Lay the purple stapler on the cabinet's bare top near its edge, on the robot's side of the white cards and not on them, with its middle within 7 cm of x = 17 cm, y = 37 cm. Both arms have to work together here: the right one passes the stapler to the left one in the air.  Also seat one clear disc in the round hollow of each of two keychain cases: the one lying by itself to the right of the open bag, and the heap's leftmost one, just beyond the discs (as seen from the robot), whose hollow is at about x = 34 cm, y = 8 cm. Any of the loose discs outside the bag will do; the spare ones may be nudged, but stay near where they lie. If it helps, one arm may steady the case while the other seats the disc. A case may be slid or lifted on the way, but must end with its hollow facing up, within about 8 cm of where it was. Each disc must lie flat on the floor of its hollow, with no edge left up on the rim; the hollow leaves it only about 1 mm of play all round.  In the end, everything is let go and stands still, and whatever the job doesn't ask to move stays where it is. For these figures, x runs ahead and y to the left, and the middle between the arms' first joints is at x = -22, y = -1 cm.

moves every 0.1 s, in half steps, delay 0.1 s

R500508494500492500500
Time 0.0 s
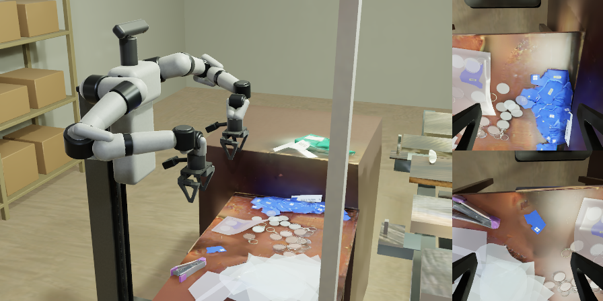C520 R472677636499600502536499593089e396619600 L503675720500600498534501594089e469608798

R497516491500484500500
R496528478500474500500e513494500
R496534476502466499500e517496500
R499532468501464497500
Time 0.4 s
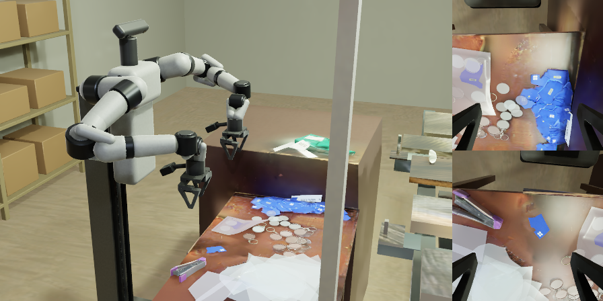C520 R470682632498600501523500597089e397619600 L503675720500600498534501594089e469608798

R501530474501464497500
R498536477502464499500
R498538477502464499500e517530511
R499536479504464499500e515512505
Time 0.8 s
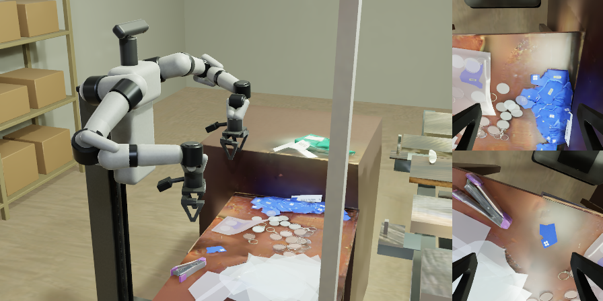C520 R470689625498600499497501600089e400624602 L503675720500600498534501594089e469608798

R496534478504464499500
R495532474502464499500
R491534476502458499500
R488538468500456500500
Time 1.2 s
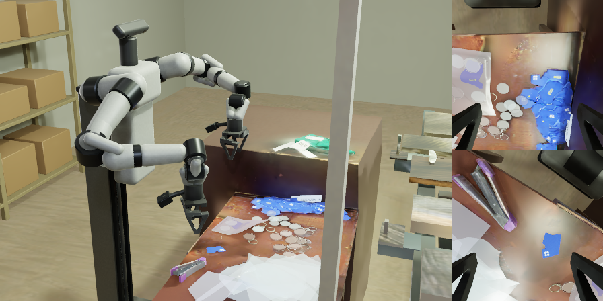C520 R470697620500600500476500597089e403623602 L503675720500600498534501594089e469608798

R492536460499450498500e570316498
R497524439497448497500e597304520
R502518423492446495500e600330536
R502508429490452495500e581374537
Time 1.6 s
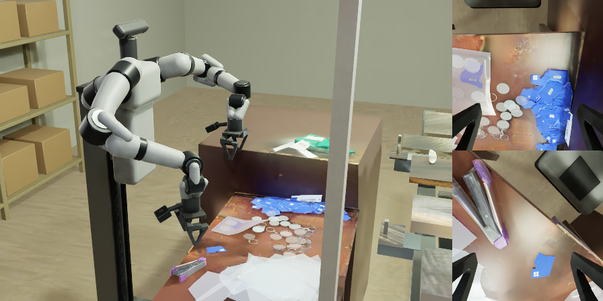C520 R468706620498600505459495591089e410607602 L503675720500600498534501594089e469608798

R499504426488456496500e569406537
R512498434489466493500e551442530
R526494467495478493500
R523504505503482497500
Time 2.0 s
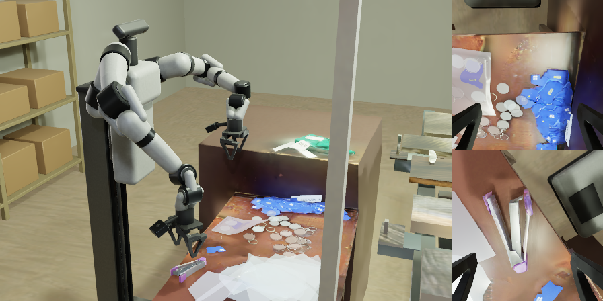C520 R466709608500600498438501579089e421592607 L503675720500600498534501594089e469608798

R501512504503488501500
R492512495499492503500
R499508496500492500500
R504506499502490499500e523492515
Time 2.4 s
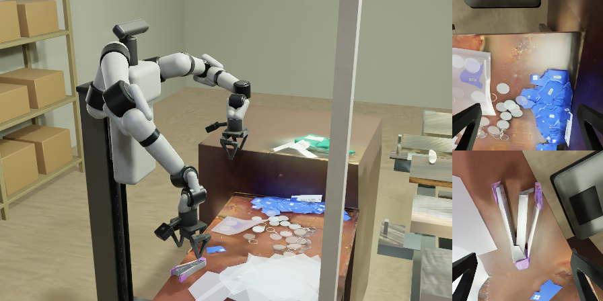C520 R467711608500600499432501574089e424592609 L503675720500600498534501594089e469608798

R501506497503490501500e524490515
R504504499500492500500
R505502502
R502500506
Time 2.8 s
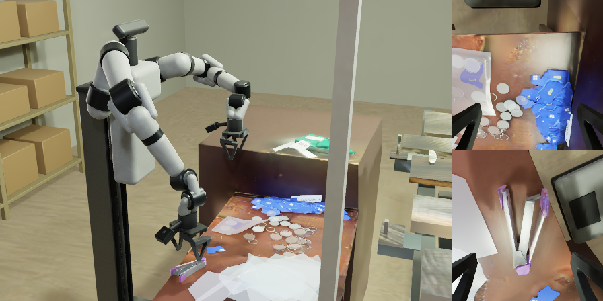C520 R467712606500600499428501570089e427591611 L503675720500600498534501594089e469608798

R499500504e512494509
Re512494509
R505500502
R506498504
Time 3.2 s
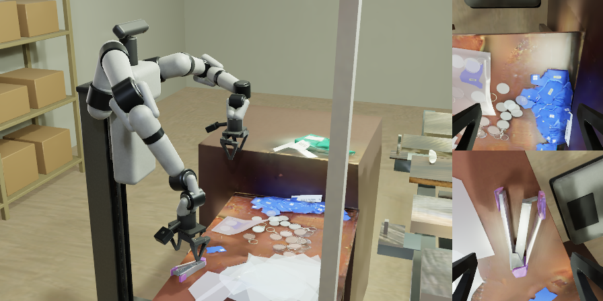C520 R466712607500600499428500569089e428590612 L503675720500600498534501594089e469608798

hold
hold
hold
hold
hold
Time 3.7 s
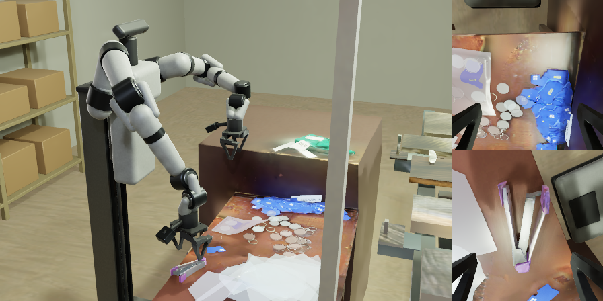C520 R467712607501600499428501569089e429590612 L503675720500600498534501594089e469608798

hold
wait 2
R499518496500502500494
R495534493500502500494
R492538495501502502490
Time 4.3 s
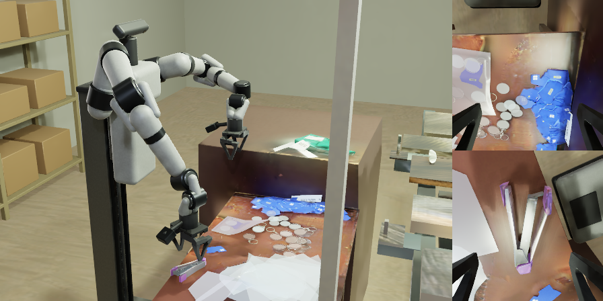C520 R467713606501600499428501569085e429591612 L503675720500600498534501594089e469608798

R494532502503500501488e526518514
R504524505502500499488e528512518
R507518502500500500493
R510514503
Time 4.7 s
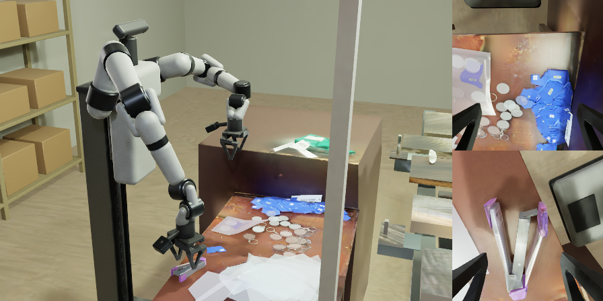C520 R465720606499600499429500570068e433595614 L503675720500600498534501594089e469608798

R503514501
R498510505
R501508504500500500494
R503510503499500498494e512504509
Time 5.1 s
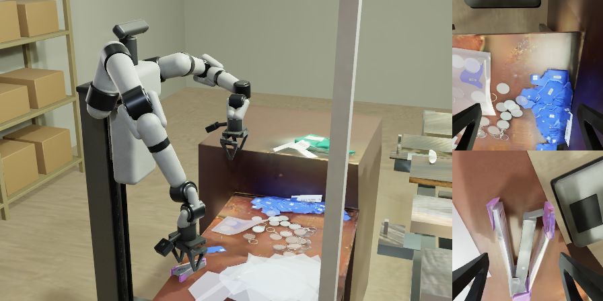C520 R466721605499600499429500570065e434596615 L503675720500600498534501594089e469608798

R503512501e512508509
R500512500
R502506499500500500494
R499504503503500501494
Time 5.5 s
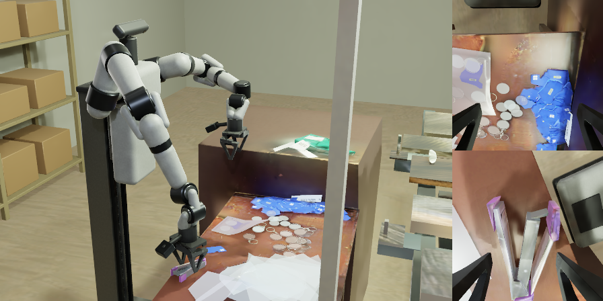C520 R466723605500600499429501570060e435597616 L503675720500600498534501594089e469608798

R499504503503500501488
R498502501500500500488
R497502503500500500488
R499502503501500502488
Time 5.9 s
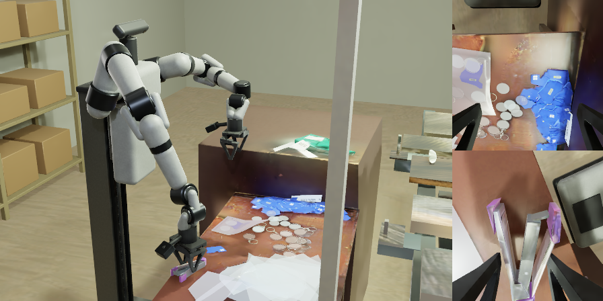C520 R466723605500600499429501570042e435598616 L503675720500600498534501594089e469608798

R498502501501500502488
R499502503500500500488
R499502503500500500488
R498500501500500500488
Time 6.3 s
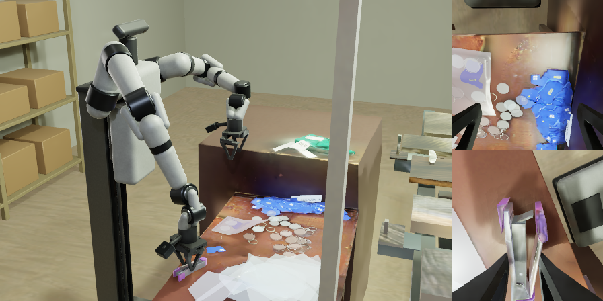C520 R467723605500600499429501570028e435598616 L503675720500600498534501594089e469608798

R498500501500500500494
R498500501500500500494
R498500501500500500494
R498500501500500500504
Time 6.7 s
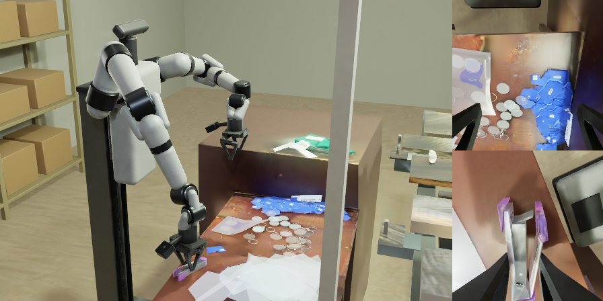C520 R467723605500600499429501570027e435597616 L503675720500600498534501594089e469608798

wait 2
R501478502
R500456500
R510428503
R512410498
R518406521
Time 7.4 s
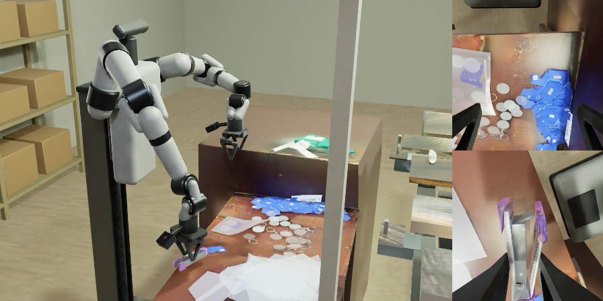C520 R467715610501600501428500569028e434590616 L503675720500600498534501594089e469608798

R522410537
R516444520
R507478495
R498496484
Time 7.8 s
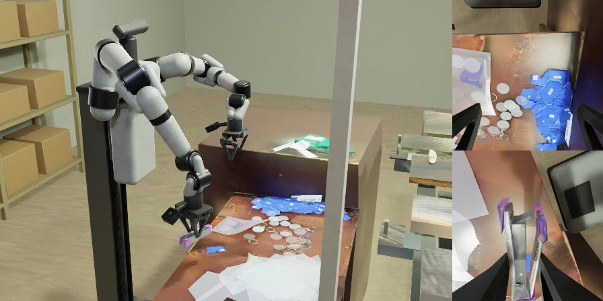C520 R471701617502600501427501569028e431579617 L503675720500600498534501594089e469608798

R497498486
R497498486
R497498486
R497498491
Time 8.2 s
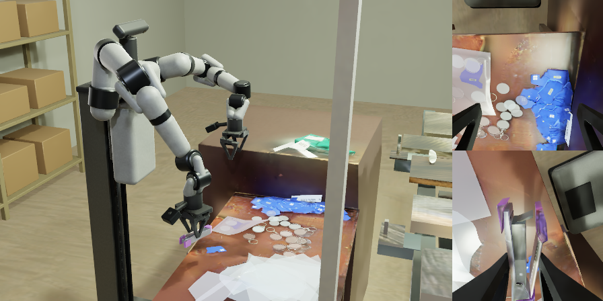C520 R471701616501600500428501569027e431579617 L503675720500600498534501594089e469608798

R499498496
hold
hold
R500502506503502501500e499504498
R503510526509508501500e501512496
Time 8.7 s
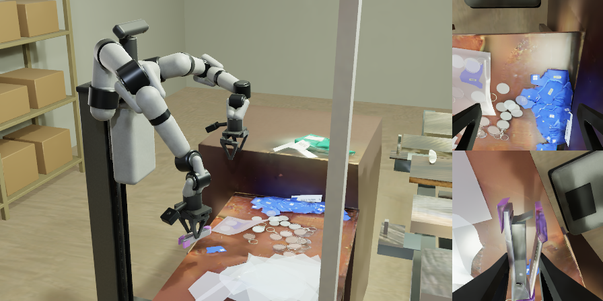C520 R470701615501600500428501570027e431579617 L503675720500600498534501594089e469608798

R508518557518518502500e501522491
R513522589527526503500e504534488
R513524612534534505500e501544485
R509520633541540509500e500554481
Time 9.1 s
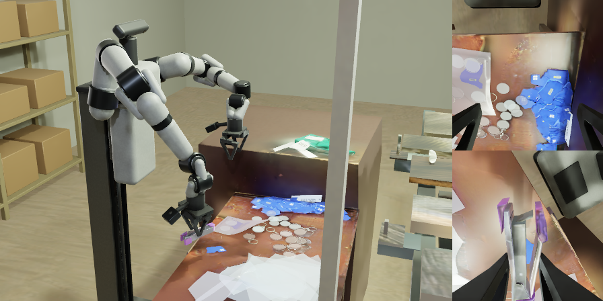C520 R472704627500599514440489579027e431584615 L503675720500600498534501594089e469608798

R512512640545544513500e497562480
R517496641551548518500e493568479
R522480639555548523500e487572481
R525464629558548526500e482576481
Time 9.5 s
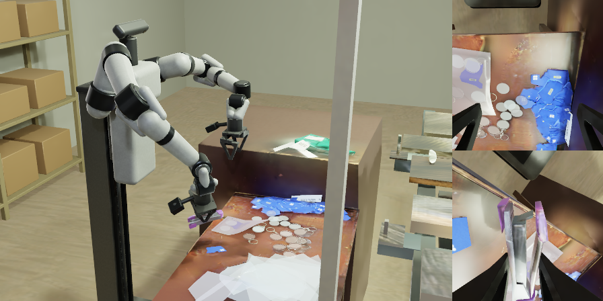C520 R477704656500588547471455585027e430596611 L503675720500600498534501594089e469608798

R531450614560546525500e477576483
R531438593563544526500e471574485
R535428568562540524500e466572489
R537420544559536523500e462568490
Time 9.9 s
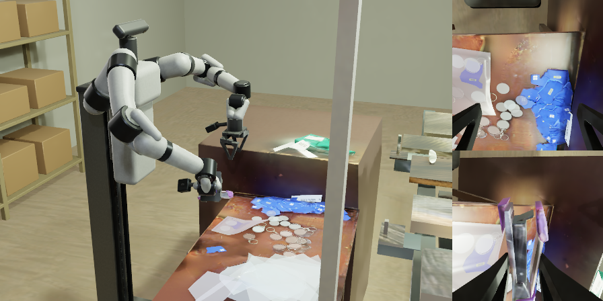C520 R485691677509560580508420559027e426611608 L503675720500600498534501594089e469608798

R535418521556532520500e459562493
R530424500552526515500e458558496
R522430486549522512500e460552500
R517436477544520510500e461542499
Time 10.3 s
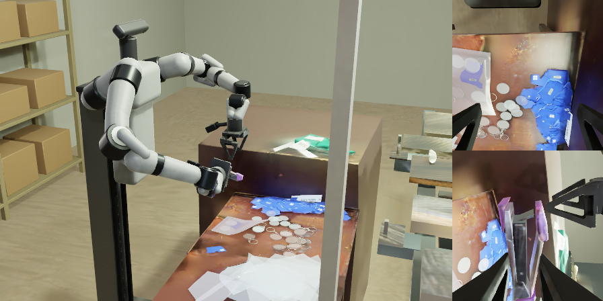C520 R494673679523526594527406519027e418623607 L503675720500600498534501594089e469608798

R511446473536516506500e464534500
R507458472527512503500e471528502
R503470480520508501500e477520502
R499482492511504500500e487512500
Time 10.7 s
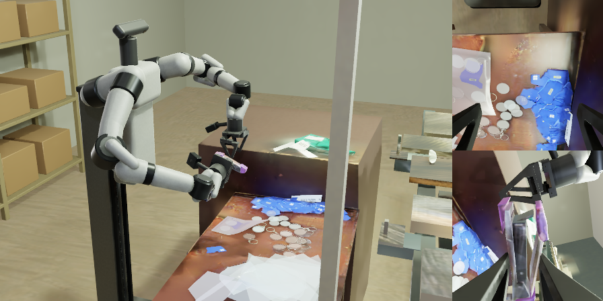C520 R497663673533504594532406493027e412629607 L503675720500600498534501594089e469608798

R499492498e494504500
R500494500
R503494501
R501494502
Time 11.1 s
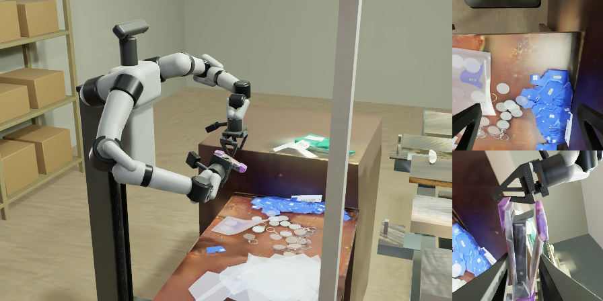C520 R496662673534501594532406489027e411631607 L503675720500600498534501594089e469608798

R501494502
R503496501
hold
hold
hold
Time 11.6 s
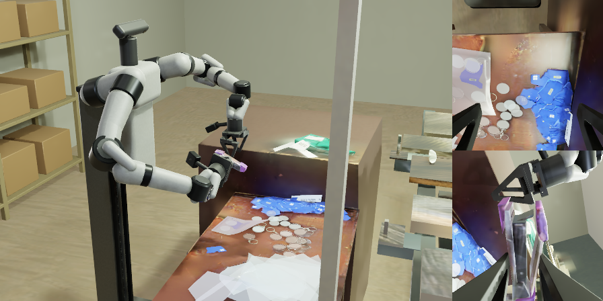C520 R496661672534501594532406489027e411630607 L503675720500600498534501594089e469609798

hold
L499504492495500504500e501508497
L499510467479498514500e504530492
L497516433458494526500e505560483
L492514401438492539500e504588471
L488506383424490549500e500608460
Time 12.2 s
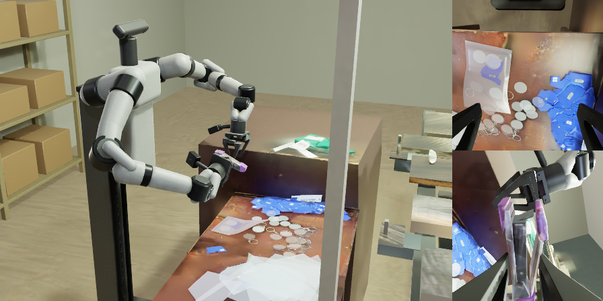C520 R497661672534501594532406489027e411630607 L503676712489597479530524592089e470616795

L492486377413486555500e494616447
L498466382408482557500e488614438
L506456400408478557500e482608432
L513450423415480552500e477594430
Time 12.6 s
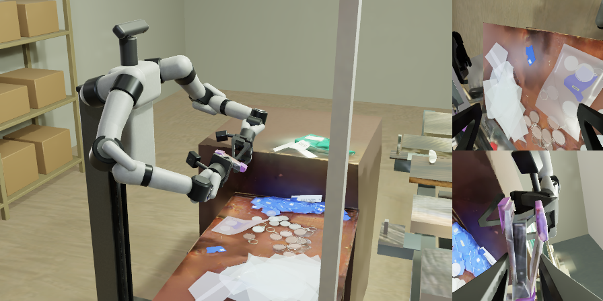C520 R497661672534501594532406489027e411630607 L502673689464557427501579561089e469637785

L517452447425480546500e478578433
L520460467441484536500e481556447
L514474484463490522500e488534466
L506488494486494507500e493514486
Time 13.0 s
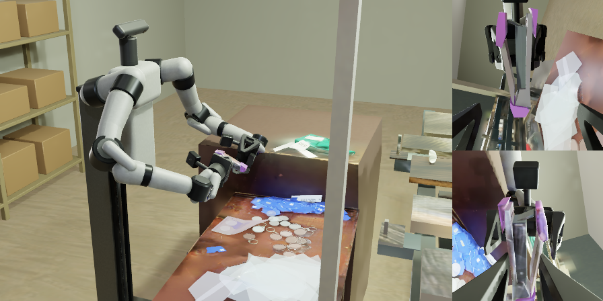C520 R497661672534501594532406489027e411630607 L506665679464507407470594518089e466651774

L504490499491496503500e494508496
L502494499494498502500
hold
hold
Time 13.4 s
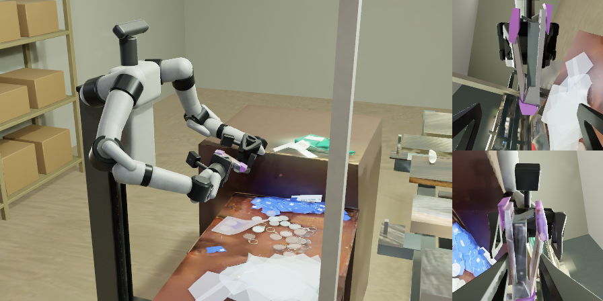C520 R497661672534501594532406489027e411630607 L507663679466502406468594513089e465652773

hold
L498500490500500500492
L500500481500500500492
L498500477498500501485
L498500477500500500490
L500502481501500502495
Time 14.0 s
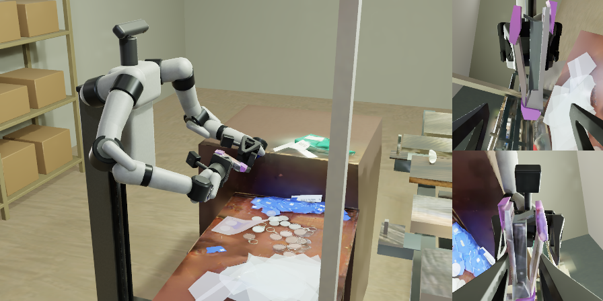C520 R497661672534501594532406489027e411630607 L506663676466501406469594512072e465653771

L500502483
L498504484
L499504485
L500504489
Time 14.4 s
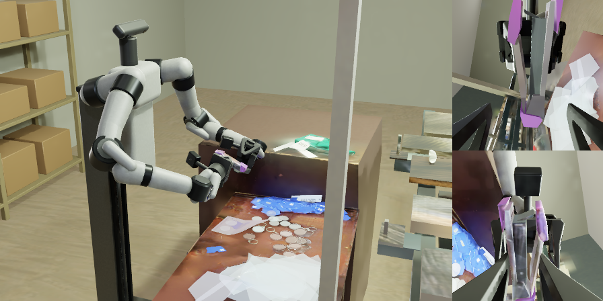C520 R497661672534501594532406489027e411630607 L506663673466500406468594511070e465654769

L498504490502500499492
L498504490502500499492
L498502488502500499487e506496500
L496502489502500499491e506494500
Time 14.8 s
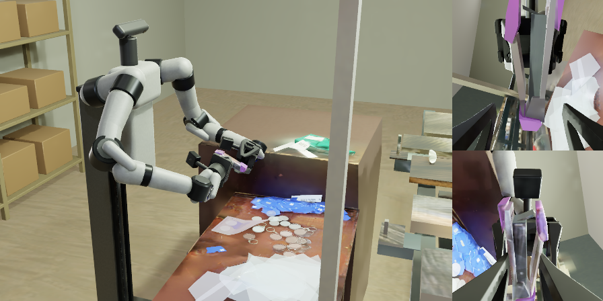C520 R496661672534501594532406489027e411630607 L506664671467500406468594512059e465655768

L497498491500500500495
L498498490
L498498490
L497498491
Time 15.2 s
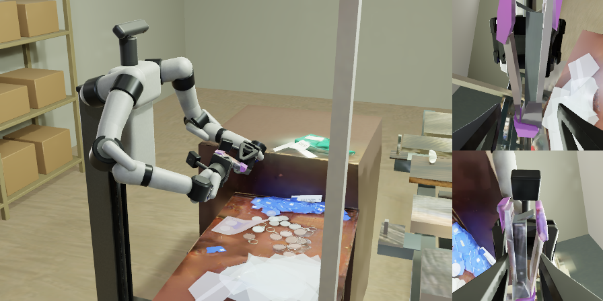C520 R496661672534501594532406489027e411630607 L505665669467501406467594513052e465655768

L495496487
L495498487
L497500491
L496500495500500500492
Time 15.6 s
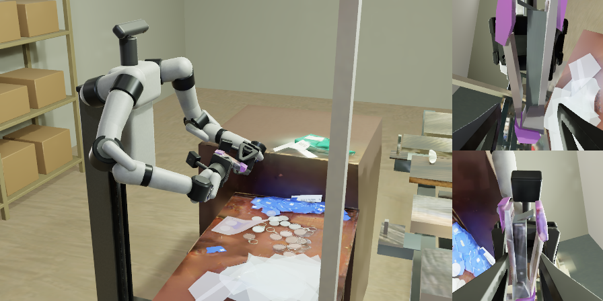C520 R496661672534501594532406489027e411630607 L505664668467501406468594512052e465655767

L499500498502500499492
L499498498500502500485
L499500498500502500485
L497500499500500500485
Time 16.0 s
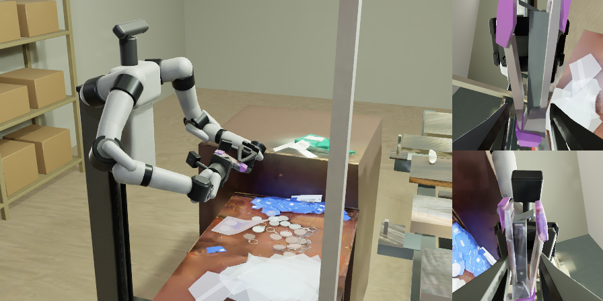C520 R496661672534501594532406489027e411630607 L504664667467501406468594513034e465655767

L502498499500500500485
L500498500500500500485
L500498500500500500486
L501498502500500500492
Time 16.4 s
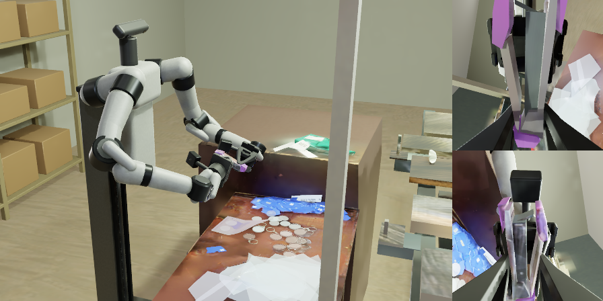C520 R497661672534501594532406489027e411630607 L504665667466501406468594513024e465655767

L501498502500500500492
L500498500500500500492
hold
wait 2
R498500501500500500518
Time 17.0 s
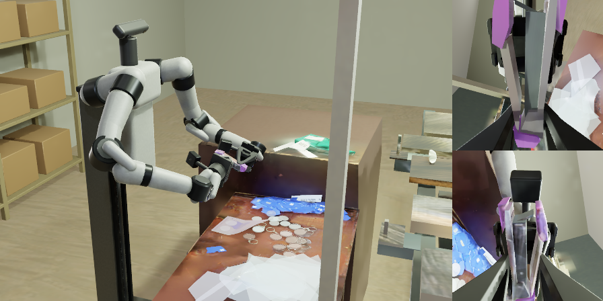C520 R497661672534501594532406489027e411630607 L504664667466501406468594513024e465655767

R500500500500500500518
R500498500500500500513
hold
hold
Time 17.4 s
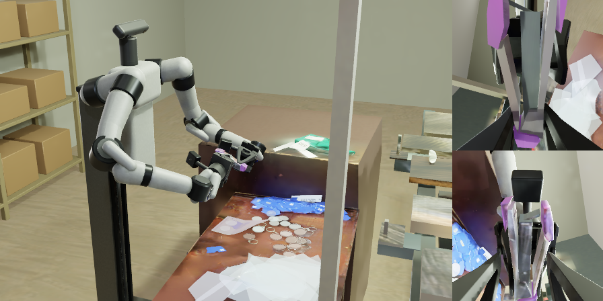C520 R497661672534501594532406489044e411630607 L504664667466501406468594513024e465655767

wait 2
R496500489
R492500477
R492502471
R493502475e482518502
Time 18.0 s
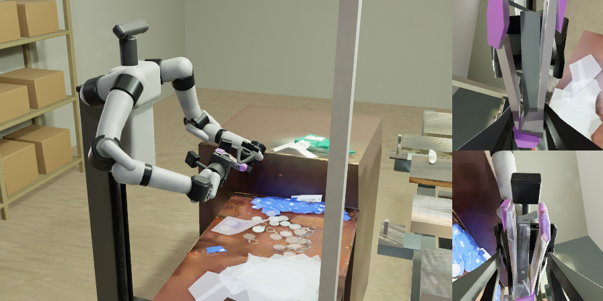C520 R496660671533501594531406489044e410630607 L504664667466501406468594513024e465655767

R495504481e481524505
R490508489
R489506493
R494504489
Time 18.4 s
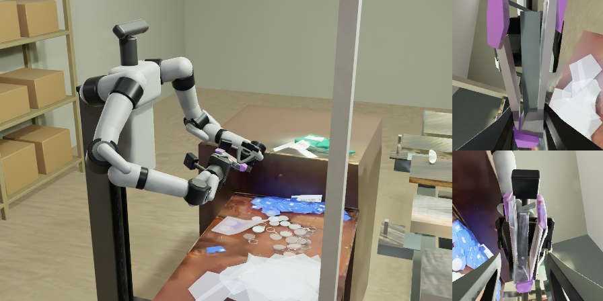C520 R495661667534501594531406489044e408632607 L504664667466501406468594513024e465655767

R495502487
R495502485e489512504
R495504485e489514504
R494506496
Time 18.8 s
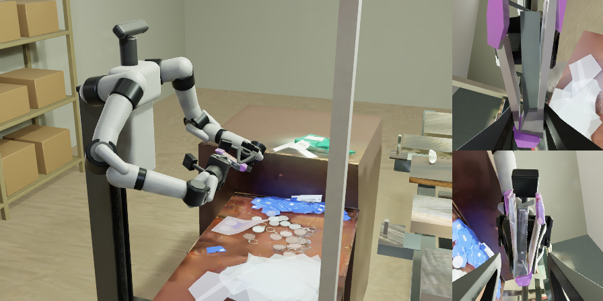C520 R494660665535501594531405490044e407633607 L504664667466501406468594513024e465655767

R494502502
hold
hold
L503502501502500499490e503496503
L509510507512500498490e511484513
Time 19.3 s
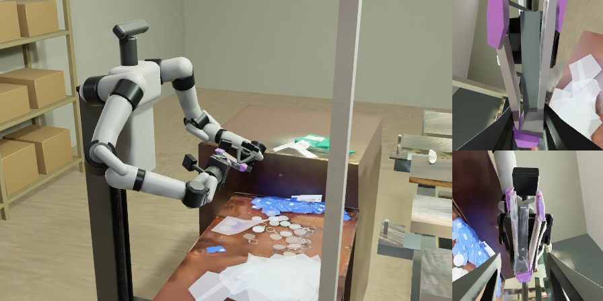C520 R494661664535501594531406489044e406634607 L504664667466501406468594513024e466654767

L518518515527502492490e523466528
L530526532541502490490e535444543
L540524547550500486490e541422555
L552528568560496485490e539402562
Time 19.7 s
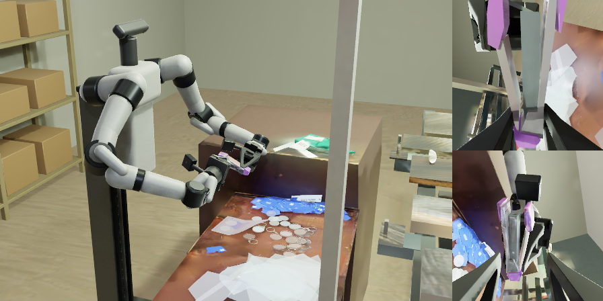C520 R494661664535501594531406489044e406634607 L508669670466523409472590533024e470646772

L564528594569492484490e534384566
L575518620573486484490e526370565
L580504646576480486490e512358564
L579488667576474487490e498352558
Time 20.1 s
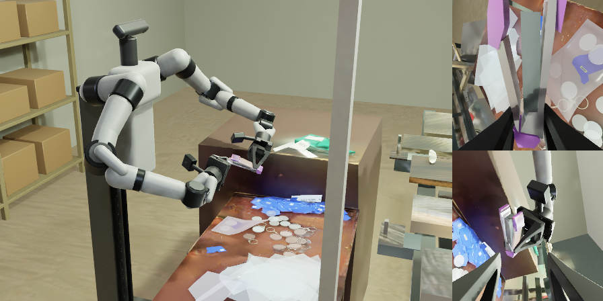C520 R494661664534501594531406489044e406634607 L521676690476567430475566571024e476624784

L575468684572466489490e480352552
L565448691569462490490e462356543
L548432691561460493490e451368535
L529424676553460494490e442384527
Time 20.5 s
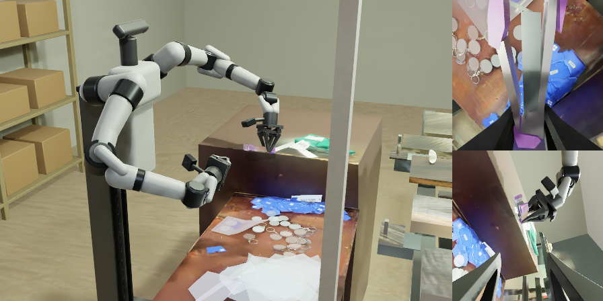C520 R494661664534501594531406489044e406634607 L534670727494595469458525587024e472596794

L511424655543460495490e439402520
L497432627533466499490e443424514
L493446594523474500490e457446509
L494466553513484500490e472470506
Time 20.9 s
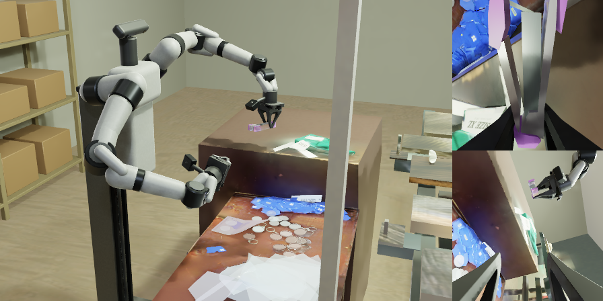C520 R494661664534501594531406489044e406634607 L537657757500600497436502577024e462578798

L493486517504494499490e486488503
L494498502
hold
hold
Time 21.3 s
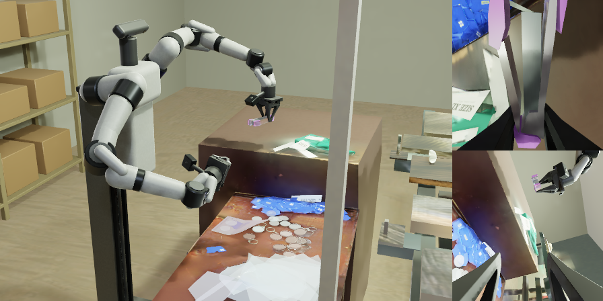C520 R494661664534501594531406489044e406634607 L536654761500600501433499574024e459575798

hold
hold
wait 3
L510518511e510512498
L534564541e529538498
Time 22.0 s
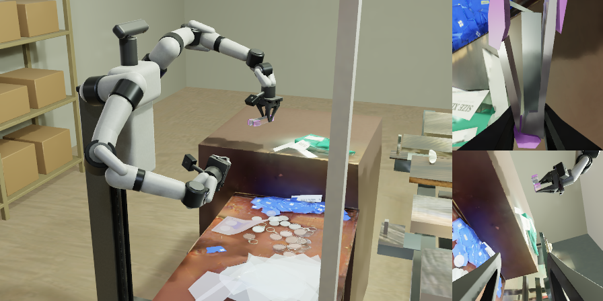C520 R494661664534501594531406489044e406634607 L536654762500600501432500574024e459576798

L542608570e541560496
L522606556e535556496
L502556516e518530498
L498518494
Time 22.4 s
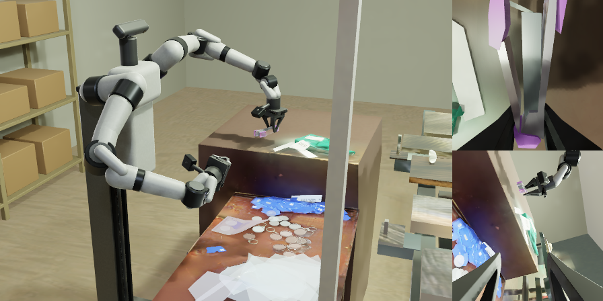C520 R494661664534501594531406489044e406634607 L541670774499600502431498572024e464583798

L508494493
L504494494
L504498494
L502498495
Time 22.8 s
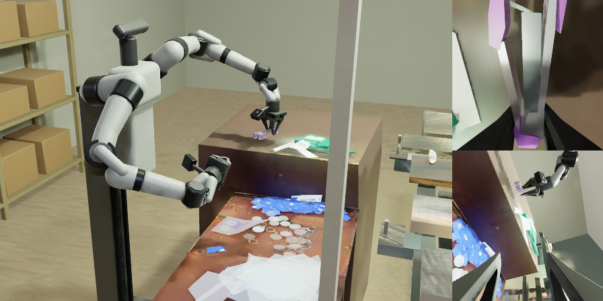C520 R494661664534501594531406489044e406634607 L541671774499600502431498573024e465584798

L502498495
hold
hold
hold
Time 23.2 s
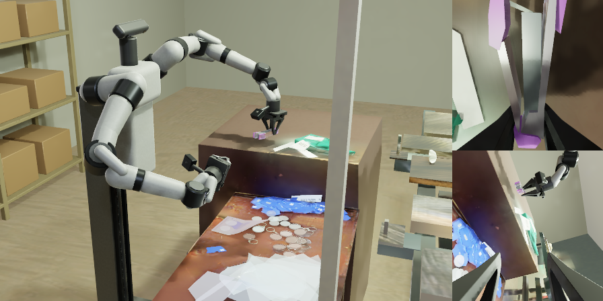C520 R494661664534501594531406489044e406634607 L542671774500600502432499573024e465584798

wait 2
L500504500
L500510500
L500512500
L498514501
L497510503
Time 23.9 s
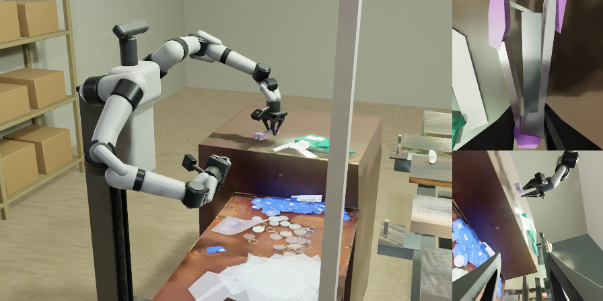C520 R494661664534501594531406489044e406634607 L542671772500600501432499574024e465584798

L498510505
L499512504
L499516504
L498514505
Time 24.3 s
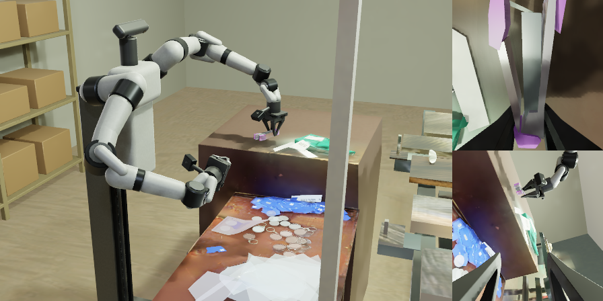C520 R494661664534501594531406489044e406634607 L542672772501600501433500574024e465585798

L498514505
L498514505
L498514505
L498514505
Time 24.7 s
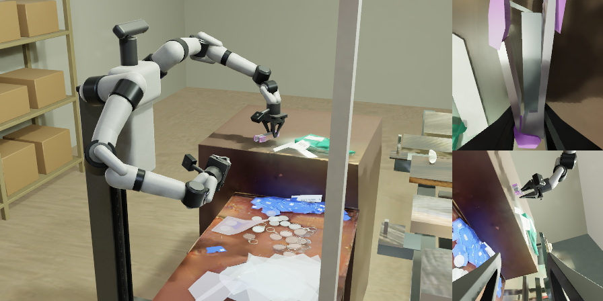C520 R494661664534501594531406489044e406634607 L542674772501600501433500574024e466586798

L500514506
L500512506
L498512507
L498512505
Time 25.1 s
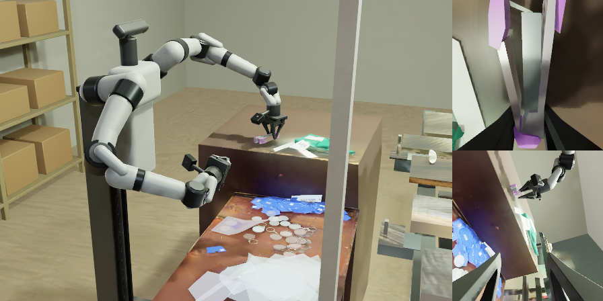C520 R494661664534501594531406489044e406634607 L542675772501600501433500574024e466587798

L498514505
L499514504
L500514506
L498512507
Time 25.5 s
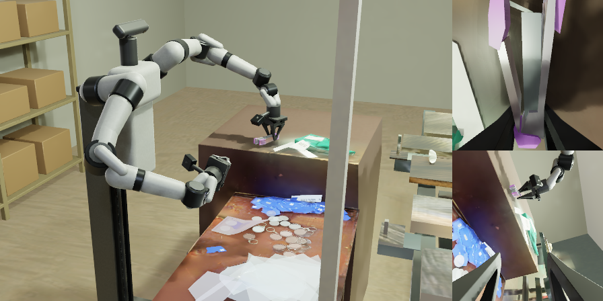C520 R494661664534501594531406489044e406634607 L542677772501600501433500575024e466587797

L498514507
L500512506
L498514505
L498514505
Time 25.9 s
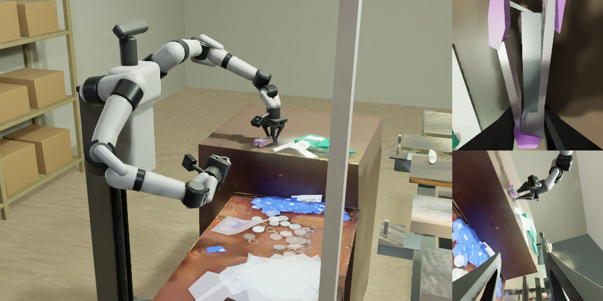C520 R494661664534501594531406489044e406634607 L542678772501600501433500575024e467588797

L499512504
L500514506
L498512507
L500500500500500500490
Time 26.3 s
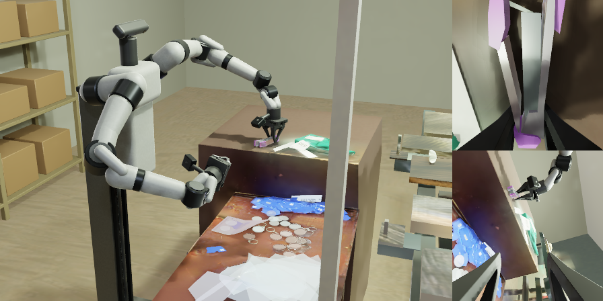C520 R494661664534501594531406489044e406634607 L543679772501600501433500574024e467589797

L500500500
hold
L497504503
L496504501501500502522
L499504503500498500522
L499504503500498500515
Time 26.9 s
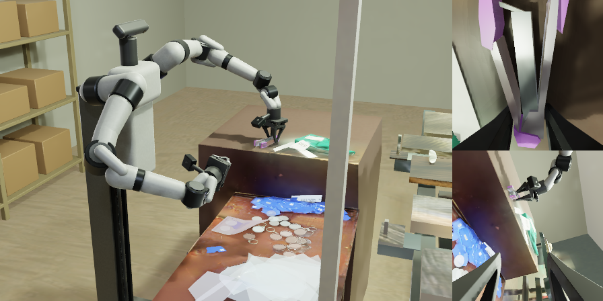C520 R494661664534501594531406489044e406634607 L543679772502600501433501574036e467589797

hold
L499502503
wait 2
L499462503
L500424500
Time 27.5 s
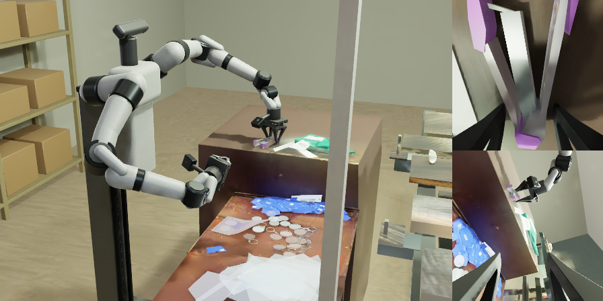C520 R494661664534501594531406489044e406634607 L543679772501600500433501574044e467588797

L492404473
L488398443
L478404421
L472410423
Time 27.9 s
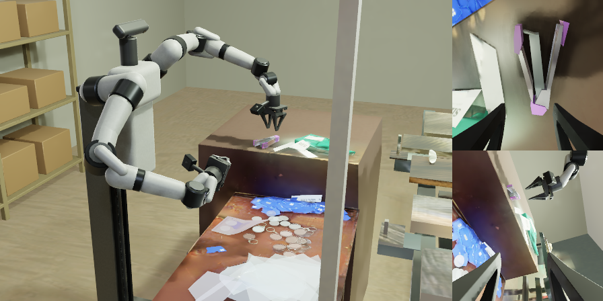C520 R494661664534501594531406489044e406634607 L541662763502600500433501574044e463580798

L483446459
L497478491
L499498509
L498502507
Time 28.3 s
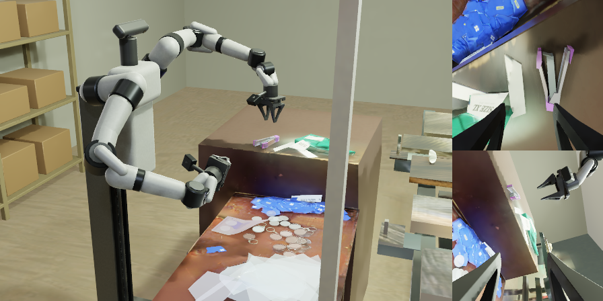C520 R494661664534501594531406489044e406634607 L538652754503600499434502575044e461576798

L498502505
L498502505
L499500504
hold
hold
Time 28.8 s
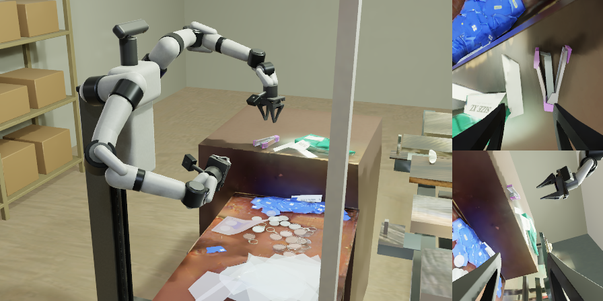C520 R494661664534501594531406489044e406634607 L538652755502600500434502575044e461576798

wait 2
R506502500500502500500e501504502
R520510497499508503500e501506504
R540522492495518508500e500512506
R560534485492526513500e501516508
R569544479492530520500e502522512
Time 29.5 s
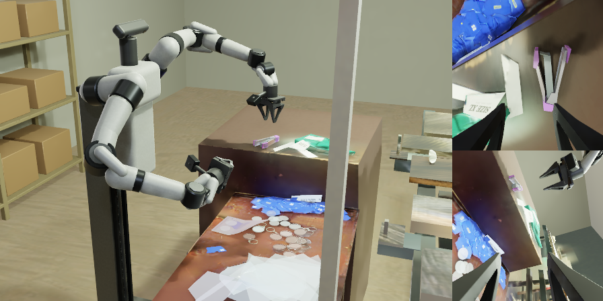C520 R498664664541505591535407490044e406635608 L538652755502600500433502575044e461576798

R579552472492536524500e503524514
R578564461491538533500e502526516
R569576456494538543500e500530519
R560586453498538547500e501530521
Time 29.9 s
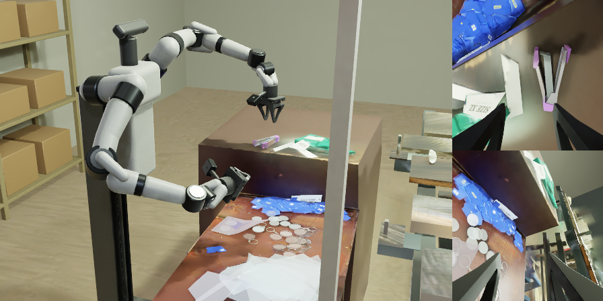C520 R513676658559522578551415486044e406639610 L538652755502600500433502575044e461576798

R542594457502536552500e501530521
R523598464508532559500e501530521
R506594470513526561500e502528523
R491590480517522560500e502528523
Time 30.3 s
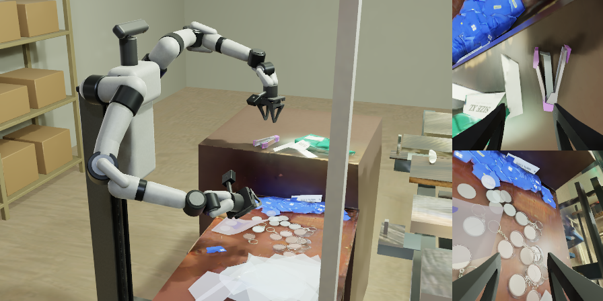C520 R519695650562545564575441469044e406645614 L538652755502600500433502575044e461576798

R478580493520518556500e501526521
R470570505523514551500e500522519
R470556511523512545500e500520517
R472540512520508537500e501516515
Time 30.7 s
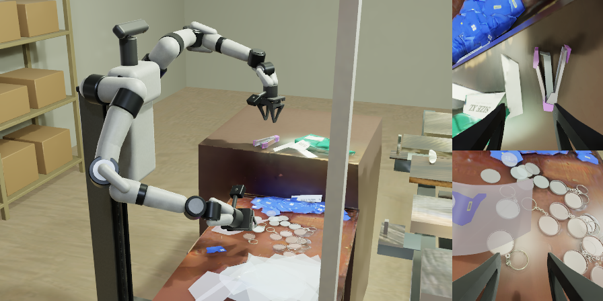C520 R514710649548558566587479455044e406649618 L538652755502600500433502575044e461576798

R479526512516506528500e500512513
R489516504509504518500e501508508
R497508499503502508500e501504504
R503502497
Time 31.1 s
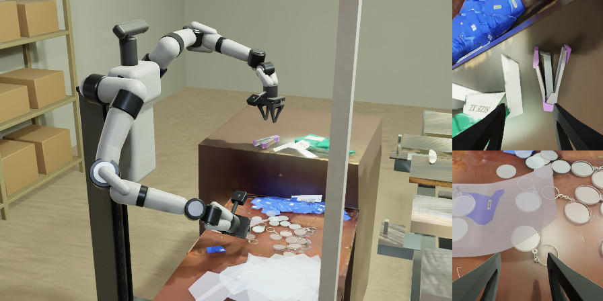C520 R510715651540559570587499452044e406651619 L538652755502600500433502575044e461576798

R504500494
R504500494
R504500494
R503500497
hold
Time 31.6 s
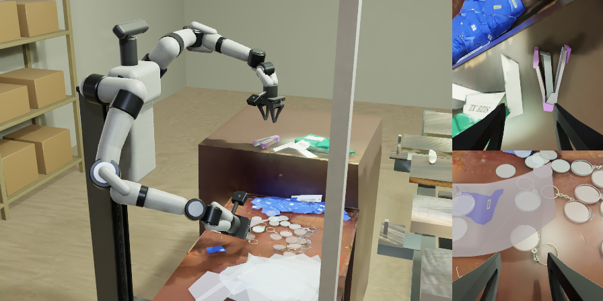C520 R510715651540559570587499451044e406651620 L538652755502600500433502575044e461576798

hold
R503508501500502500495
R503518503500502500495
R505520507500500500492
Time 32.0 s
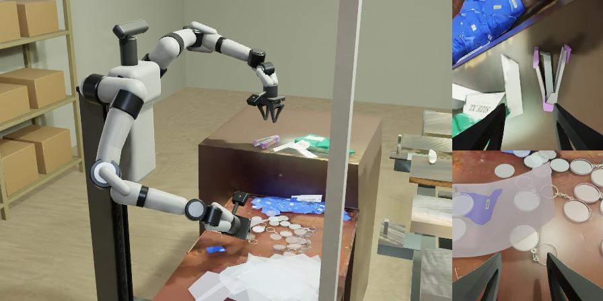C520 R510716651540559570587500450041e406652620 L538652755502600500433502575044e461576798

R504520511500498500492
R508516516501498497492
R508514516499498498492
R509510518499498498492
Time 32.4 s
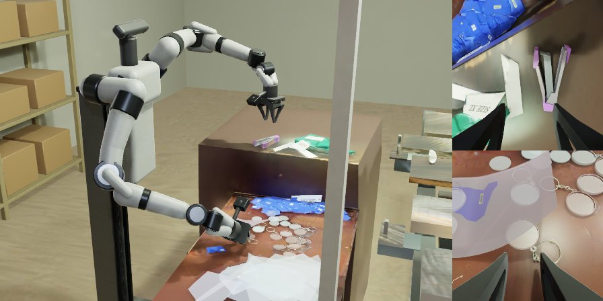C520 R511721652540559570586501449029e408654623 L538652755502600500433502575044e461576798

R511508517499498496492
R507504512499498496492
R505504513499498498492
R507504512499500498493
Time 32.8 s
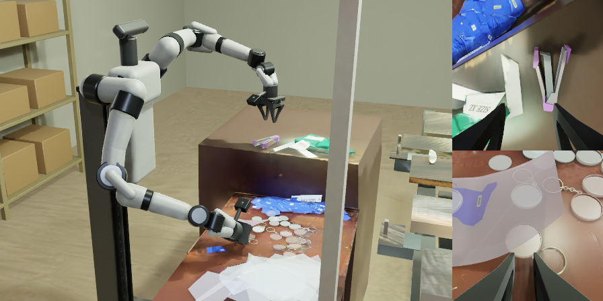C520 R512723654540559570586501450016e410655624 L538652755502600500433502575044e461576798

R506502511499500498494
R503502509499498498495
R503504509499498498495
R503504509
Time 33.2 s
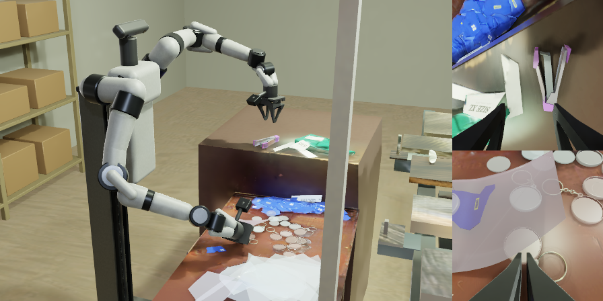C520 R513724655540559570586501449002e411656625 L538652755502600500433502575044e461576798

R503502509
R502504506
R499506504
R499508504
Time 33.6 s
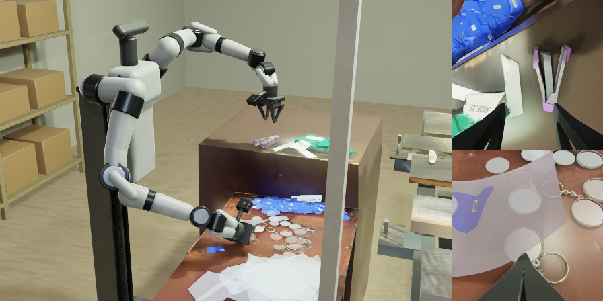C520 R514724656541559570586501449000e411656626 L538652755502600500433502575044e461576798

R497508503
R496506501
R494506502
R494506502
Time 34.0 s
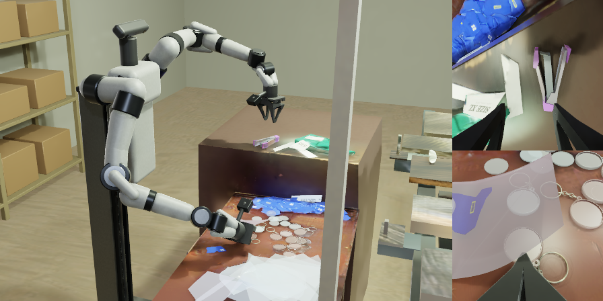C520 R514724656541558570586500450000e412656626 L538652755502600500433502575044e461576798

R496506501
R496506501
R496506501
R496504501
R496504499
R496504499
R495502498
R492502495
R491502493
R490502489
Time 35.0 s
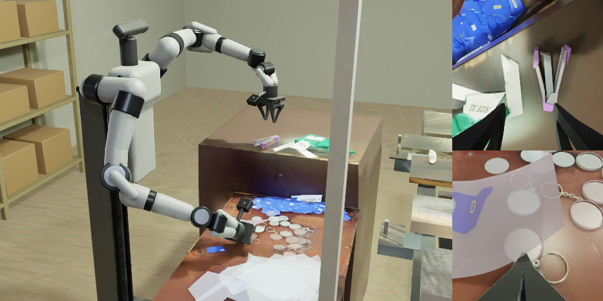C520 R514724656541558570587499450000e412656626 L538652755502600500433502575044e461576798

R488502483
R486502479
R486504478
R490496478
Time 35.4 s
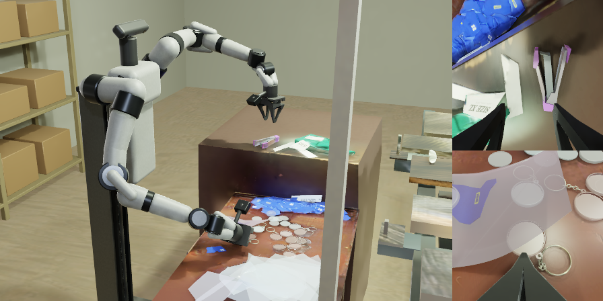C520 R512725655540559570587500450000e411656625 L538652755502600500433502575044e461576798

R491496476
R491496474
R491496476
R491496476
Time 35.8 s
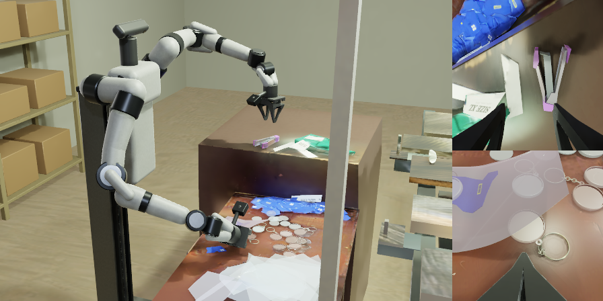C520 R510725651540559570587499451000e409655624 L538652755502600500433502575044e461576798

R489496476
R489496476
R491496476
R491496476
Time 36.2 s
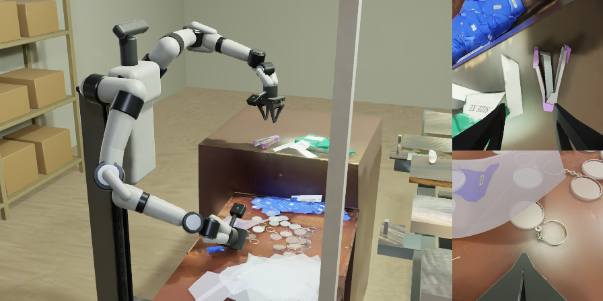C520 R508725648540559570587499451000e408654623 L538652755502600500433502575044e461576798

R491496476
R489496476
R495486485
R499476492
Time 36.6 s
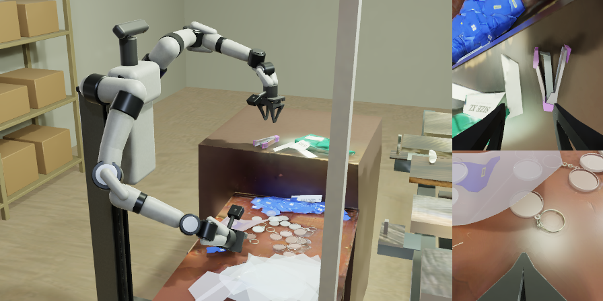C520 R506725645540559570587500451000e407653621 L538652755502600500433502575044e461576798

R502448495500500500540
R504426494499500498540
R508418505499500498533
R517422517500502500513
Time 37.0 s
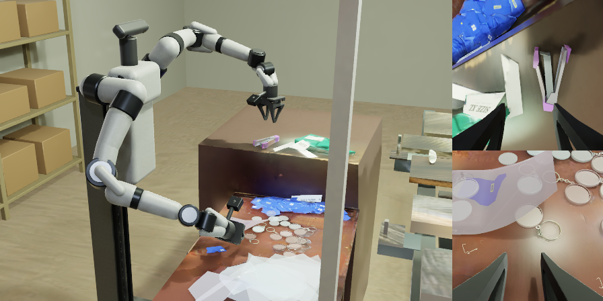C520 R506715645540559570587500451036e403650618 L538652755502600500433502575044e461576798

R527418535
R534416547
R524444532
R511474507
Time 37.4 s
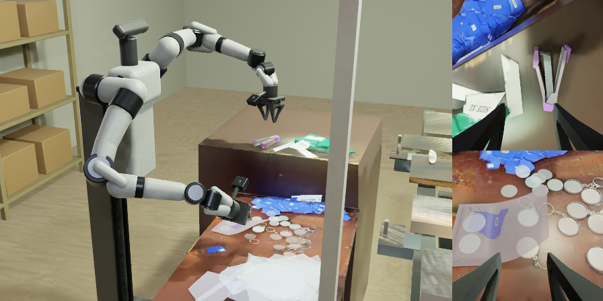C520 R510701652540559570587500450044e403646615 L538652755502600500433502575044e461576798

R504494494
R501496496
R501496497
R501496497
R501496497
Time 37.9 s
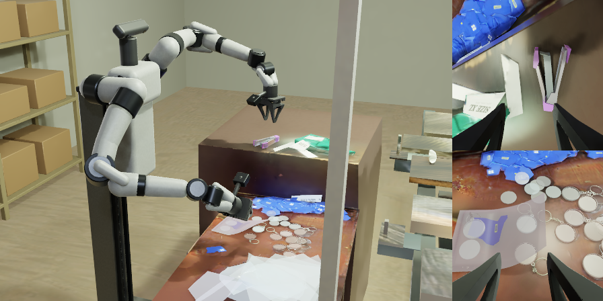C520 R511700653540559570587499450044e404646614 L538652755502600500433502575044e461576798

R502496499
hold
hold
hold
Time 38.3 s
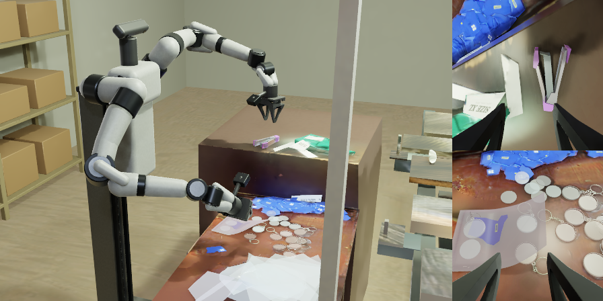C520 R511700653540559570587500450044e404646614 L538652755502600500433502575044e461576798

R509518495488498507495
R517538489473498514495
R527544486467500516492
R530538489469500515492
R526540491469498515492
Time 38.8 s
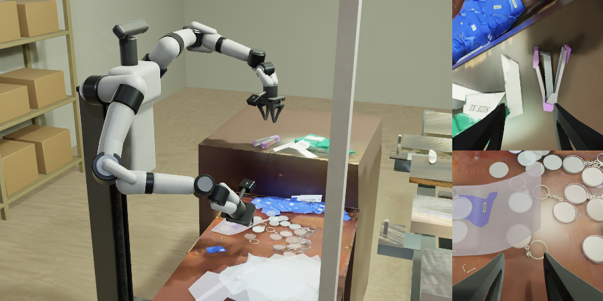C520 R513708649534575558586500449035e410645615 L538652755502600500433502575044e461576798

R523538494469498515492
R522534503471498515492
R520530508475498513492
R513514508486498507492
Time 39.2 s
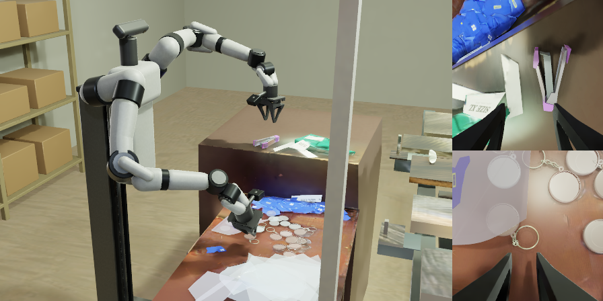C520 R516718648524589540586500450022e420644618 L538652755502600500433502575044e461576798

R512512509496498501492
R510518505500500500493
R506520504500500500495
R505512513500498500495
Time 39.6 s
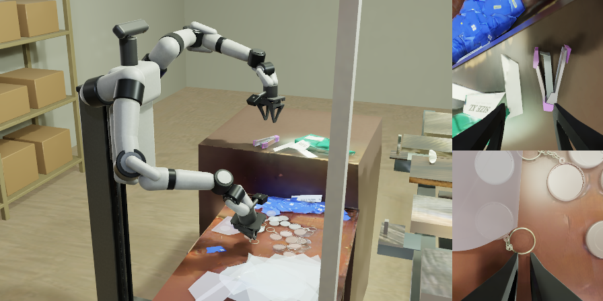C520 R518721648521591536586500449010e424644620 L538652755502600500433502575044e461576798

R507512512500498500495
R505510507
R505508507
R505508507
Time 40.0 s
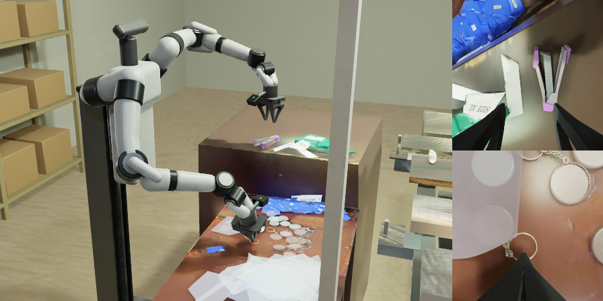C520 R518723649521591536586501449000e425645622 L538652755502600500433502575044e461576798

R505508507
R505506507
R504504505
R502504506
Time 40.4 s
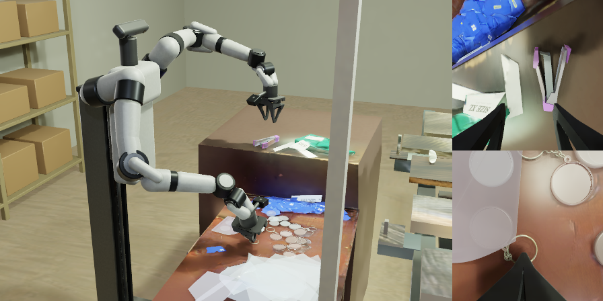C520 R518725649520591536586501449000e426646622 L538652755502600500433502575044e461576798

R501506504
R501506504
R504504505
R502504506
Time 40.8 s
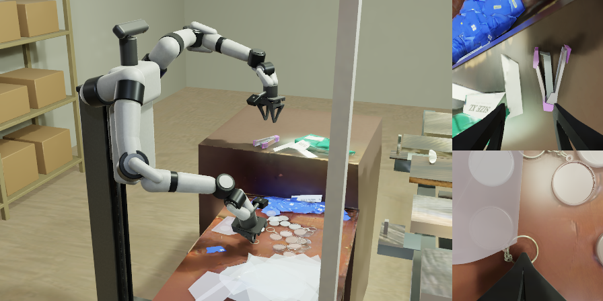C520 R518725649520591536586501449000e426646623 L538652755502600500433502575044e461576798

R501504504
R501504502
R501504504
R499504503
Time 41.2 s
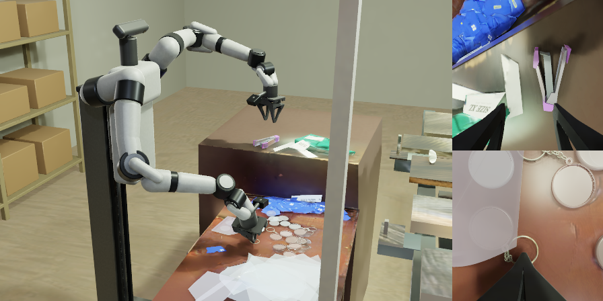C520 R519725650521591536586500450000e426646623 L538652755502600500433502575044e461576798

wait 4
R497504499
R497504497
R495504493
R494504489
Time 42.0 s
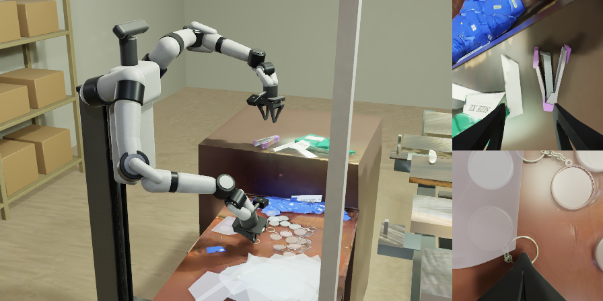C520 R519725650521591536587500450000e426646623 L538652755502600500433502575044e461576798

R493502488
R490502484
R487504481
R486504479
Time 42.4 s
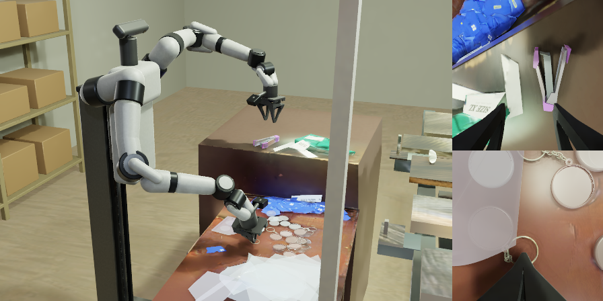C520 R519725649522591537587499451000e426646623 L538652755502600500433502575044e461576798

R487504481
R488504483
R488504483
R488504483
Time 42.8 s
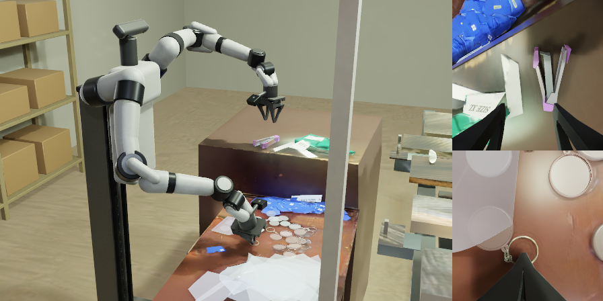C520 R518725647522591536587499450000e424646622 L538652755502600500433502575044e461576798

R488504485
R490504489
R491504493
R492504495
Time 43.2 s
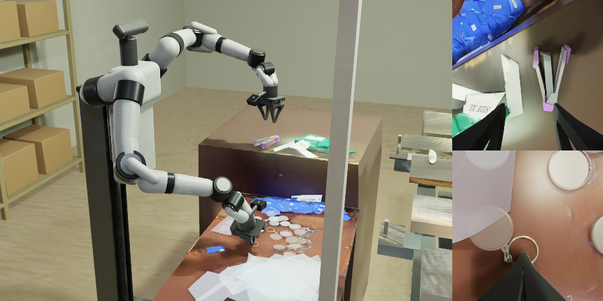C520 R517725645522591536587499450000e424646621 L538652755502600500433502575044e461576798

R494504494
R494502494
R494502494
R494504494
R494502496
R495502498
R495502498
R497502497
R496502499
hold
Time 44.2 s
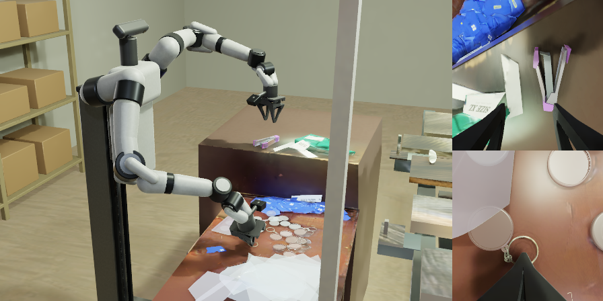C520 R517725645522591536587499450000e423645621 L538652755502600500433502575044e461576798

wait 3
R497500492
R495500487
R493502481
R493502479
R492504477
R493504479
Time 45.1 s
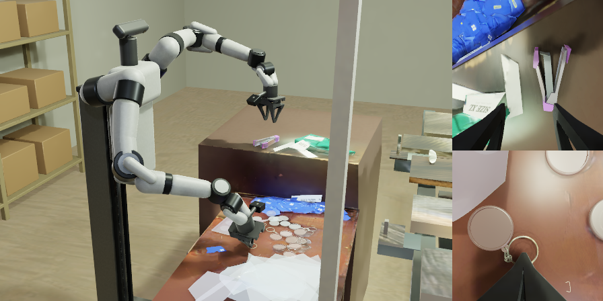C520 R516725642522591536587499450000e422645620 L538652755502600500433502575044e461576798

R492504477
R490504478
R490504478
R491504482
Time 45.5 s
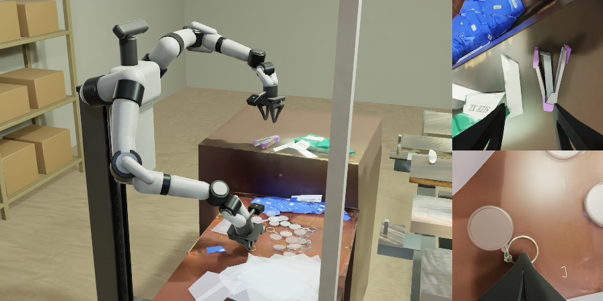C520 R515725638522591536587499450000e421644618 L538652755502600500433502575044e461576798

R493504488
R495504491
R496494495
R497484497
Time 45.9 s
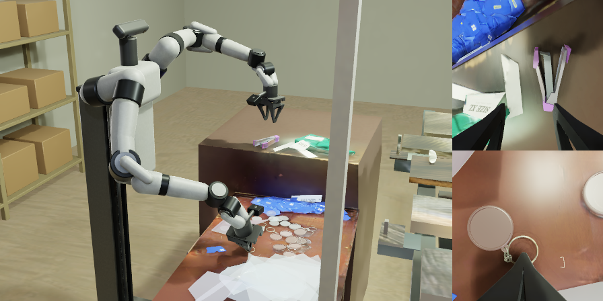C520 R514725636522591536587499450000e421643617 L538652755502600500433502575044e461576798

R503454501500500500540
R512426509501500497540
R524404525501498496533
R532398531499498496513
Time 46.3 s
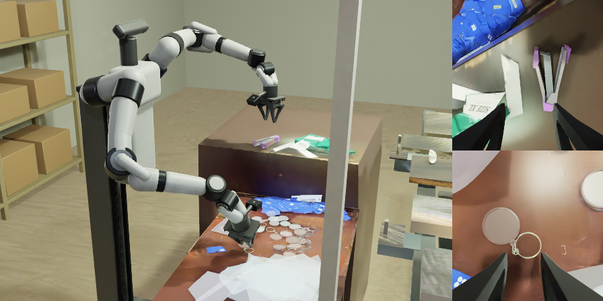C520 R512718636520591536586501449036e419641615 L538652755502600500433502575044e461576798

R540402552
R546408564
R534440547501496496500
R524464532502496493500
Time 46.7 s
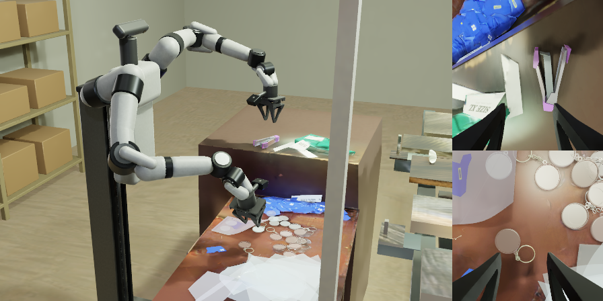C520 R517703643520592535586501449044e422636613 L538652755502600500433502575044e461576798

R513484512
R507490508
R507490508
R508490505
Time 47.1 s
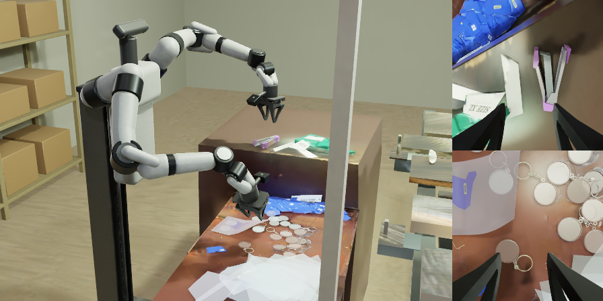C520 R519701645521591536586500450044e424636613 L538652755502600500433502575044e461576798

R506490506
R504494505
R503496503
R503496503
R503496501
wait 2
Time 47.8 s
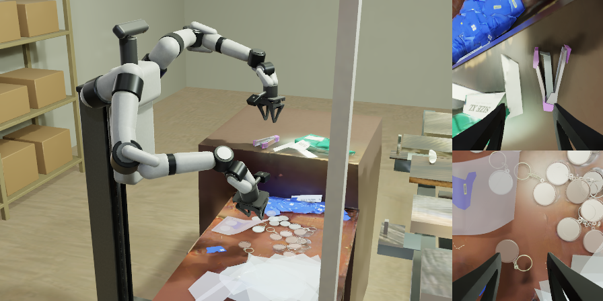C520 R519700645521591536586499450044e424636614 L538652755502600500433502575044e461576798

hold
R503506514503498501500e508502505
R510520552503496503500e526508520
R518538598504492505500e551516541
R521546641502486506500e570516560
R523542658497480503500e579510572
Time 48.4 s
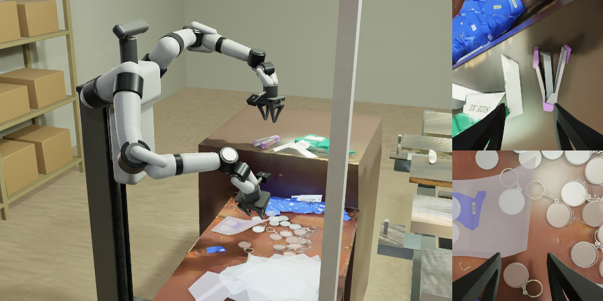C520 R520706659516591538589504454044e430637619 L538652755502600500433502575044e461576798

R523528658491478499500e581502577
R520516637488478496500e571494574
R515510605488482496500e557490563
R513504559492490495500e535490538
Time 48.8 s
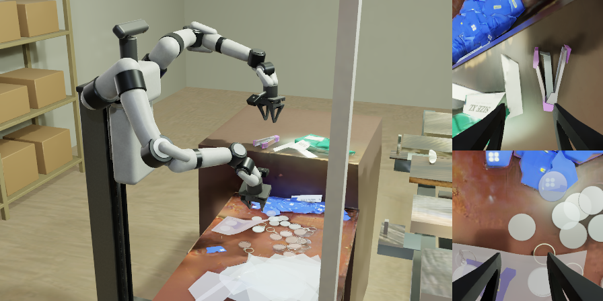C520 R522713689509593535595503468044e444638632 L538652755502600500433502575044e461576798

R509498520496496495500e514494516
R504502494
R501506491
R501506491
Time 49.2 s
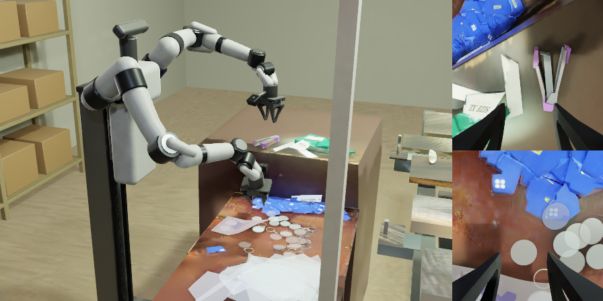C520 R524713695511594534596499472044e448637637 L538652755502600500433502575044e461576798

R501504491
R502504493
R500504494
R500502494
R501500497
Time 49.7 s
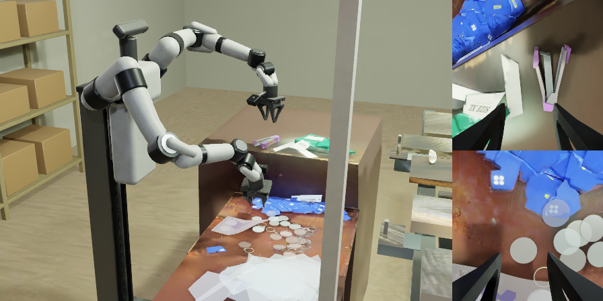C520 R524713694510594533596499471044e448637637 L538652755502600500433502575044e461576798

hold
hold
R500514500e500504506
R499538498e501514515
R498544501e500516517
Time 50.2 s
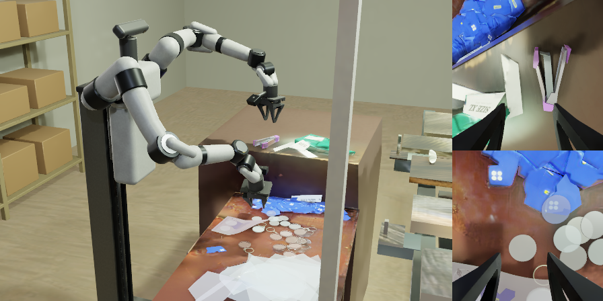C520 R524716693510594532596499471044e448637637 L538652755502600500433502575044e461576798

R495524510e498512513
R503500514
R506494511
R506494511
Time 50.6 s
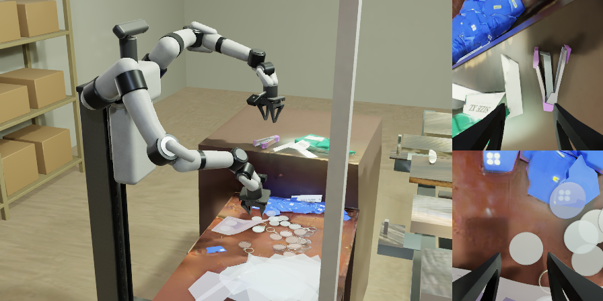C520 R522721692509594532595501470044e447639638 L538652755502600500433502575044e461576798

R505494509
R505494509
R504496505
R503498501
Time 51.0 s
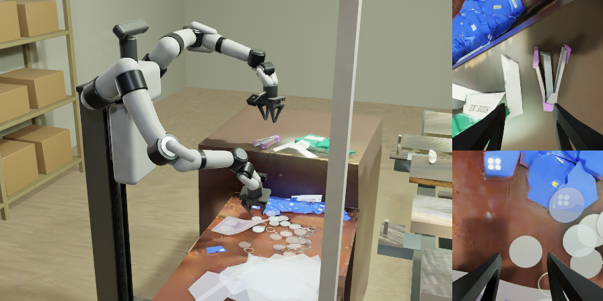C520 R523721693510594532596500471044e448639639 L538652755502600500433502575044e461576798

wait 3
R501508504
R502514506
R499516504
R496518501
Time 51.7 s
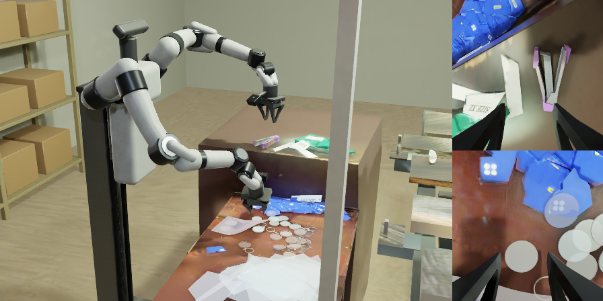C520 R524721694511594532596499471044e448639640 L538652755502600500433502575044e461576798

R498516501
R498512501
R498510501
R497510499
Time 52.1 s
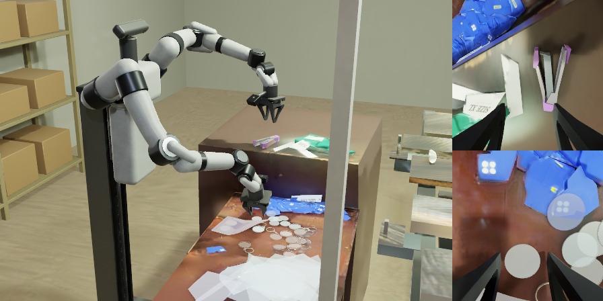C520 R524723694510594533596499471044e448640641 L538652755502600500433502575044e461576798

R497510499
R497510499
R497510499
R497510497
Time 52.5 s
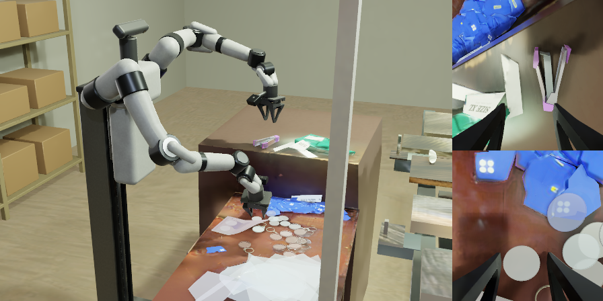C520 R524724694511594532596499471044e448640641 L538652755502600500433502575044e461576798

R495510498
R497506497
R497504499
R497504499
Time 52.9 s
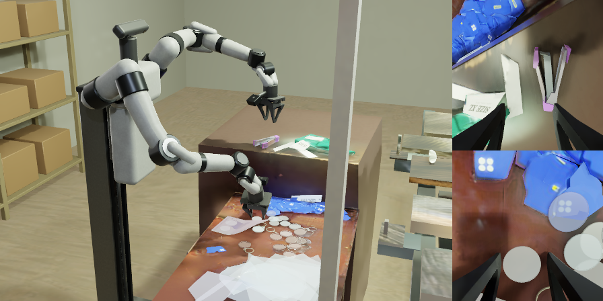C520 R524725694511594533596499471044e448641642 L538652755502600500433502575044e461576798

R497504499
R497504499
hold
hold
hold
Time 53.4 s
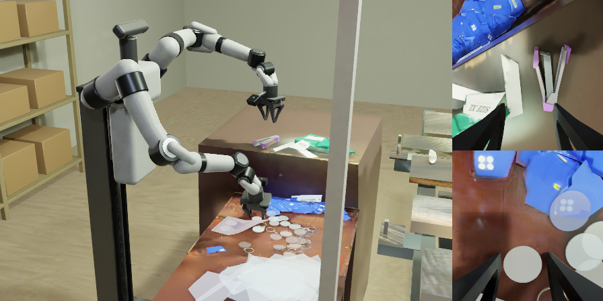C520 R524726694510594532596500471044e448641642 L538652755502600500433502575044e461576798

hold
R500504500
R499506498
R500504500
R498504501
R497504499498500501494
R497504499498500501494
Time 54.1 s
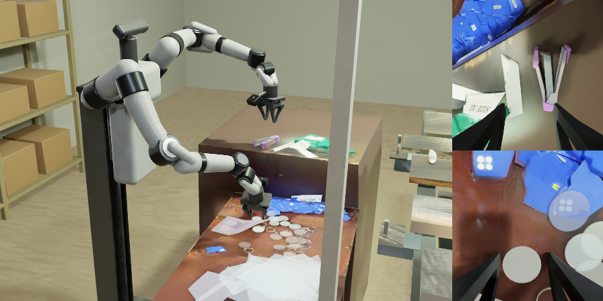C520 R524726694510594533596500471044e448641642 L538652755502600500433502575044e461576798

R499504498500500500488
R499504498500500500488
R499502498500500500488
R499502498500500500488
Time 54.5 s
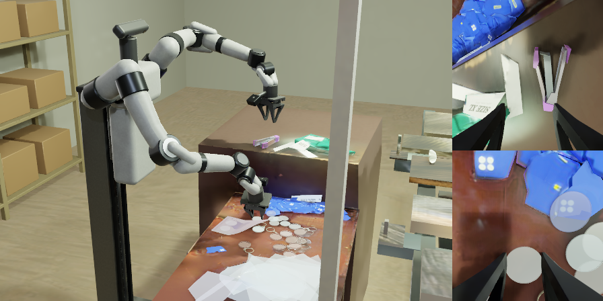C520 R524726694510594533596500471032e448641642 L538652755502600500433502575044e461576798

R499504498500500500494
R499502498500500500494
R499492498500500500494
R499484498500500500504
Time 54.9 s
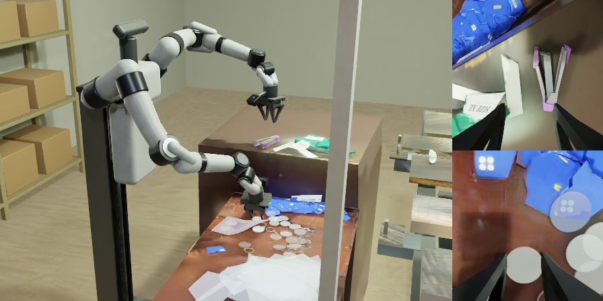C520 R524726694509594533596500471032e448641642 L538652755502600500433502575044e461576798

R497464499
R498452494
R493446469502506499500
R484444449508510497500
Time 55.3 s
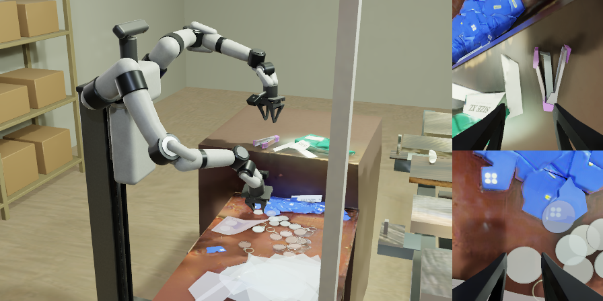C520 R524718695512593534596499471032e447639638 L538652755502600500433502575044e461576798

R478448427509512497500
R482450419508514497500
R482446426508514497500
R481444437509512497500
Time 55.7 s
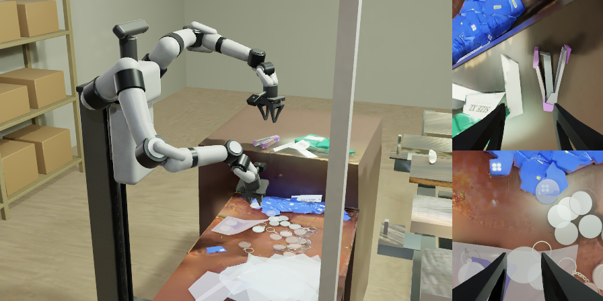C520 R521706685517590541593499464032e439636626 L538652755502600500433502575044e461576798

R481444435511512496500
R480446433510514498500
R483474457504508501500
R488496485
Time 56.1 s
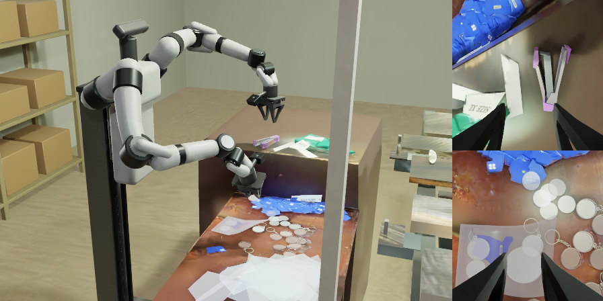C520 R519694672524586545590498456032e431632616 L538652755502600500433502575044e461576798

R490504502
R492502503
R494502502
R494502502
R495500504
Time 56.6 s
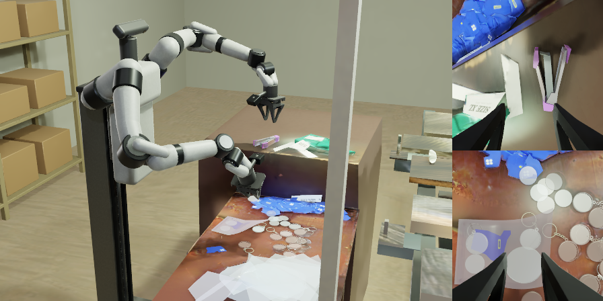C520 R519694671524586545590498455032e429631615 L538652755502600500433502575044e461576798

R497500503
hold
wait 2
R498508488503502501500e492502496
R495532457504504501500e477506489
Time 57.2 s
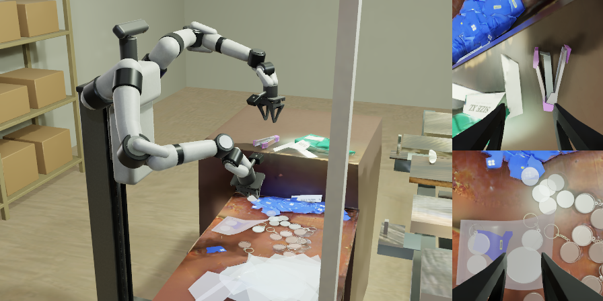C520 R518694672524586545590498456032e428632614 L538652755502600500433502575044e461576798

R487564417508506497500e457510481
R471588379506510500500e442510476
R452594373504510501500e439508477
R451576394504506499500e447504483
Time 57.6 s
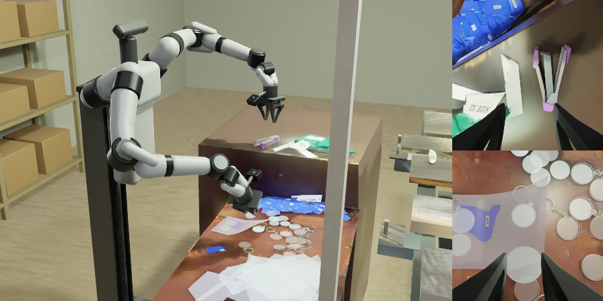C520 R515706656527583549588499453032e422633612 L538652755502600500433502575044e461576798

R464546430e466502489
R485516469e485500495
R498500494
R507494502
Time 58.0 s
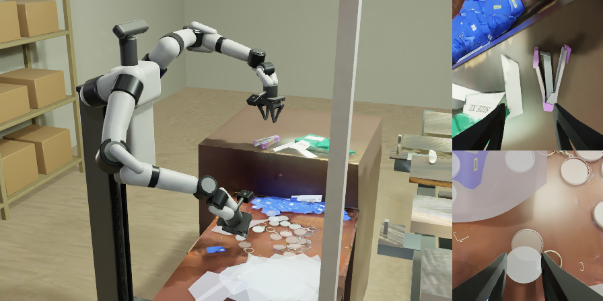C520 R508715643528583548587500450032e415633609 L538652755502600500433502575044e461576798

R506494500
R504494501
R504498501
hold
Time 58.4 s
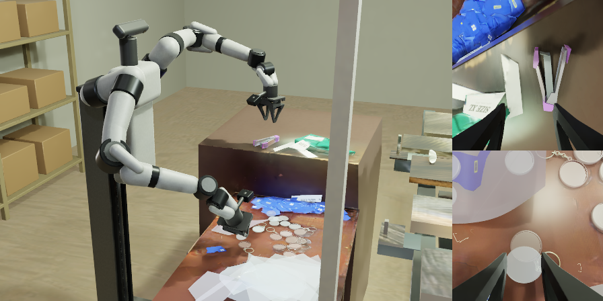C520 R508715643528583549587500450032e415633609 L538652755502600500433502575044e461576798

hold
hold
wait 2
R505510507
R510520516
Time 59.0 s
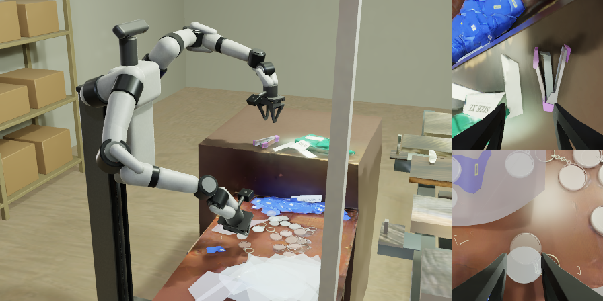C520 R509715644528582549587500451032e415634610 L538652755502600500433502575044e461576798

R513526523
R513524523
R506518517
R502518512
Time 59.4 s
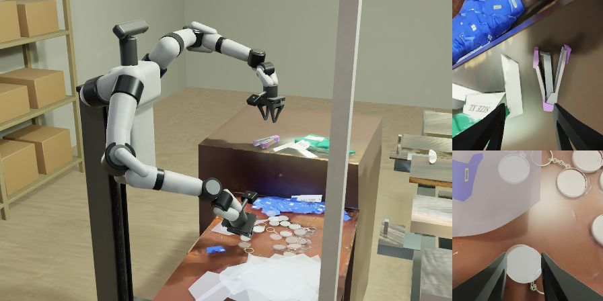C520 R512718647529582549587499450032e418637612 L538652755502600500433502575044e461576798

R502520510
R499520509
R498516507
R499514504
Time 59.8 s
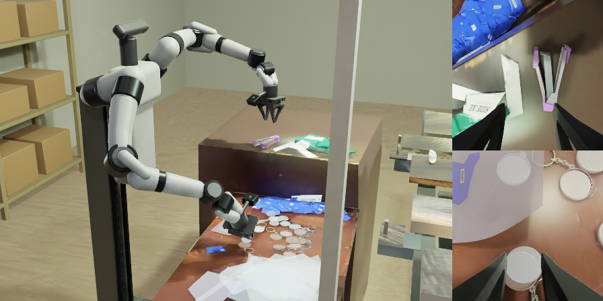C520 R513720648529582549587499451032e419639614 L538652755502600500433502575044e461576798

R497514503
R495512504
R496512501
R496512501
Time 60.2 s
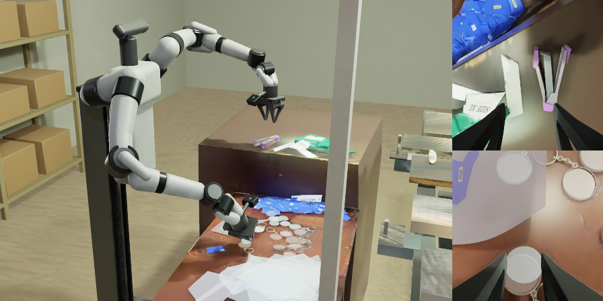C520 R513722648528582550587500451032e420640615 L538652755502600500433502575044e461576798

R496510501
R497510503
R496510501
R497508503
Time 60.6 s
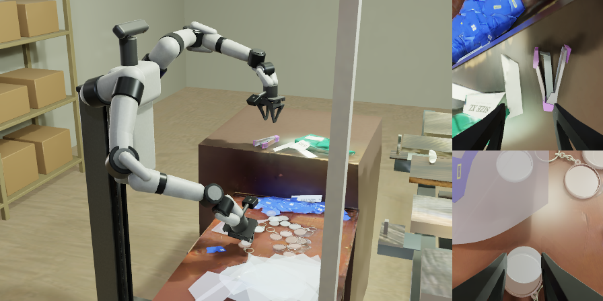C520 R513723649528582550587500451032e420640615 L538652755502600500433502575044e461576798

R498506501
R498506501
R498506501
R497506499
R497506499
R496506499
R496504499
R497504499
R497504499
R497502497
R494500496
R492500495
R492498496
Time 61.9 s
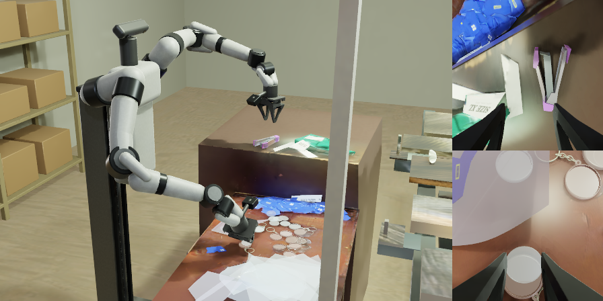C520 R513724649529582550587499451032e420640615 L538652755502600500433502575044e461576798

R492500490
R491500488
R490502491
R491502488
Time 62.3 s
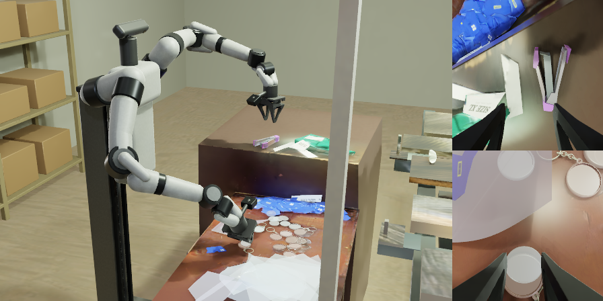C520 R512724648529582550587499451032e419640615 L538652755502600500433502575044e461576798

R491502486
R489502487
R489502487
R490502489
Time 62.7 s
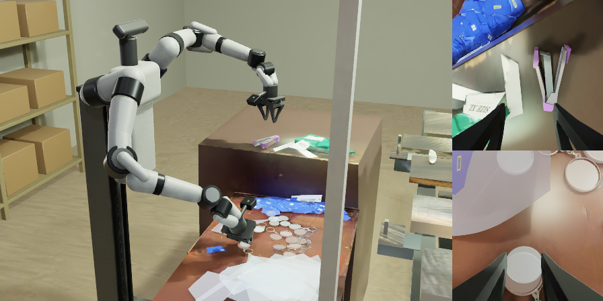C520 R512724647529582549587498451032e419640614 L538652755502600500433502575044e461576798

R490502491
R493502492
R494502494
R494502496
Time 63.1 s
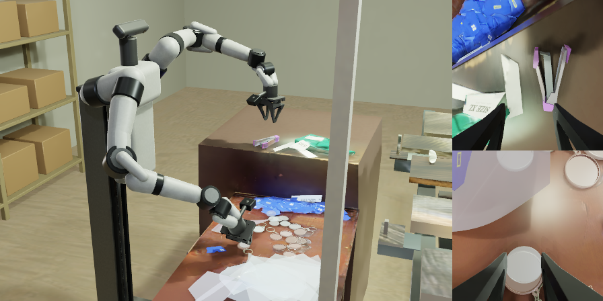C520 R511724646529582549587498451032e418639614 L538652755502600500433502575044e461576798

R494502496
R494502496
R494502496
R497502497
R497502499
hold
R497498499
R497496499
R497494497
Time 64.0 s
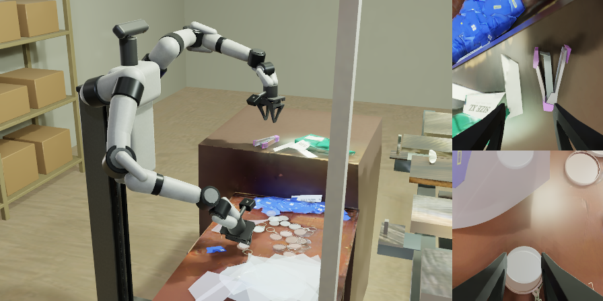C520 R511724645529582549587499451032e418639614 L538652755502600500433502575044e461576798

R499494498
R499496498
R500496500
hold
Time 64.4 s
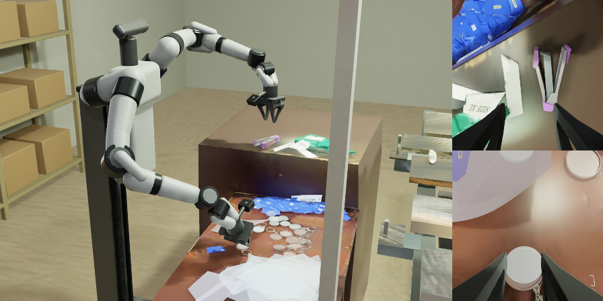C520 R510724644529582549587499451032e417639613 L538652755502600500433502575044e461576798

R501496502
R501496504
R501496504
R503496503
R504496505
R504496505
R504496505
R503498503
R503498503
R503498503
hold
R500498500
R499496498
R499498496
R498498494
R497498492
R497498491
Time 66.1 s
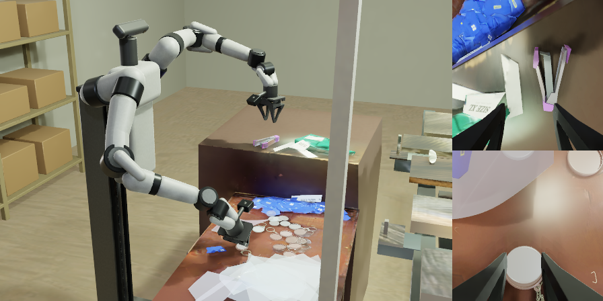C520 R509724643528582549587500451032e417638613 L538652755502600500433502575044e461576798

R497498492
R499498496
hold
hold
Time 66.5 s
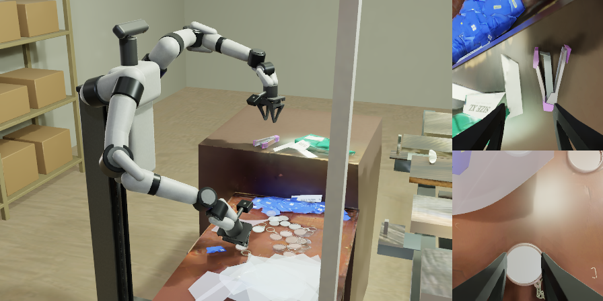C520 R508724643528582549587499451032e416638612 L538652755502600500433502575044e461576798

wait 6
R501500497
R501502497
R501504497
R500506500
R501508502
R501506504
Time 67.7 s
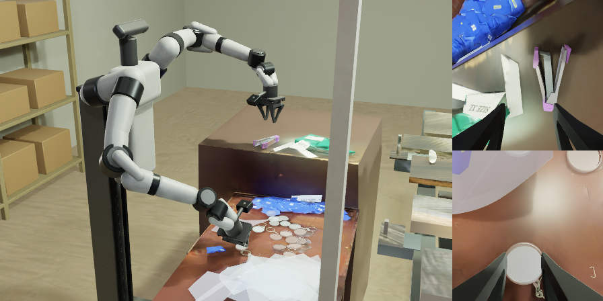C520 R508724642529582549587499451032e416638612 L538652755502600500433502575044e461576798

R506504511
R507504514
R507504512
R505504507
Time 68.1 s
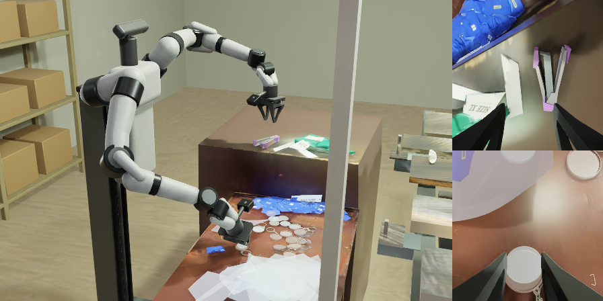C520 R509723644529581550587499451032e417639613 L538652755502600500433502575044e461576798

R504506505
R505506509
R503506508
R503506508
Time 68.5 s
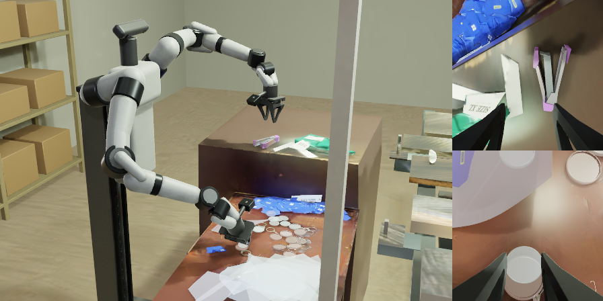C520 R510723645529581550587499451032e417639614 L538652755502600500433502575044e461576798

R505506507
R505504507
R501504504
R499506498
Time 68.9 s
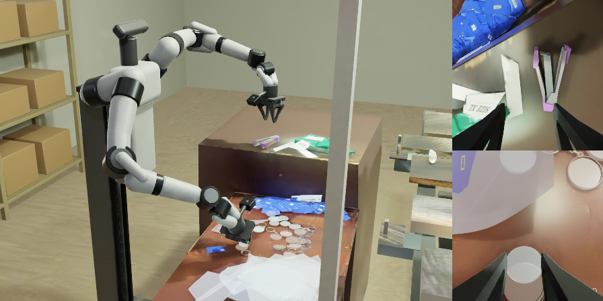C520 R511724647529581551587500451032e418640614 L538652755502600500433502575044e461576798

R499506498
R499506498
R499504498
R499504498
R497504499
R497504499
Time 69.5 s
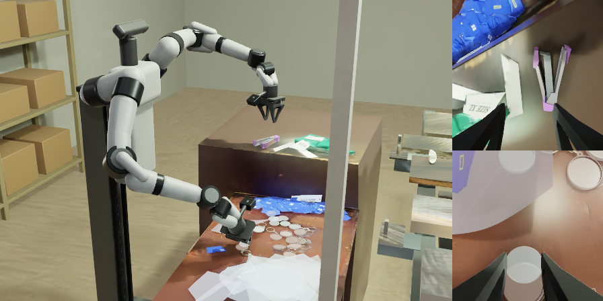C520 R511724647529582550587499451032e418640614 L538652755502600500433502575044e461576798

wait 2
R499498498
R499494496
R495494491
R492496490
R492496490
R495494491
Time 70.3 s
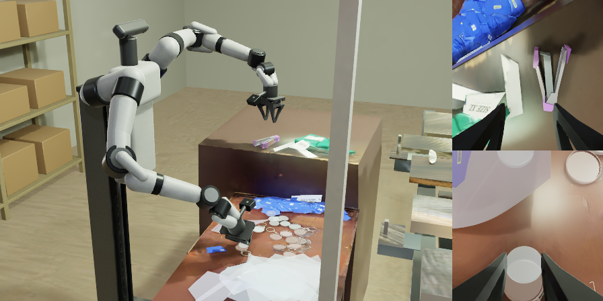C520 R510724645528583549587499451032e418639614 L538652755502600500433502575044e461576798

R495494491
R495494491
R494496494
R494496494
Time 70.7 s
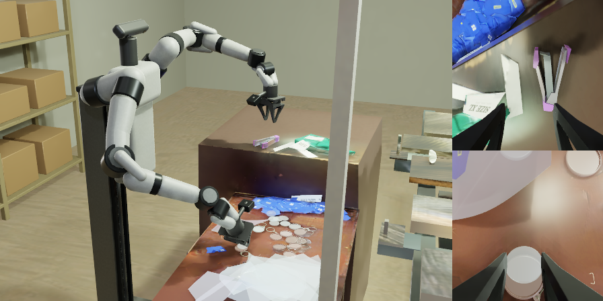C520 R509724643528583548587499451032e417638613 L538652755502600500433502575044e461576798

R495496498
R495496498
R495496498
R497498497
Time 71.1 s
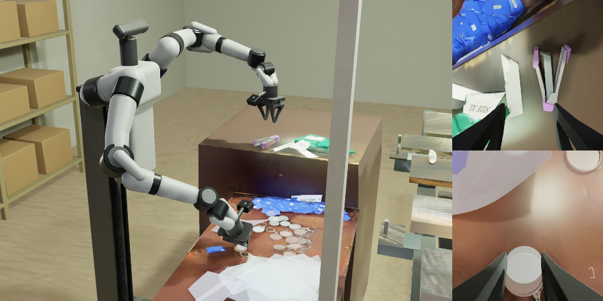C520 R509724642528583548587499451032e417638613 L538652755502600500433502575044e461576798

hold
hold
R498496501
hold
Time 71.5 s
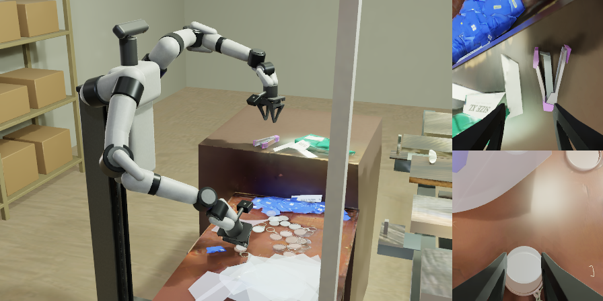C520 R508724642529583548587499451032e416638612 L538652755502600500433502575044e461576798

hold
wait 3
R501496502
R501494502
R499496498
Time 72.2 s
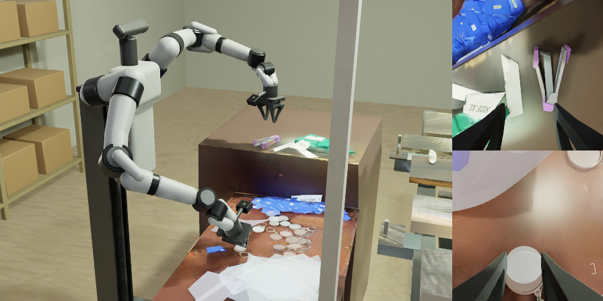C520 R508724642528582549587499451032e416638612 L538652755502600500433502575044e461576798

R498498494
R498498494
R500498494
R500496494
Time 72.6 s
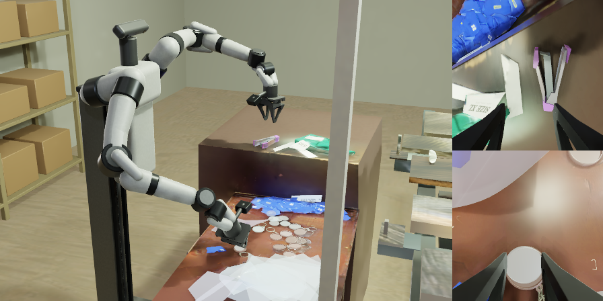C520 R507724641528582549587500451032e415637612 L538652755502600500433502575044e461576798

R500498494
R500500494
R501500497
R501500496
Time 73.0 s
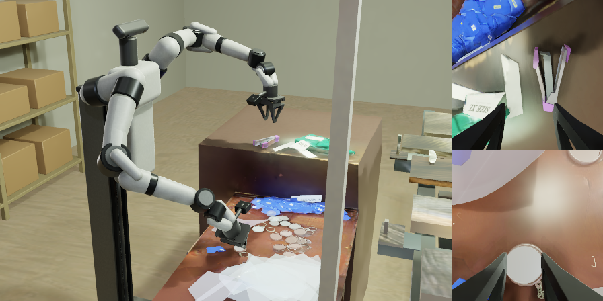C520 R507723640528582549587499451032e415637612 L538652755502600500433502575044e461576798

R501500496
R501500496
hold
R503498497
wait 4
R502500499
R502502499
hold
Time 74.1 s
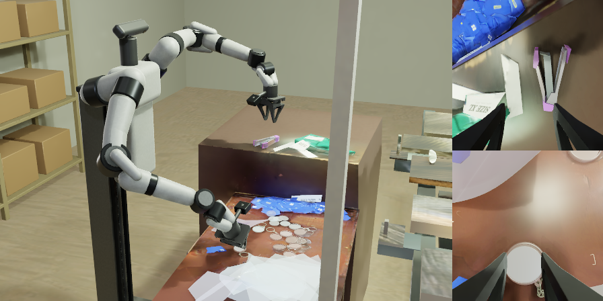C520 R507724639528582549587499451032e415637611 L538652755502600500433502575044e461576798

hold
R500500500500502500518
R500500500500502500518
R500500500500500500512
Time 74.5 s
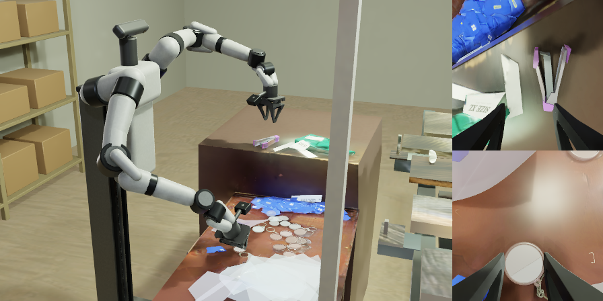C520 R507724639528582549587499451042e415637611 L538652755502600500433502575044e461576798

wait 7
R501502502
R501506502
R501508502
R501508504
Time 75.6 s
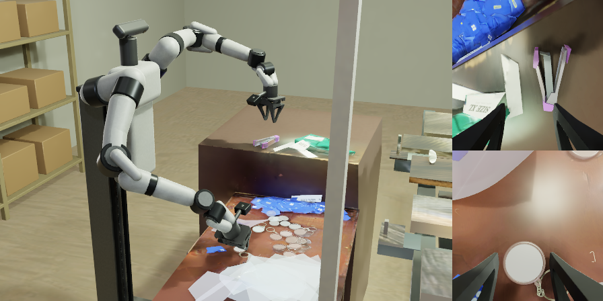C520 R506724639528582549587500450048e415637612 L538652755502600500433502575044e461576798

R502504506500500500494
R501502504500500500494
R501502502500500500489
R501502502500500500493
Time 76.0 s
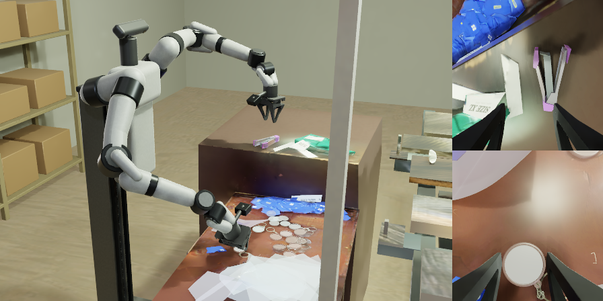C520 R507724639528582549587500450042e415638612 L538652755502600500433502575044e461576798

R499502503500500500495
hold
hold
hold
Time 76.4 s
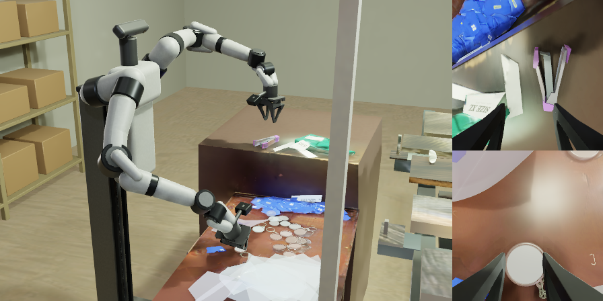C520 R507724639529582549587500450035e415638612 L538652755502600500433502575044e461576798

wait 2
R501502504
R505502509
R510500516
R511500519
R512500521
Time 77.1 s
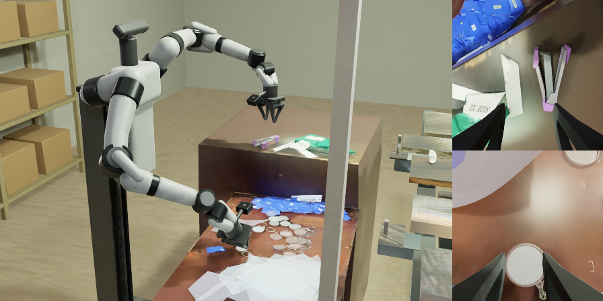C520 R508724641529582549587499450035e416639613 L538652755502600500433502575044e461576798

R513500525
R512500521
R508500516
R505500507
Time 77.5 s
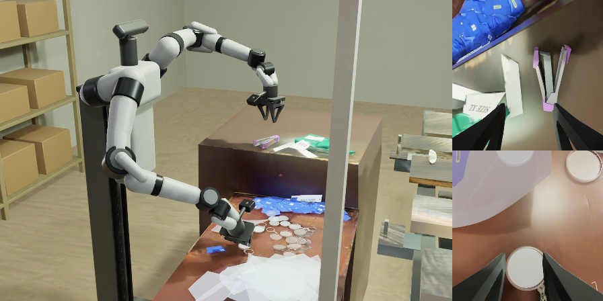C520 R511724646529582550587499450035e418640614 L538652755502600500433502575044e461576798

R504500505
R501500502500500500514
R500500500500500500514
R501500497500500500509
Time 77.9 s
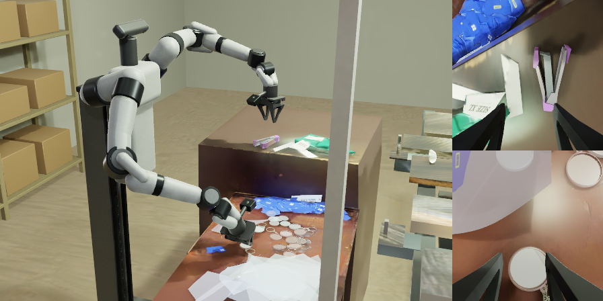C520 R511724647529582550587499450044e418640615 L538652755502600500433502575044e461576798

hold
hold
hold
R496484495
R492470490
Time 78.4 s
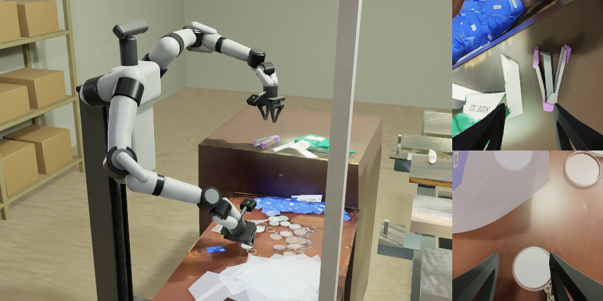C520 R511724646529582549587499450048e418639614 L538652755502600500433502575044e461576798

R489440481
R488416466
R494440472
R497480486
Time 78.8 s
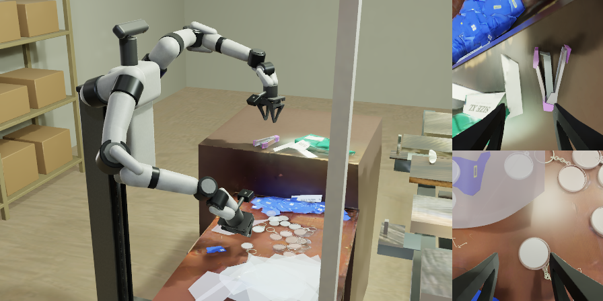C520 R509713643530582549587499450048e415634610 L538652755502600500433502575044e461576798

R496500499
R495502504
R499500504
hold
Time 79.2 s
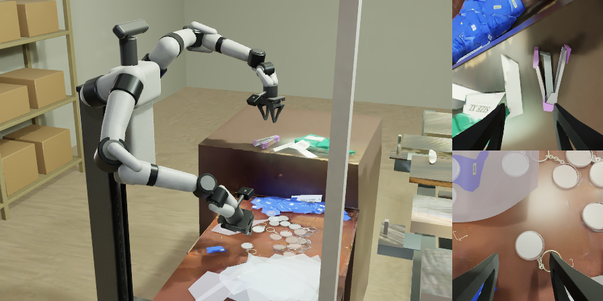C520 R509712642530582549587498450048e414632608 L538652755502600500433502575044e461576798

hold
L504504494e504504499
L515512477493496498500e514514497
L532524459486488497500e526530495
L548536432478484493500e540546488
L559548409472478493500e551562482
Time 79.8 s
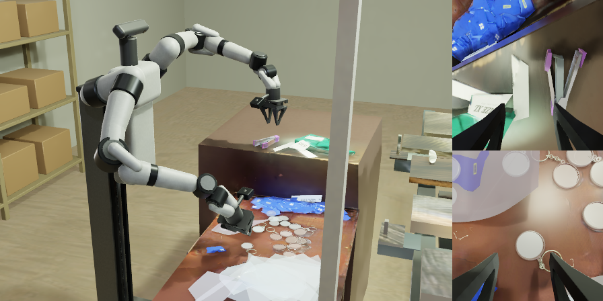C520 R509712642530582549587499450048e414632608 L542655751504600495429507570044e464580797

L566554393468472493500e554576474
L568560382463468492500e556590467
L567566378462462495500e555600457
L560574378463456498500e551608448
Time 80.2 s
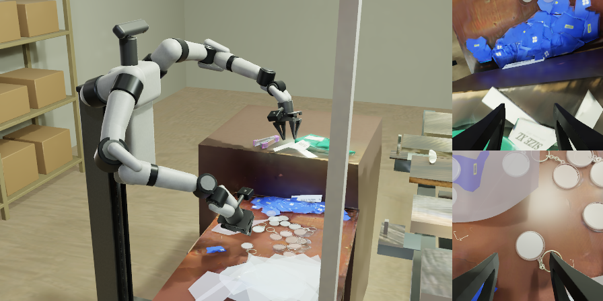C520 R509712642530582549587499450048e414632608 L557665731515596475417526549044e474595791

L552580379464452500500e543614438
L542586385465448504500e534616428
L527592397469446509500e523614422
L509598406474444516500e512608415
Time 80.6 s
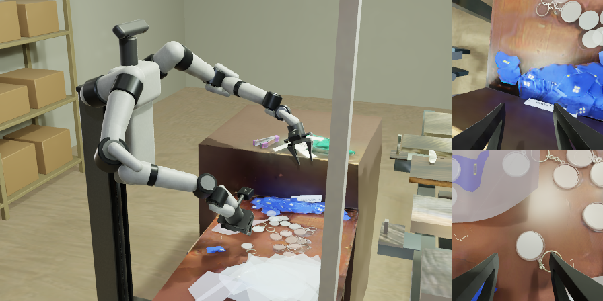C520 R509712642530582549587499450048e414632608 L569680710529588461407534509044e482617779

L488600413480446520500e502602412
L468600422485448524500e492592412
L451596428491452527500e485582412
L439590437495458527500e480568416
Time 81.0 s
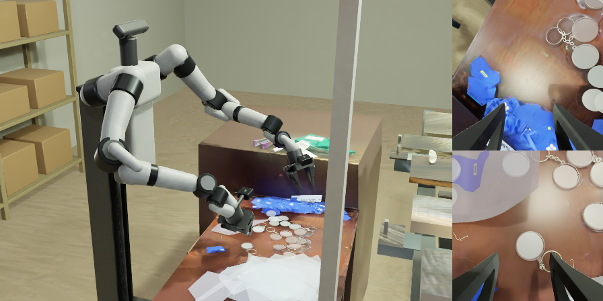C520 R509712642530582549587499450048e414632608 L567700695533587463408521468044e483636762

L433580443499464528500e479556423
L432566452501470527500e480544433
L439548460502478523500e480532445
L451534471502484516500e484522461
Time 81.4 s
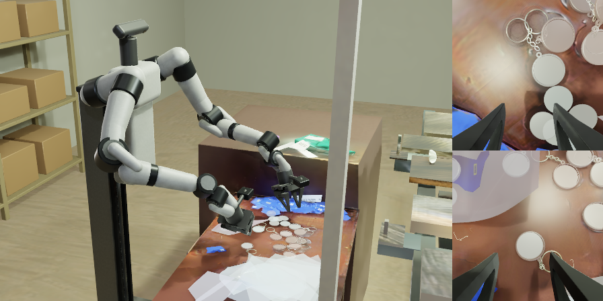C520 R509712642530582549587499450048e414632608 L554715686524593471416505446044e480646748

L470520481502490510500e490512478
L487510494499496504500e497506491
hold
hold
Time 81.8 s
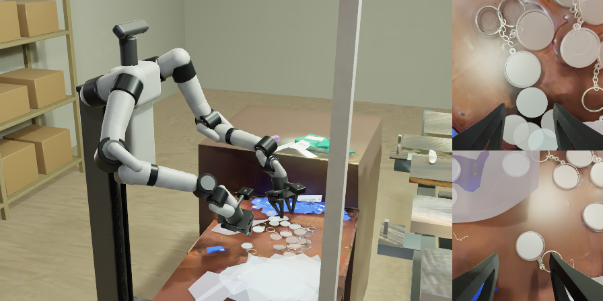C520 R509712642530582549587499450048e414632608 L549718683521594473419501442044e478649743

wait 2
L499506498
L499512496
L499514498
L499512496
L501506497
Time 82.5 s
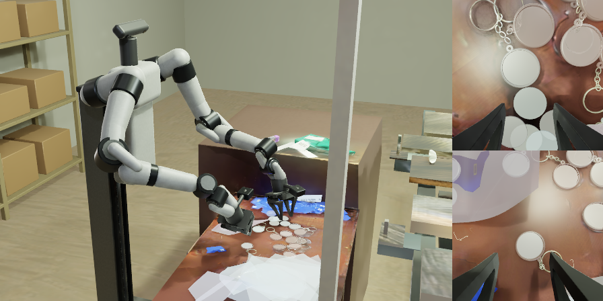C520 R509712642530582549587499450048e414632608 L549720683520594473419500441044e477649743

L503506497
L503508497
L503508497
L503508497
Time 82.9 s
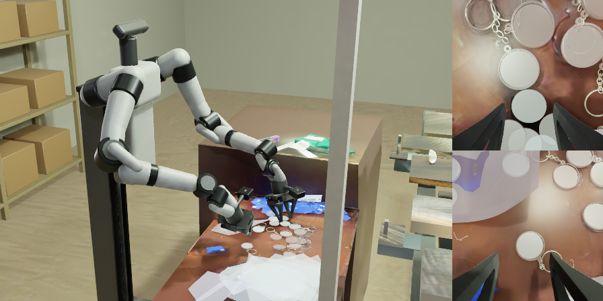C520 R509712642530582549587499450048e414632608 L549722682520594473419500441044e477649742

L503506497
L502506499
L502508499
L502508499
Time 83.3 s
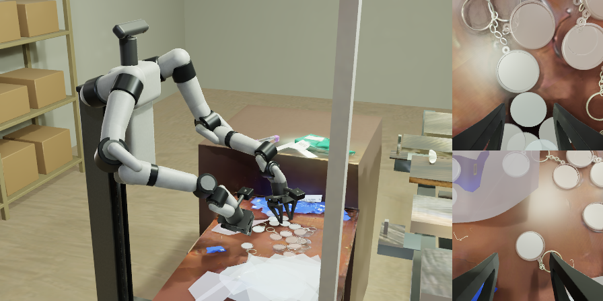C520 R509712642530582549587499450048e414632608 L549723682520594473419500441044e477649741

L502508499
L502506499
L502504499
L502504499
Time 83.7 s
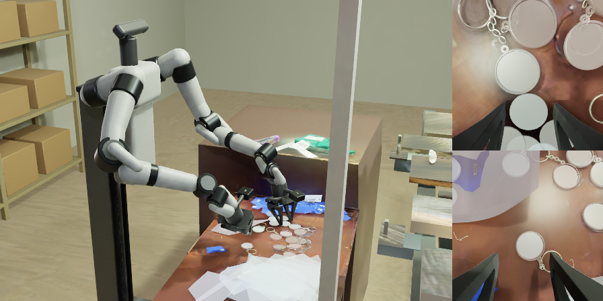C520 R509712642530582549587499450048e414632608 L549725682520594473419500441044e477650741

L502506499
L502506499
L502504499
hold
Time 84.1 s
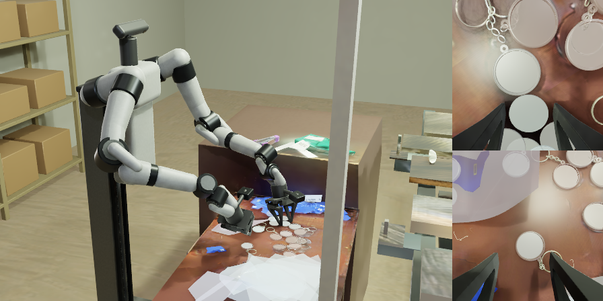C520 R509712642530582549587499450048e414632608 L549726682520594473419500441044e477650741

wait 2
L502500499500500500494
L502502499500500500494
L502502499502500499488
L503500501502500499488
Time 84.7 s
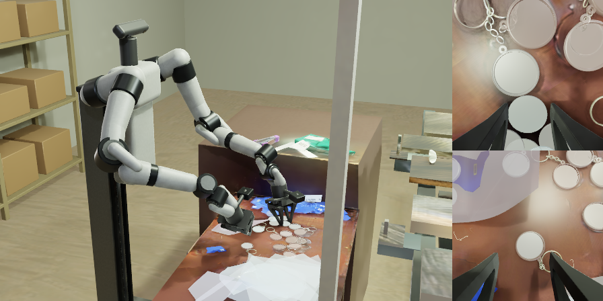C520 R509712642530582549587499450048e414632608 L549726682519594473419500441036e477650740

L501500502502500499488
L501500502500500500488
L501500502500500500494
L501500502500500500494
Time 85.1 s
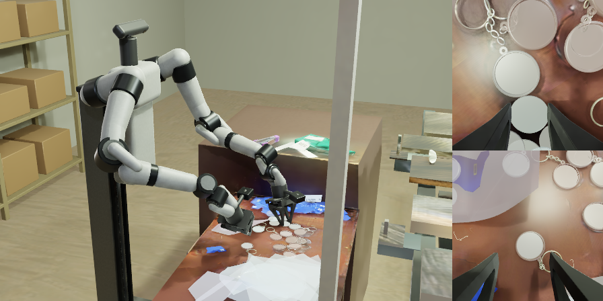C520 R509712642530582549587499450048e414632608 L549726682520594473419500441033e477649740

L500490500500500500494
L500478500500500500504
L501462497
L501452502
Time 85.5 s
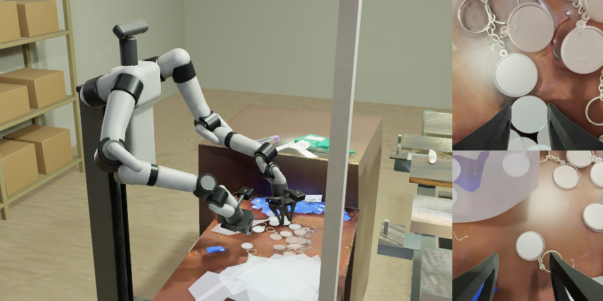C520 R509712642530582549587499450048e414632608 L549723681520594473419500441033e477649740

L518450491497496497500
L532450478494494494500
L523466481494496494500
L510482486
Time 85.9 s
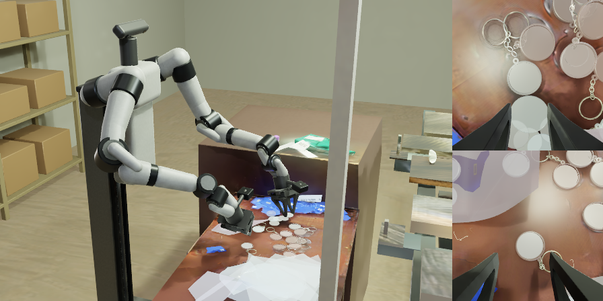C520 R509712642530582549587499450048e414632608 L552715680523593472421501439033e478648741

L501496496
hold
hold
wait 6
L505504490494496496500e490512497
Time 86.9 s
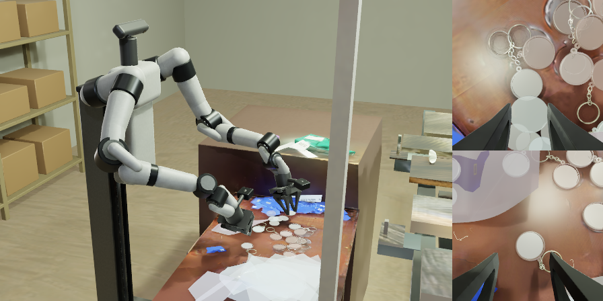C520 R509712642530582549587499450048e414632608 L553713679524593471421501439033e478649741

L512514481479486484500e462542495
L515522484470474477500e434564494
L503530501477474483500e439556495
L492522503492488495500e467526497
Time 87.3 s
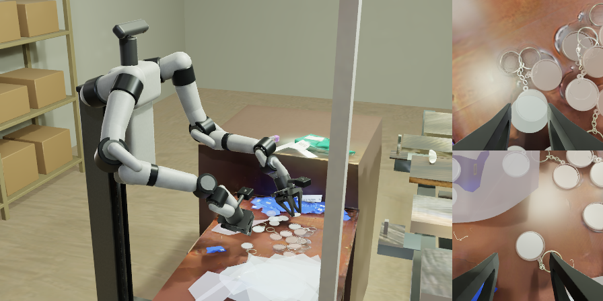C520 R509712642530582549587499450048e414632608 L557715677539584462429501429033e472655740

L495504498
L507490495
L506492498
hold
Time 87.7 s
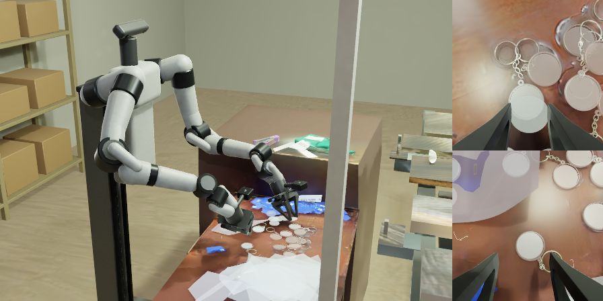C520 R509712642530582549587499450048e414632608 L555718677541583461432499427033e467659739

hold
hold
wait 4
L503506497
L509510495
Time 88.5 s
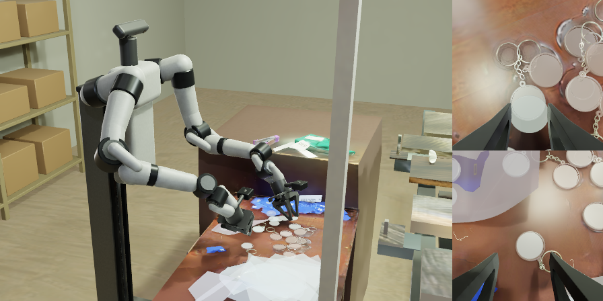C520 R509712642530582549587499450048e414632608 L555717677541583462432500427033e468659739

L507512491
L506512494
L504510494
L504508494
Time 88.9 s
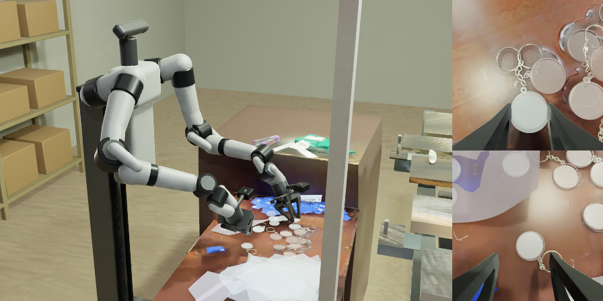C520 R509712642530582549587499450048e414632608 L557719676542583462432501427033e469658738

L504510494
L504510494
L504510494
L504510492
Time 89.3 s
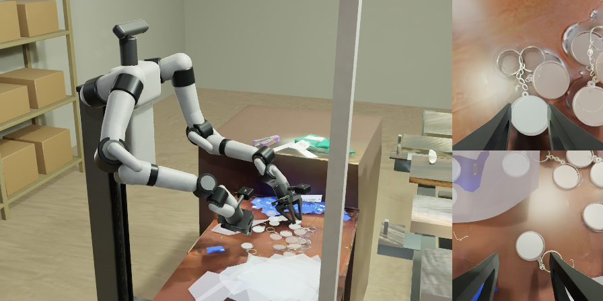C520 R509712642530582549587499450048e414632608 L558720675542583462432501427033e470657736

L502506495
L499508498
L499510498
L497512499
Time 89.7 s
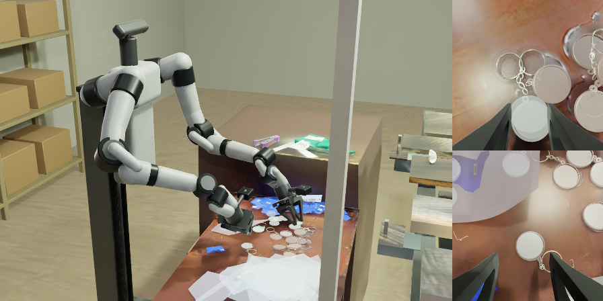C520 R509712642530582549587499450048e414632608 L559721675542582462432501427033e470656735

L497508497
L499508498
L497508499
L497508499
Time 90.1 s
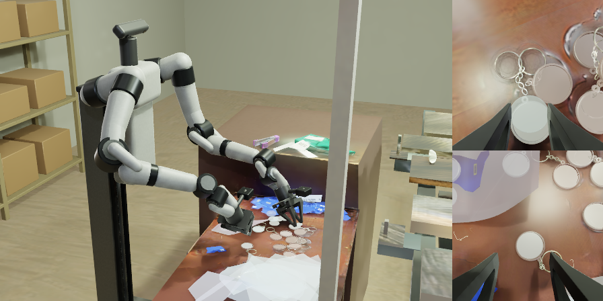C520 R509712642530582549587499450048e414632608 L559722675542582462432501427033e471656735

L497508499
L497510499
L497508499
L497506499
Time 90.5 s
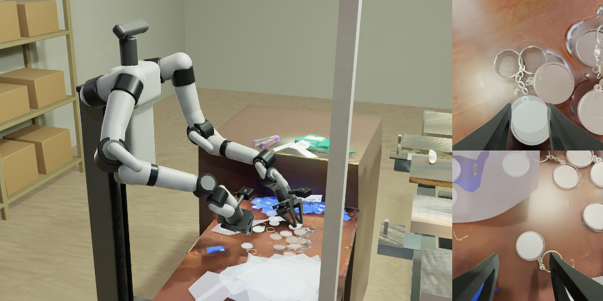C520 R509712642530582549587499450048e414632608 L559723675542583462432501427033e471656735

L497504499
L497504499
L497504499
L497504499
L498504501
hold
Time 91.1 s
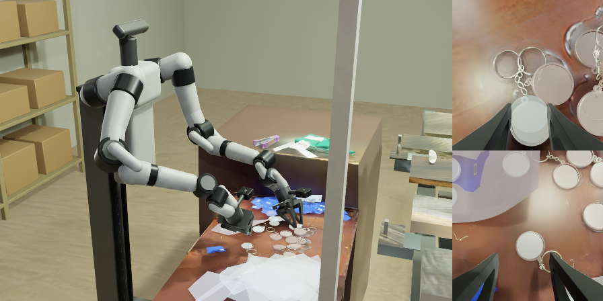C520 R509712642530582549587499450048e414632608 L559723674542582462432501427033e471656734

hold
L498500501
L497498499
L496496501
L492496503
L493496505
L490500508
L490504512
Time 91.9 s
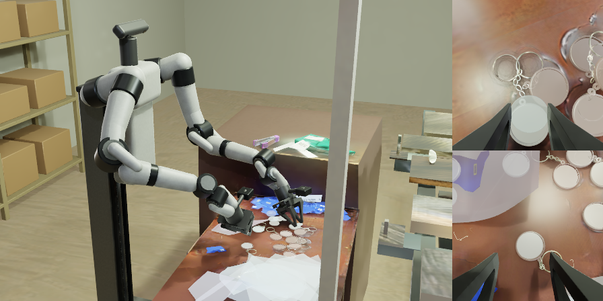C520 R509712642530582549587499450048e414632608 L559722674542582461432500427033e470657735

L491504510
L490502508
L490502508
L494502506
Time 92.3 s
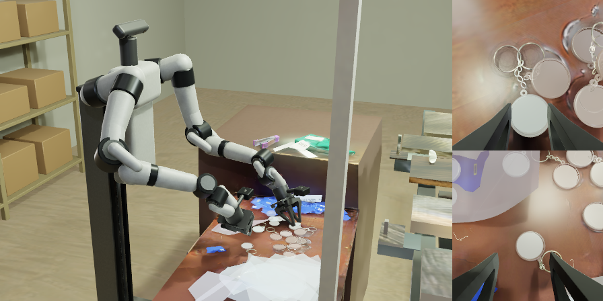C520 R509712642530582549587499450048e414632608 L557722676542582461432500427033e469658736

L495502504
hold
hold
hold
L497498499
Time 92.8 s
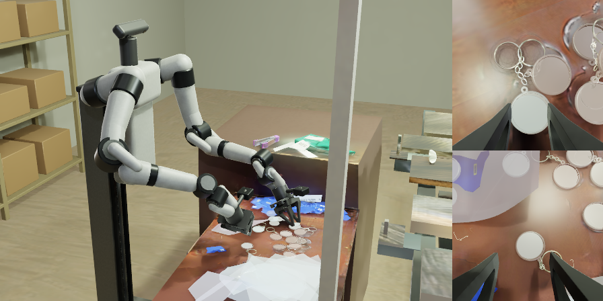C520 R509712642530582549587499450048e414632608 L557723676542582461432500427033e468658737

L497500497
hold
L499502498
hold
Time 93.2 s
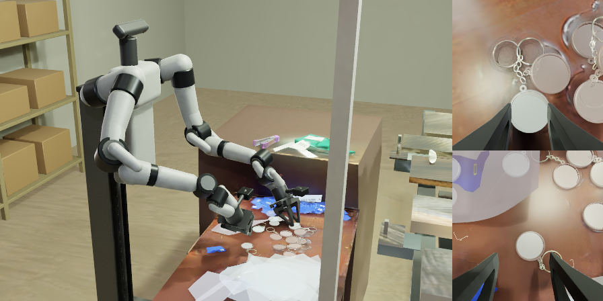C520 R509712642530582549587499450048e414632608 L557723676542582461432500427033e468658737

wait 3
L503496497
L507492495
L509492495
L508498497
L505500496
L503502497
L501504497
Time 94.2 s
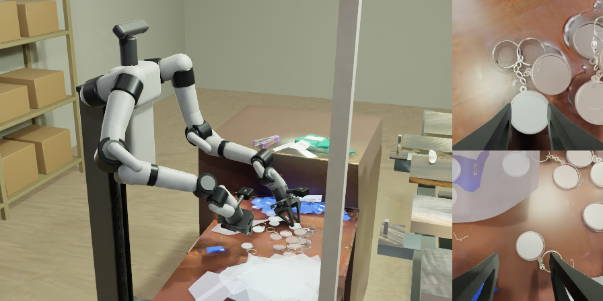C520 R509712642530582549587499450048e414632608 L557723676541583462432500427033e469658737

L501504497
hold
hold
hold
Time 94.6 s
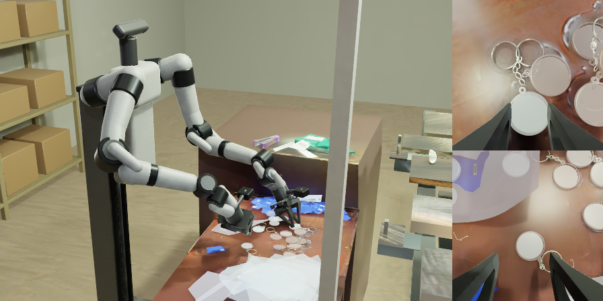C520 R509712642530582549587499450048e414632608 L557724676542582462432500427033e469657736

hold
hold
hold
hold
L500500500500500500514
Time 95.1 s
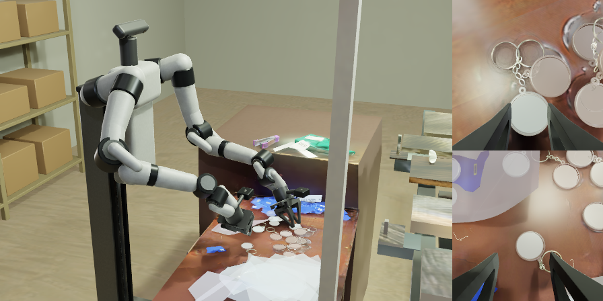C520 R509712642530582549587499450048e414632608 L557724675542582462432501427033e469657736

L500500500500500500512
L500500500500500500507
hold
hold
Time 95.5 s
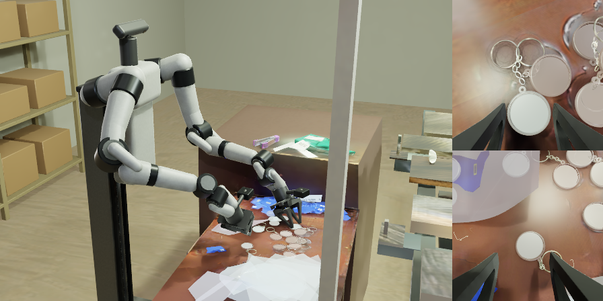C520 R509712642530582549587499450048e414632608 L557724676542583462432501427043e469657736

hold
L497484503
L492470507
L486440516
L478430527
L484460521
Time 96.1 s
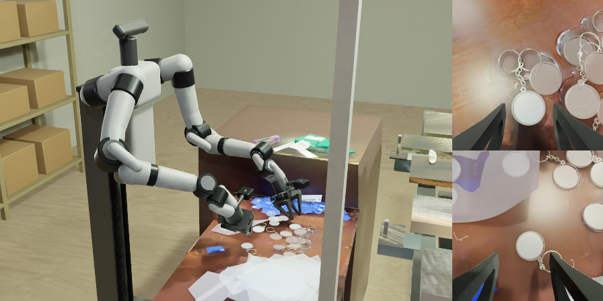C520 R509712642530582549587499450048e414632608 L556713676542581460432500427043e468658739

L491496512
L492512507
L493508505
L495506504
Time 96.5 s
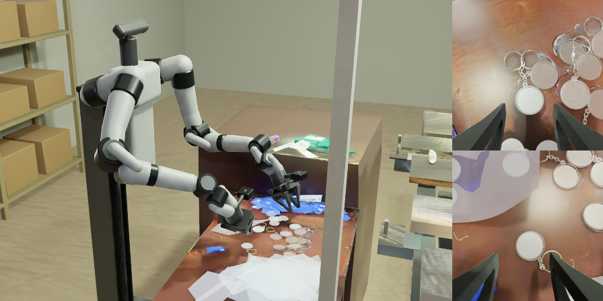C520 R509712642530582549587499450048e414632608 L555709677543581460432500427043e467659742

L495506504
L497506503
L497504503
hold
hold
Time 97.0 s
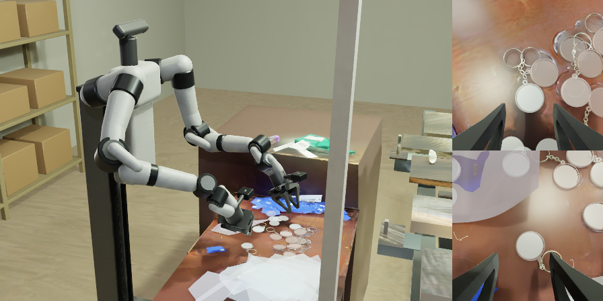C520 R509712642530582549587499450048e414632608 L555710678542582461432500427043e467659742

hold
hold
hold
hold
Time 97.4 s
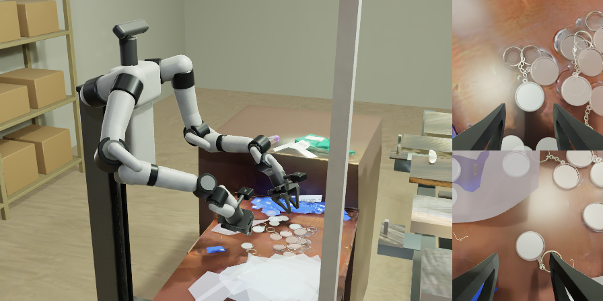C520 R509712642530582549587499450048e414632608 L555710678542582461432500427043e467659742

hold
hold
hold
hold
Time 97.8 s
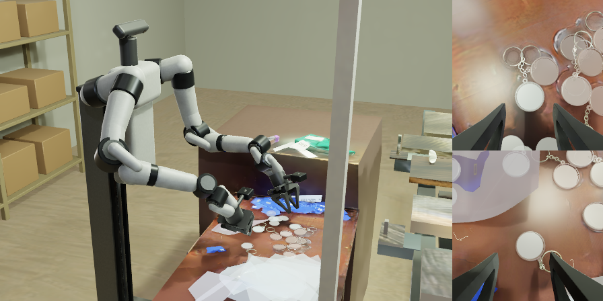C520 R509712642530582549587499450048e414632608 L555710678542582461432500427043e467659742

hold
hold
hold
hold
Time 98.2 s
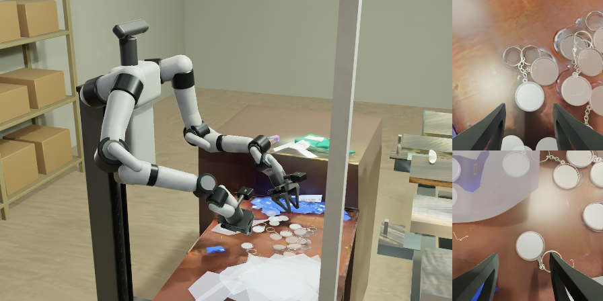C520 R509712642530582549587499450048e414632608 L555710678542582461432500427043e467659742

done
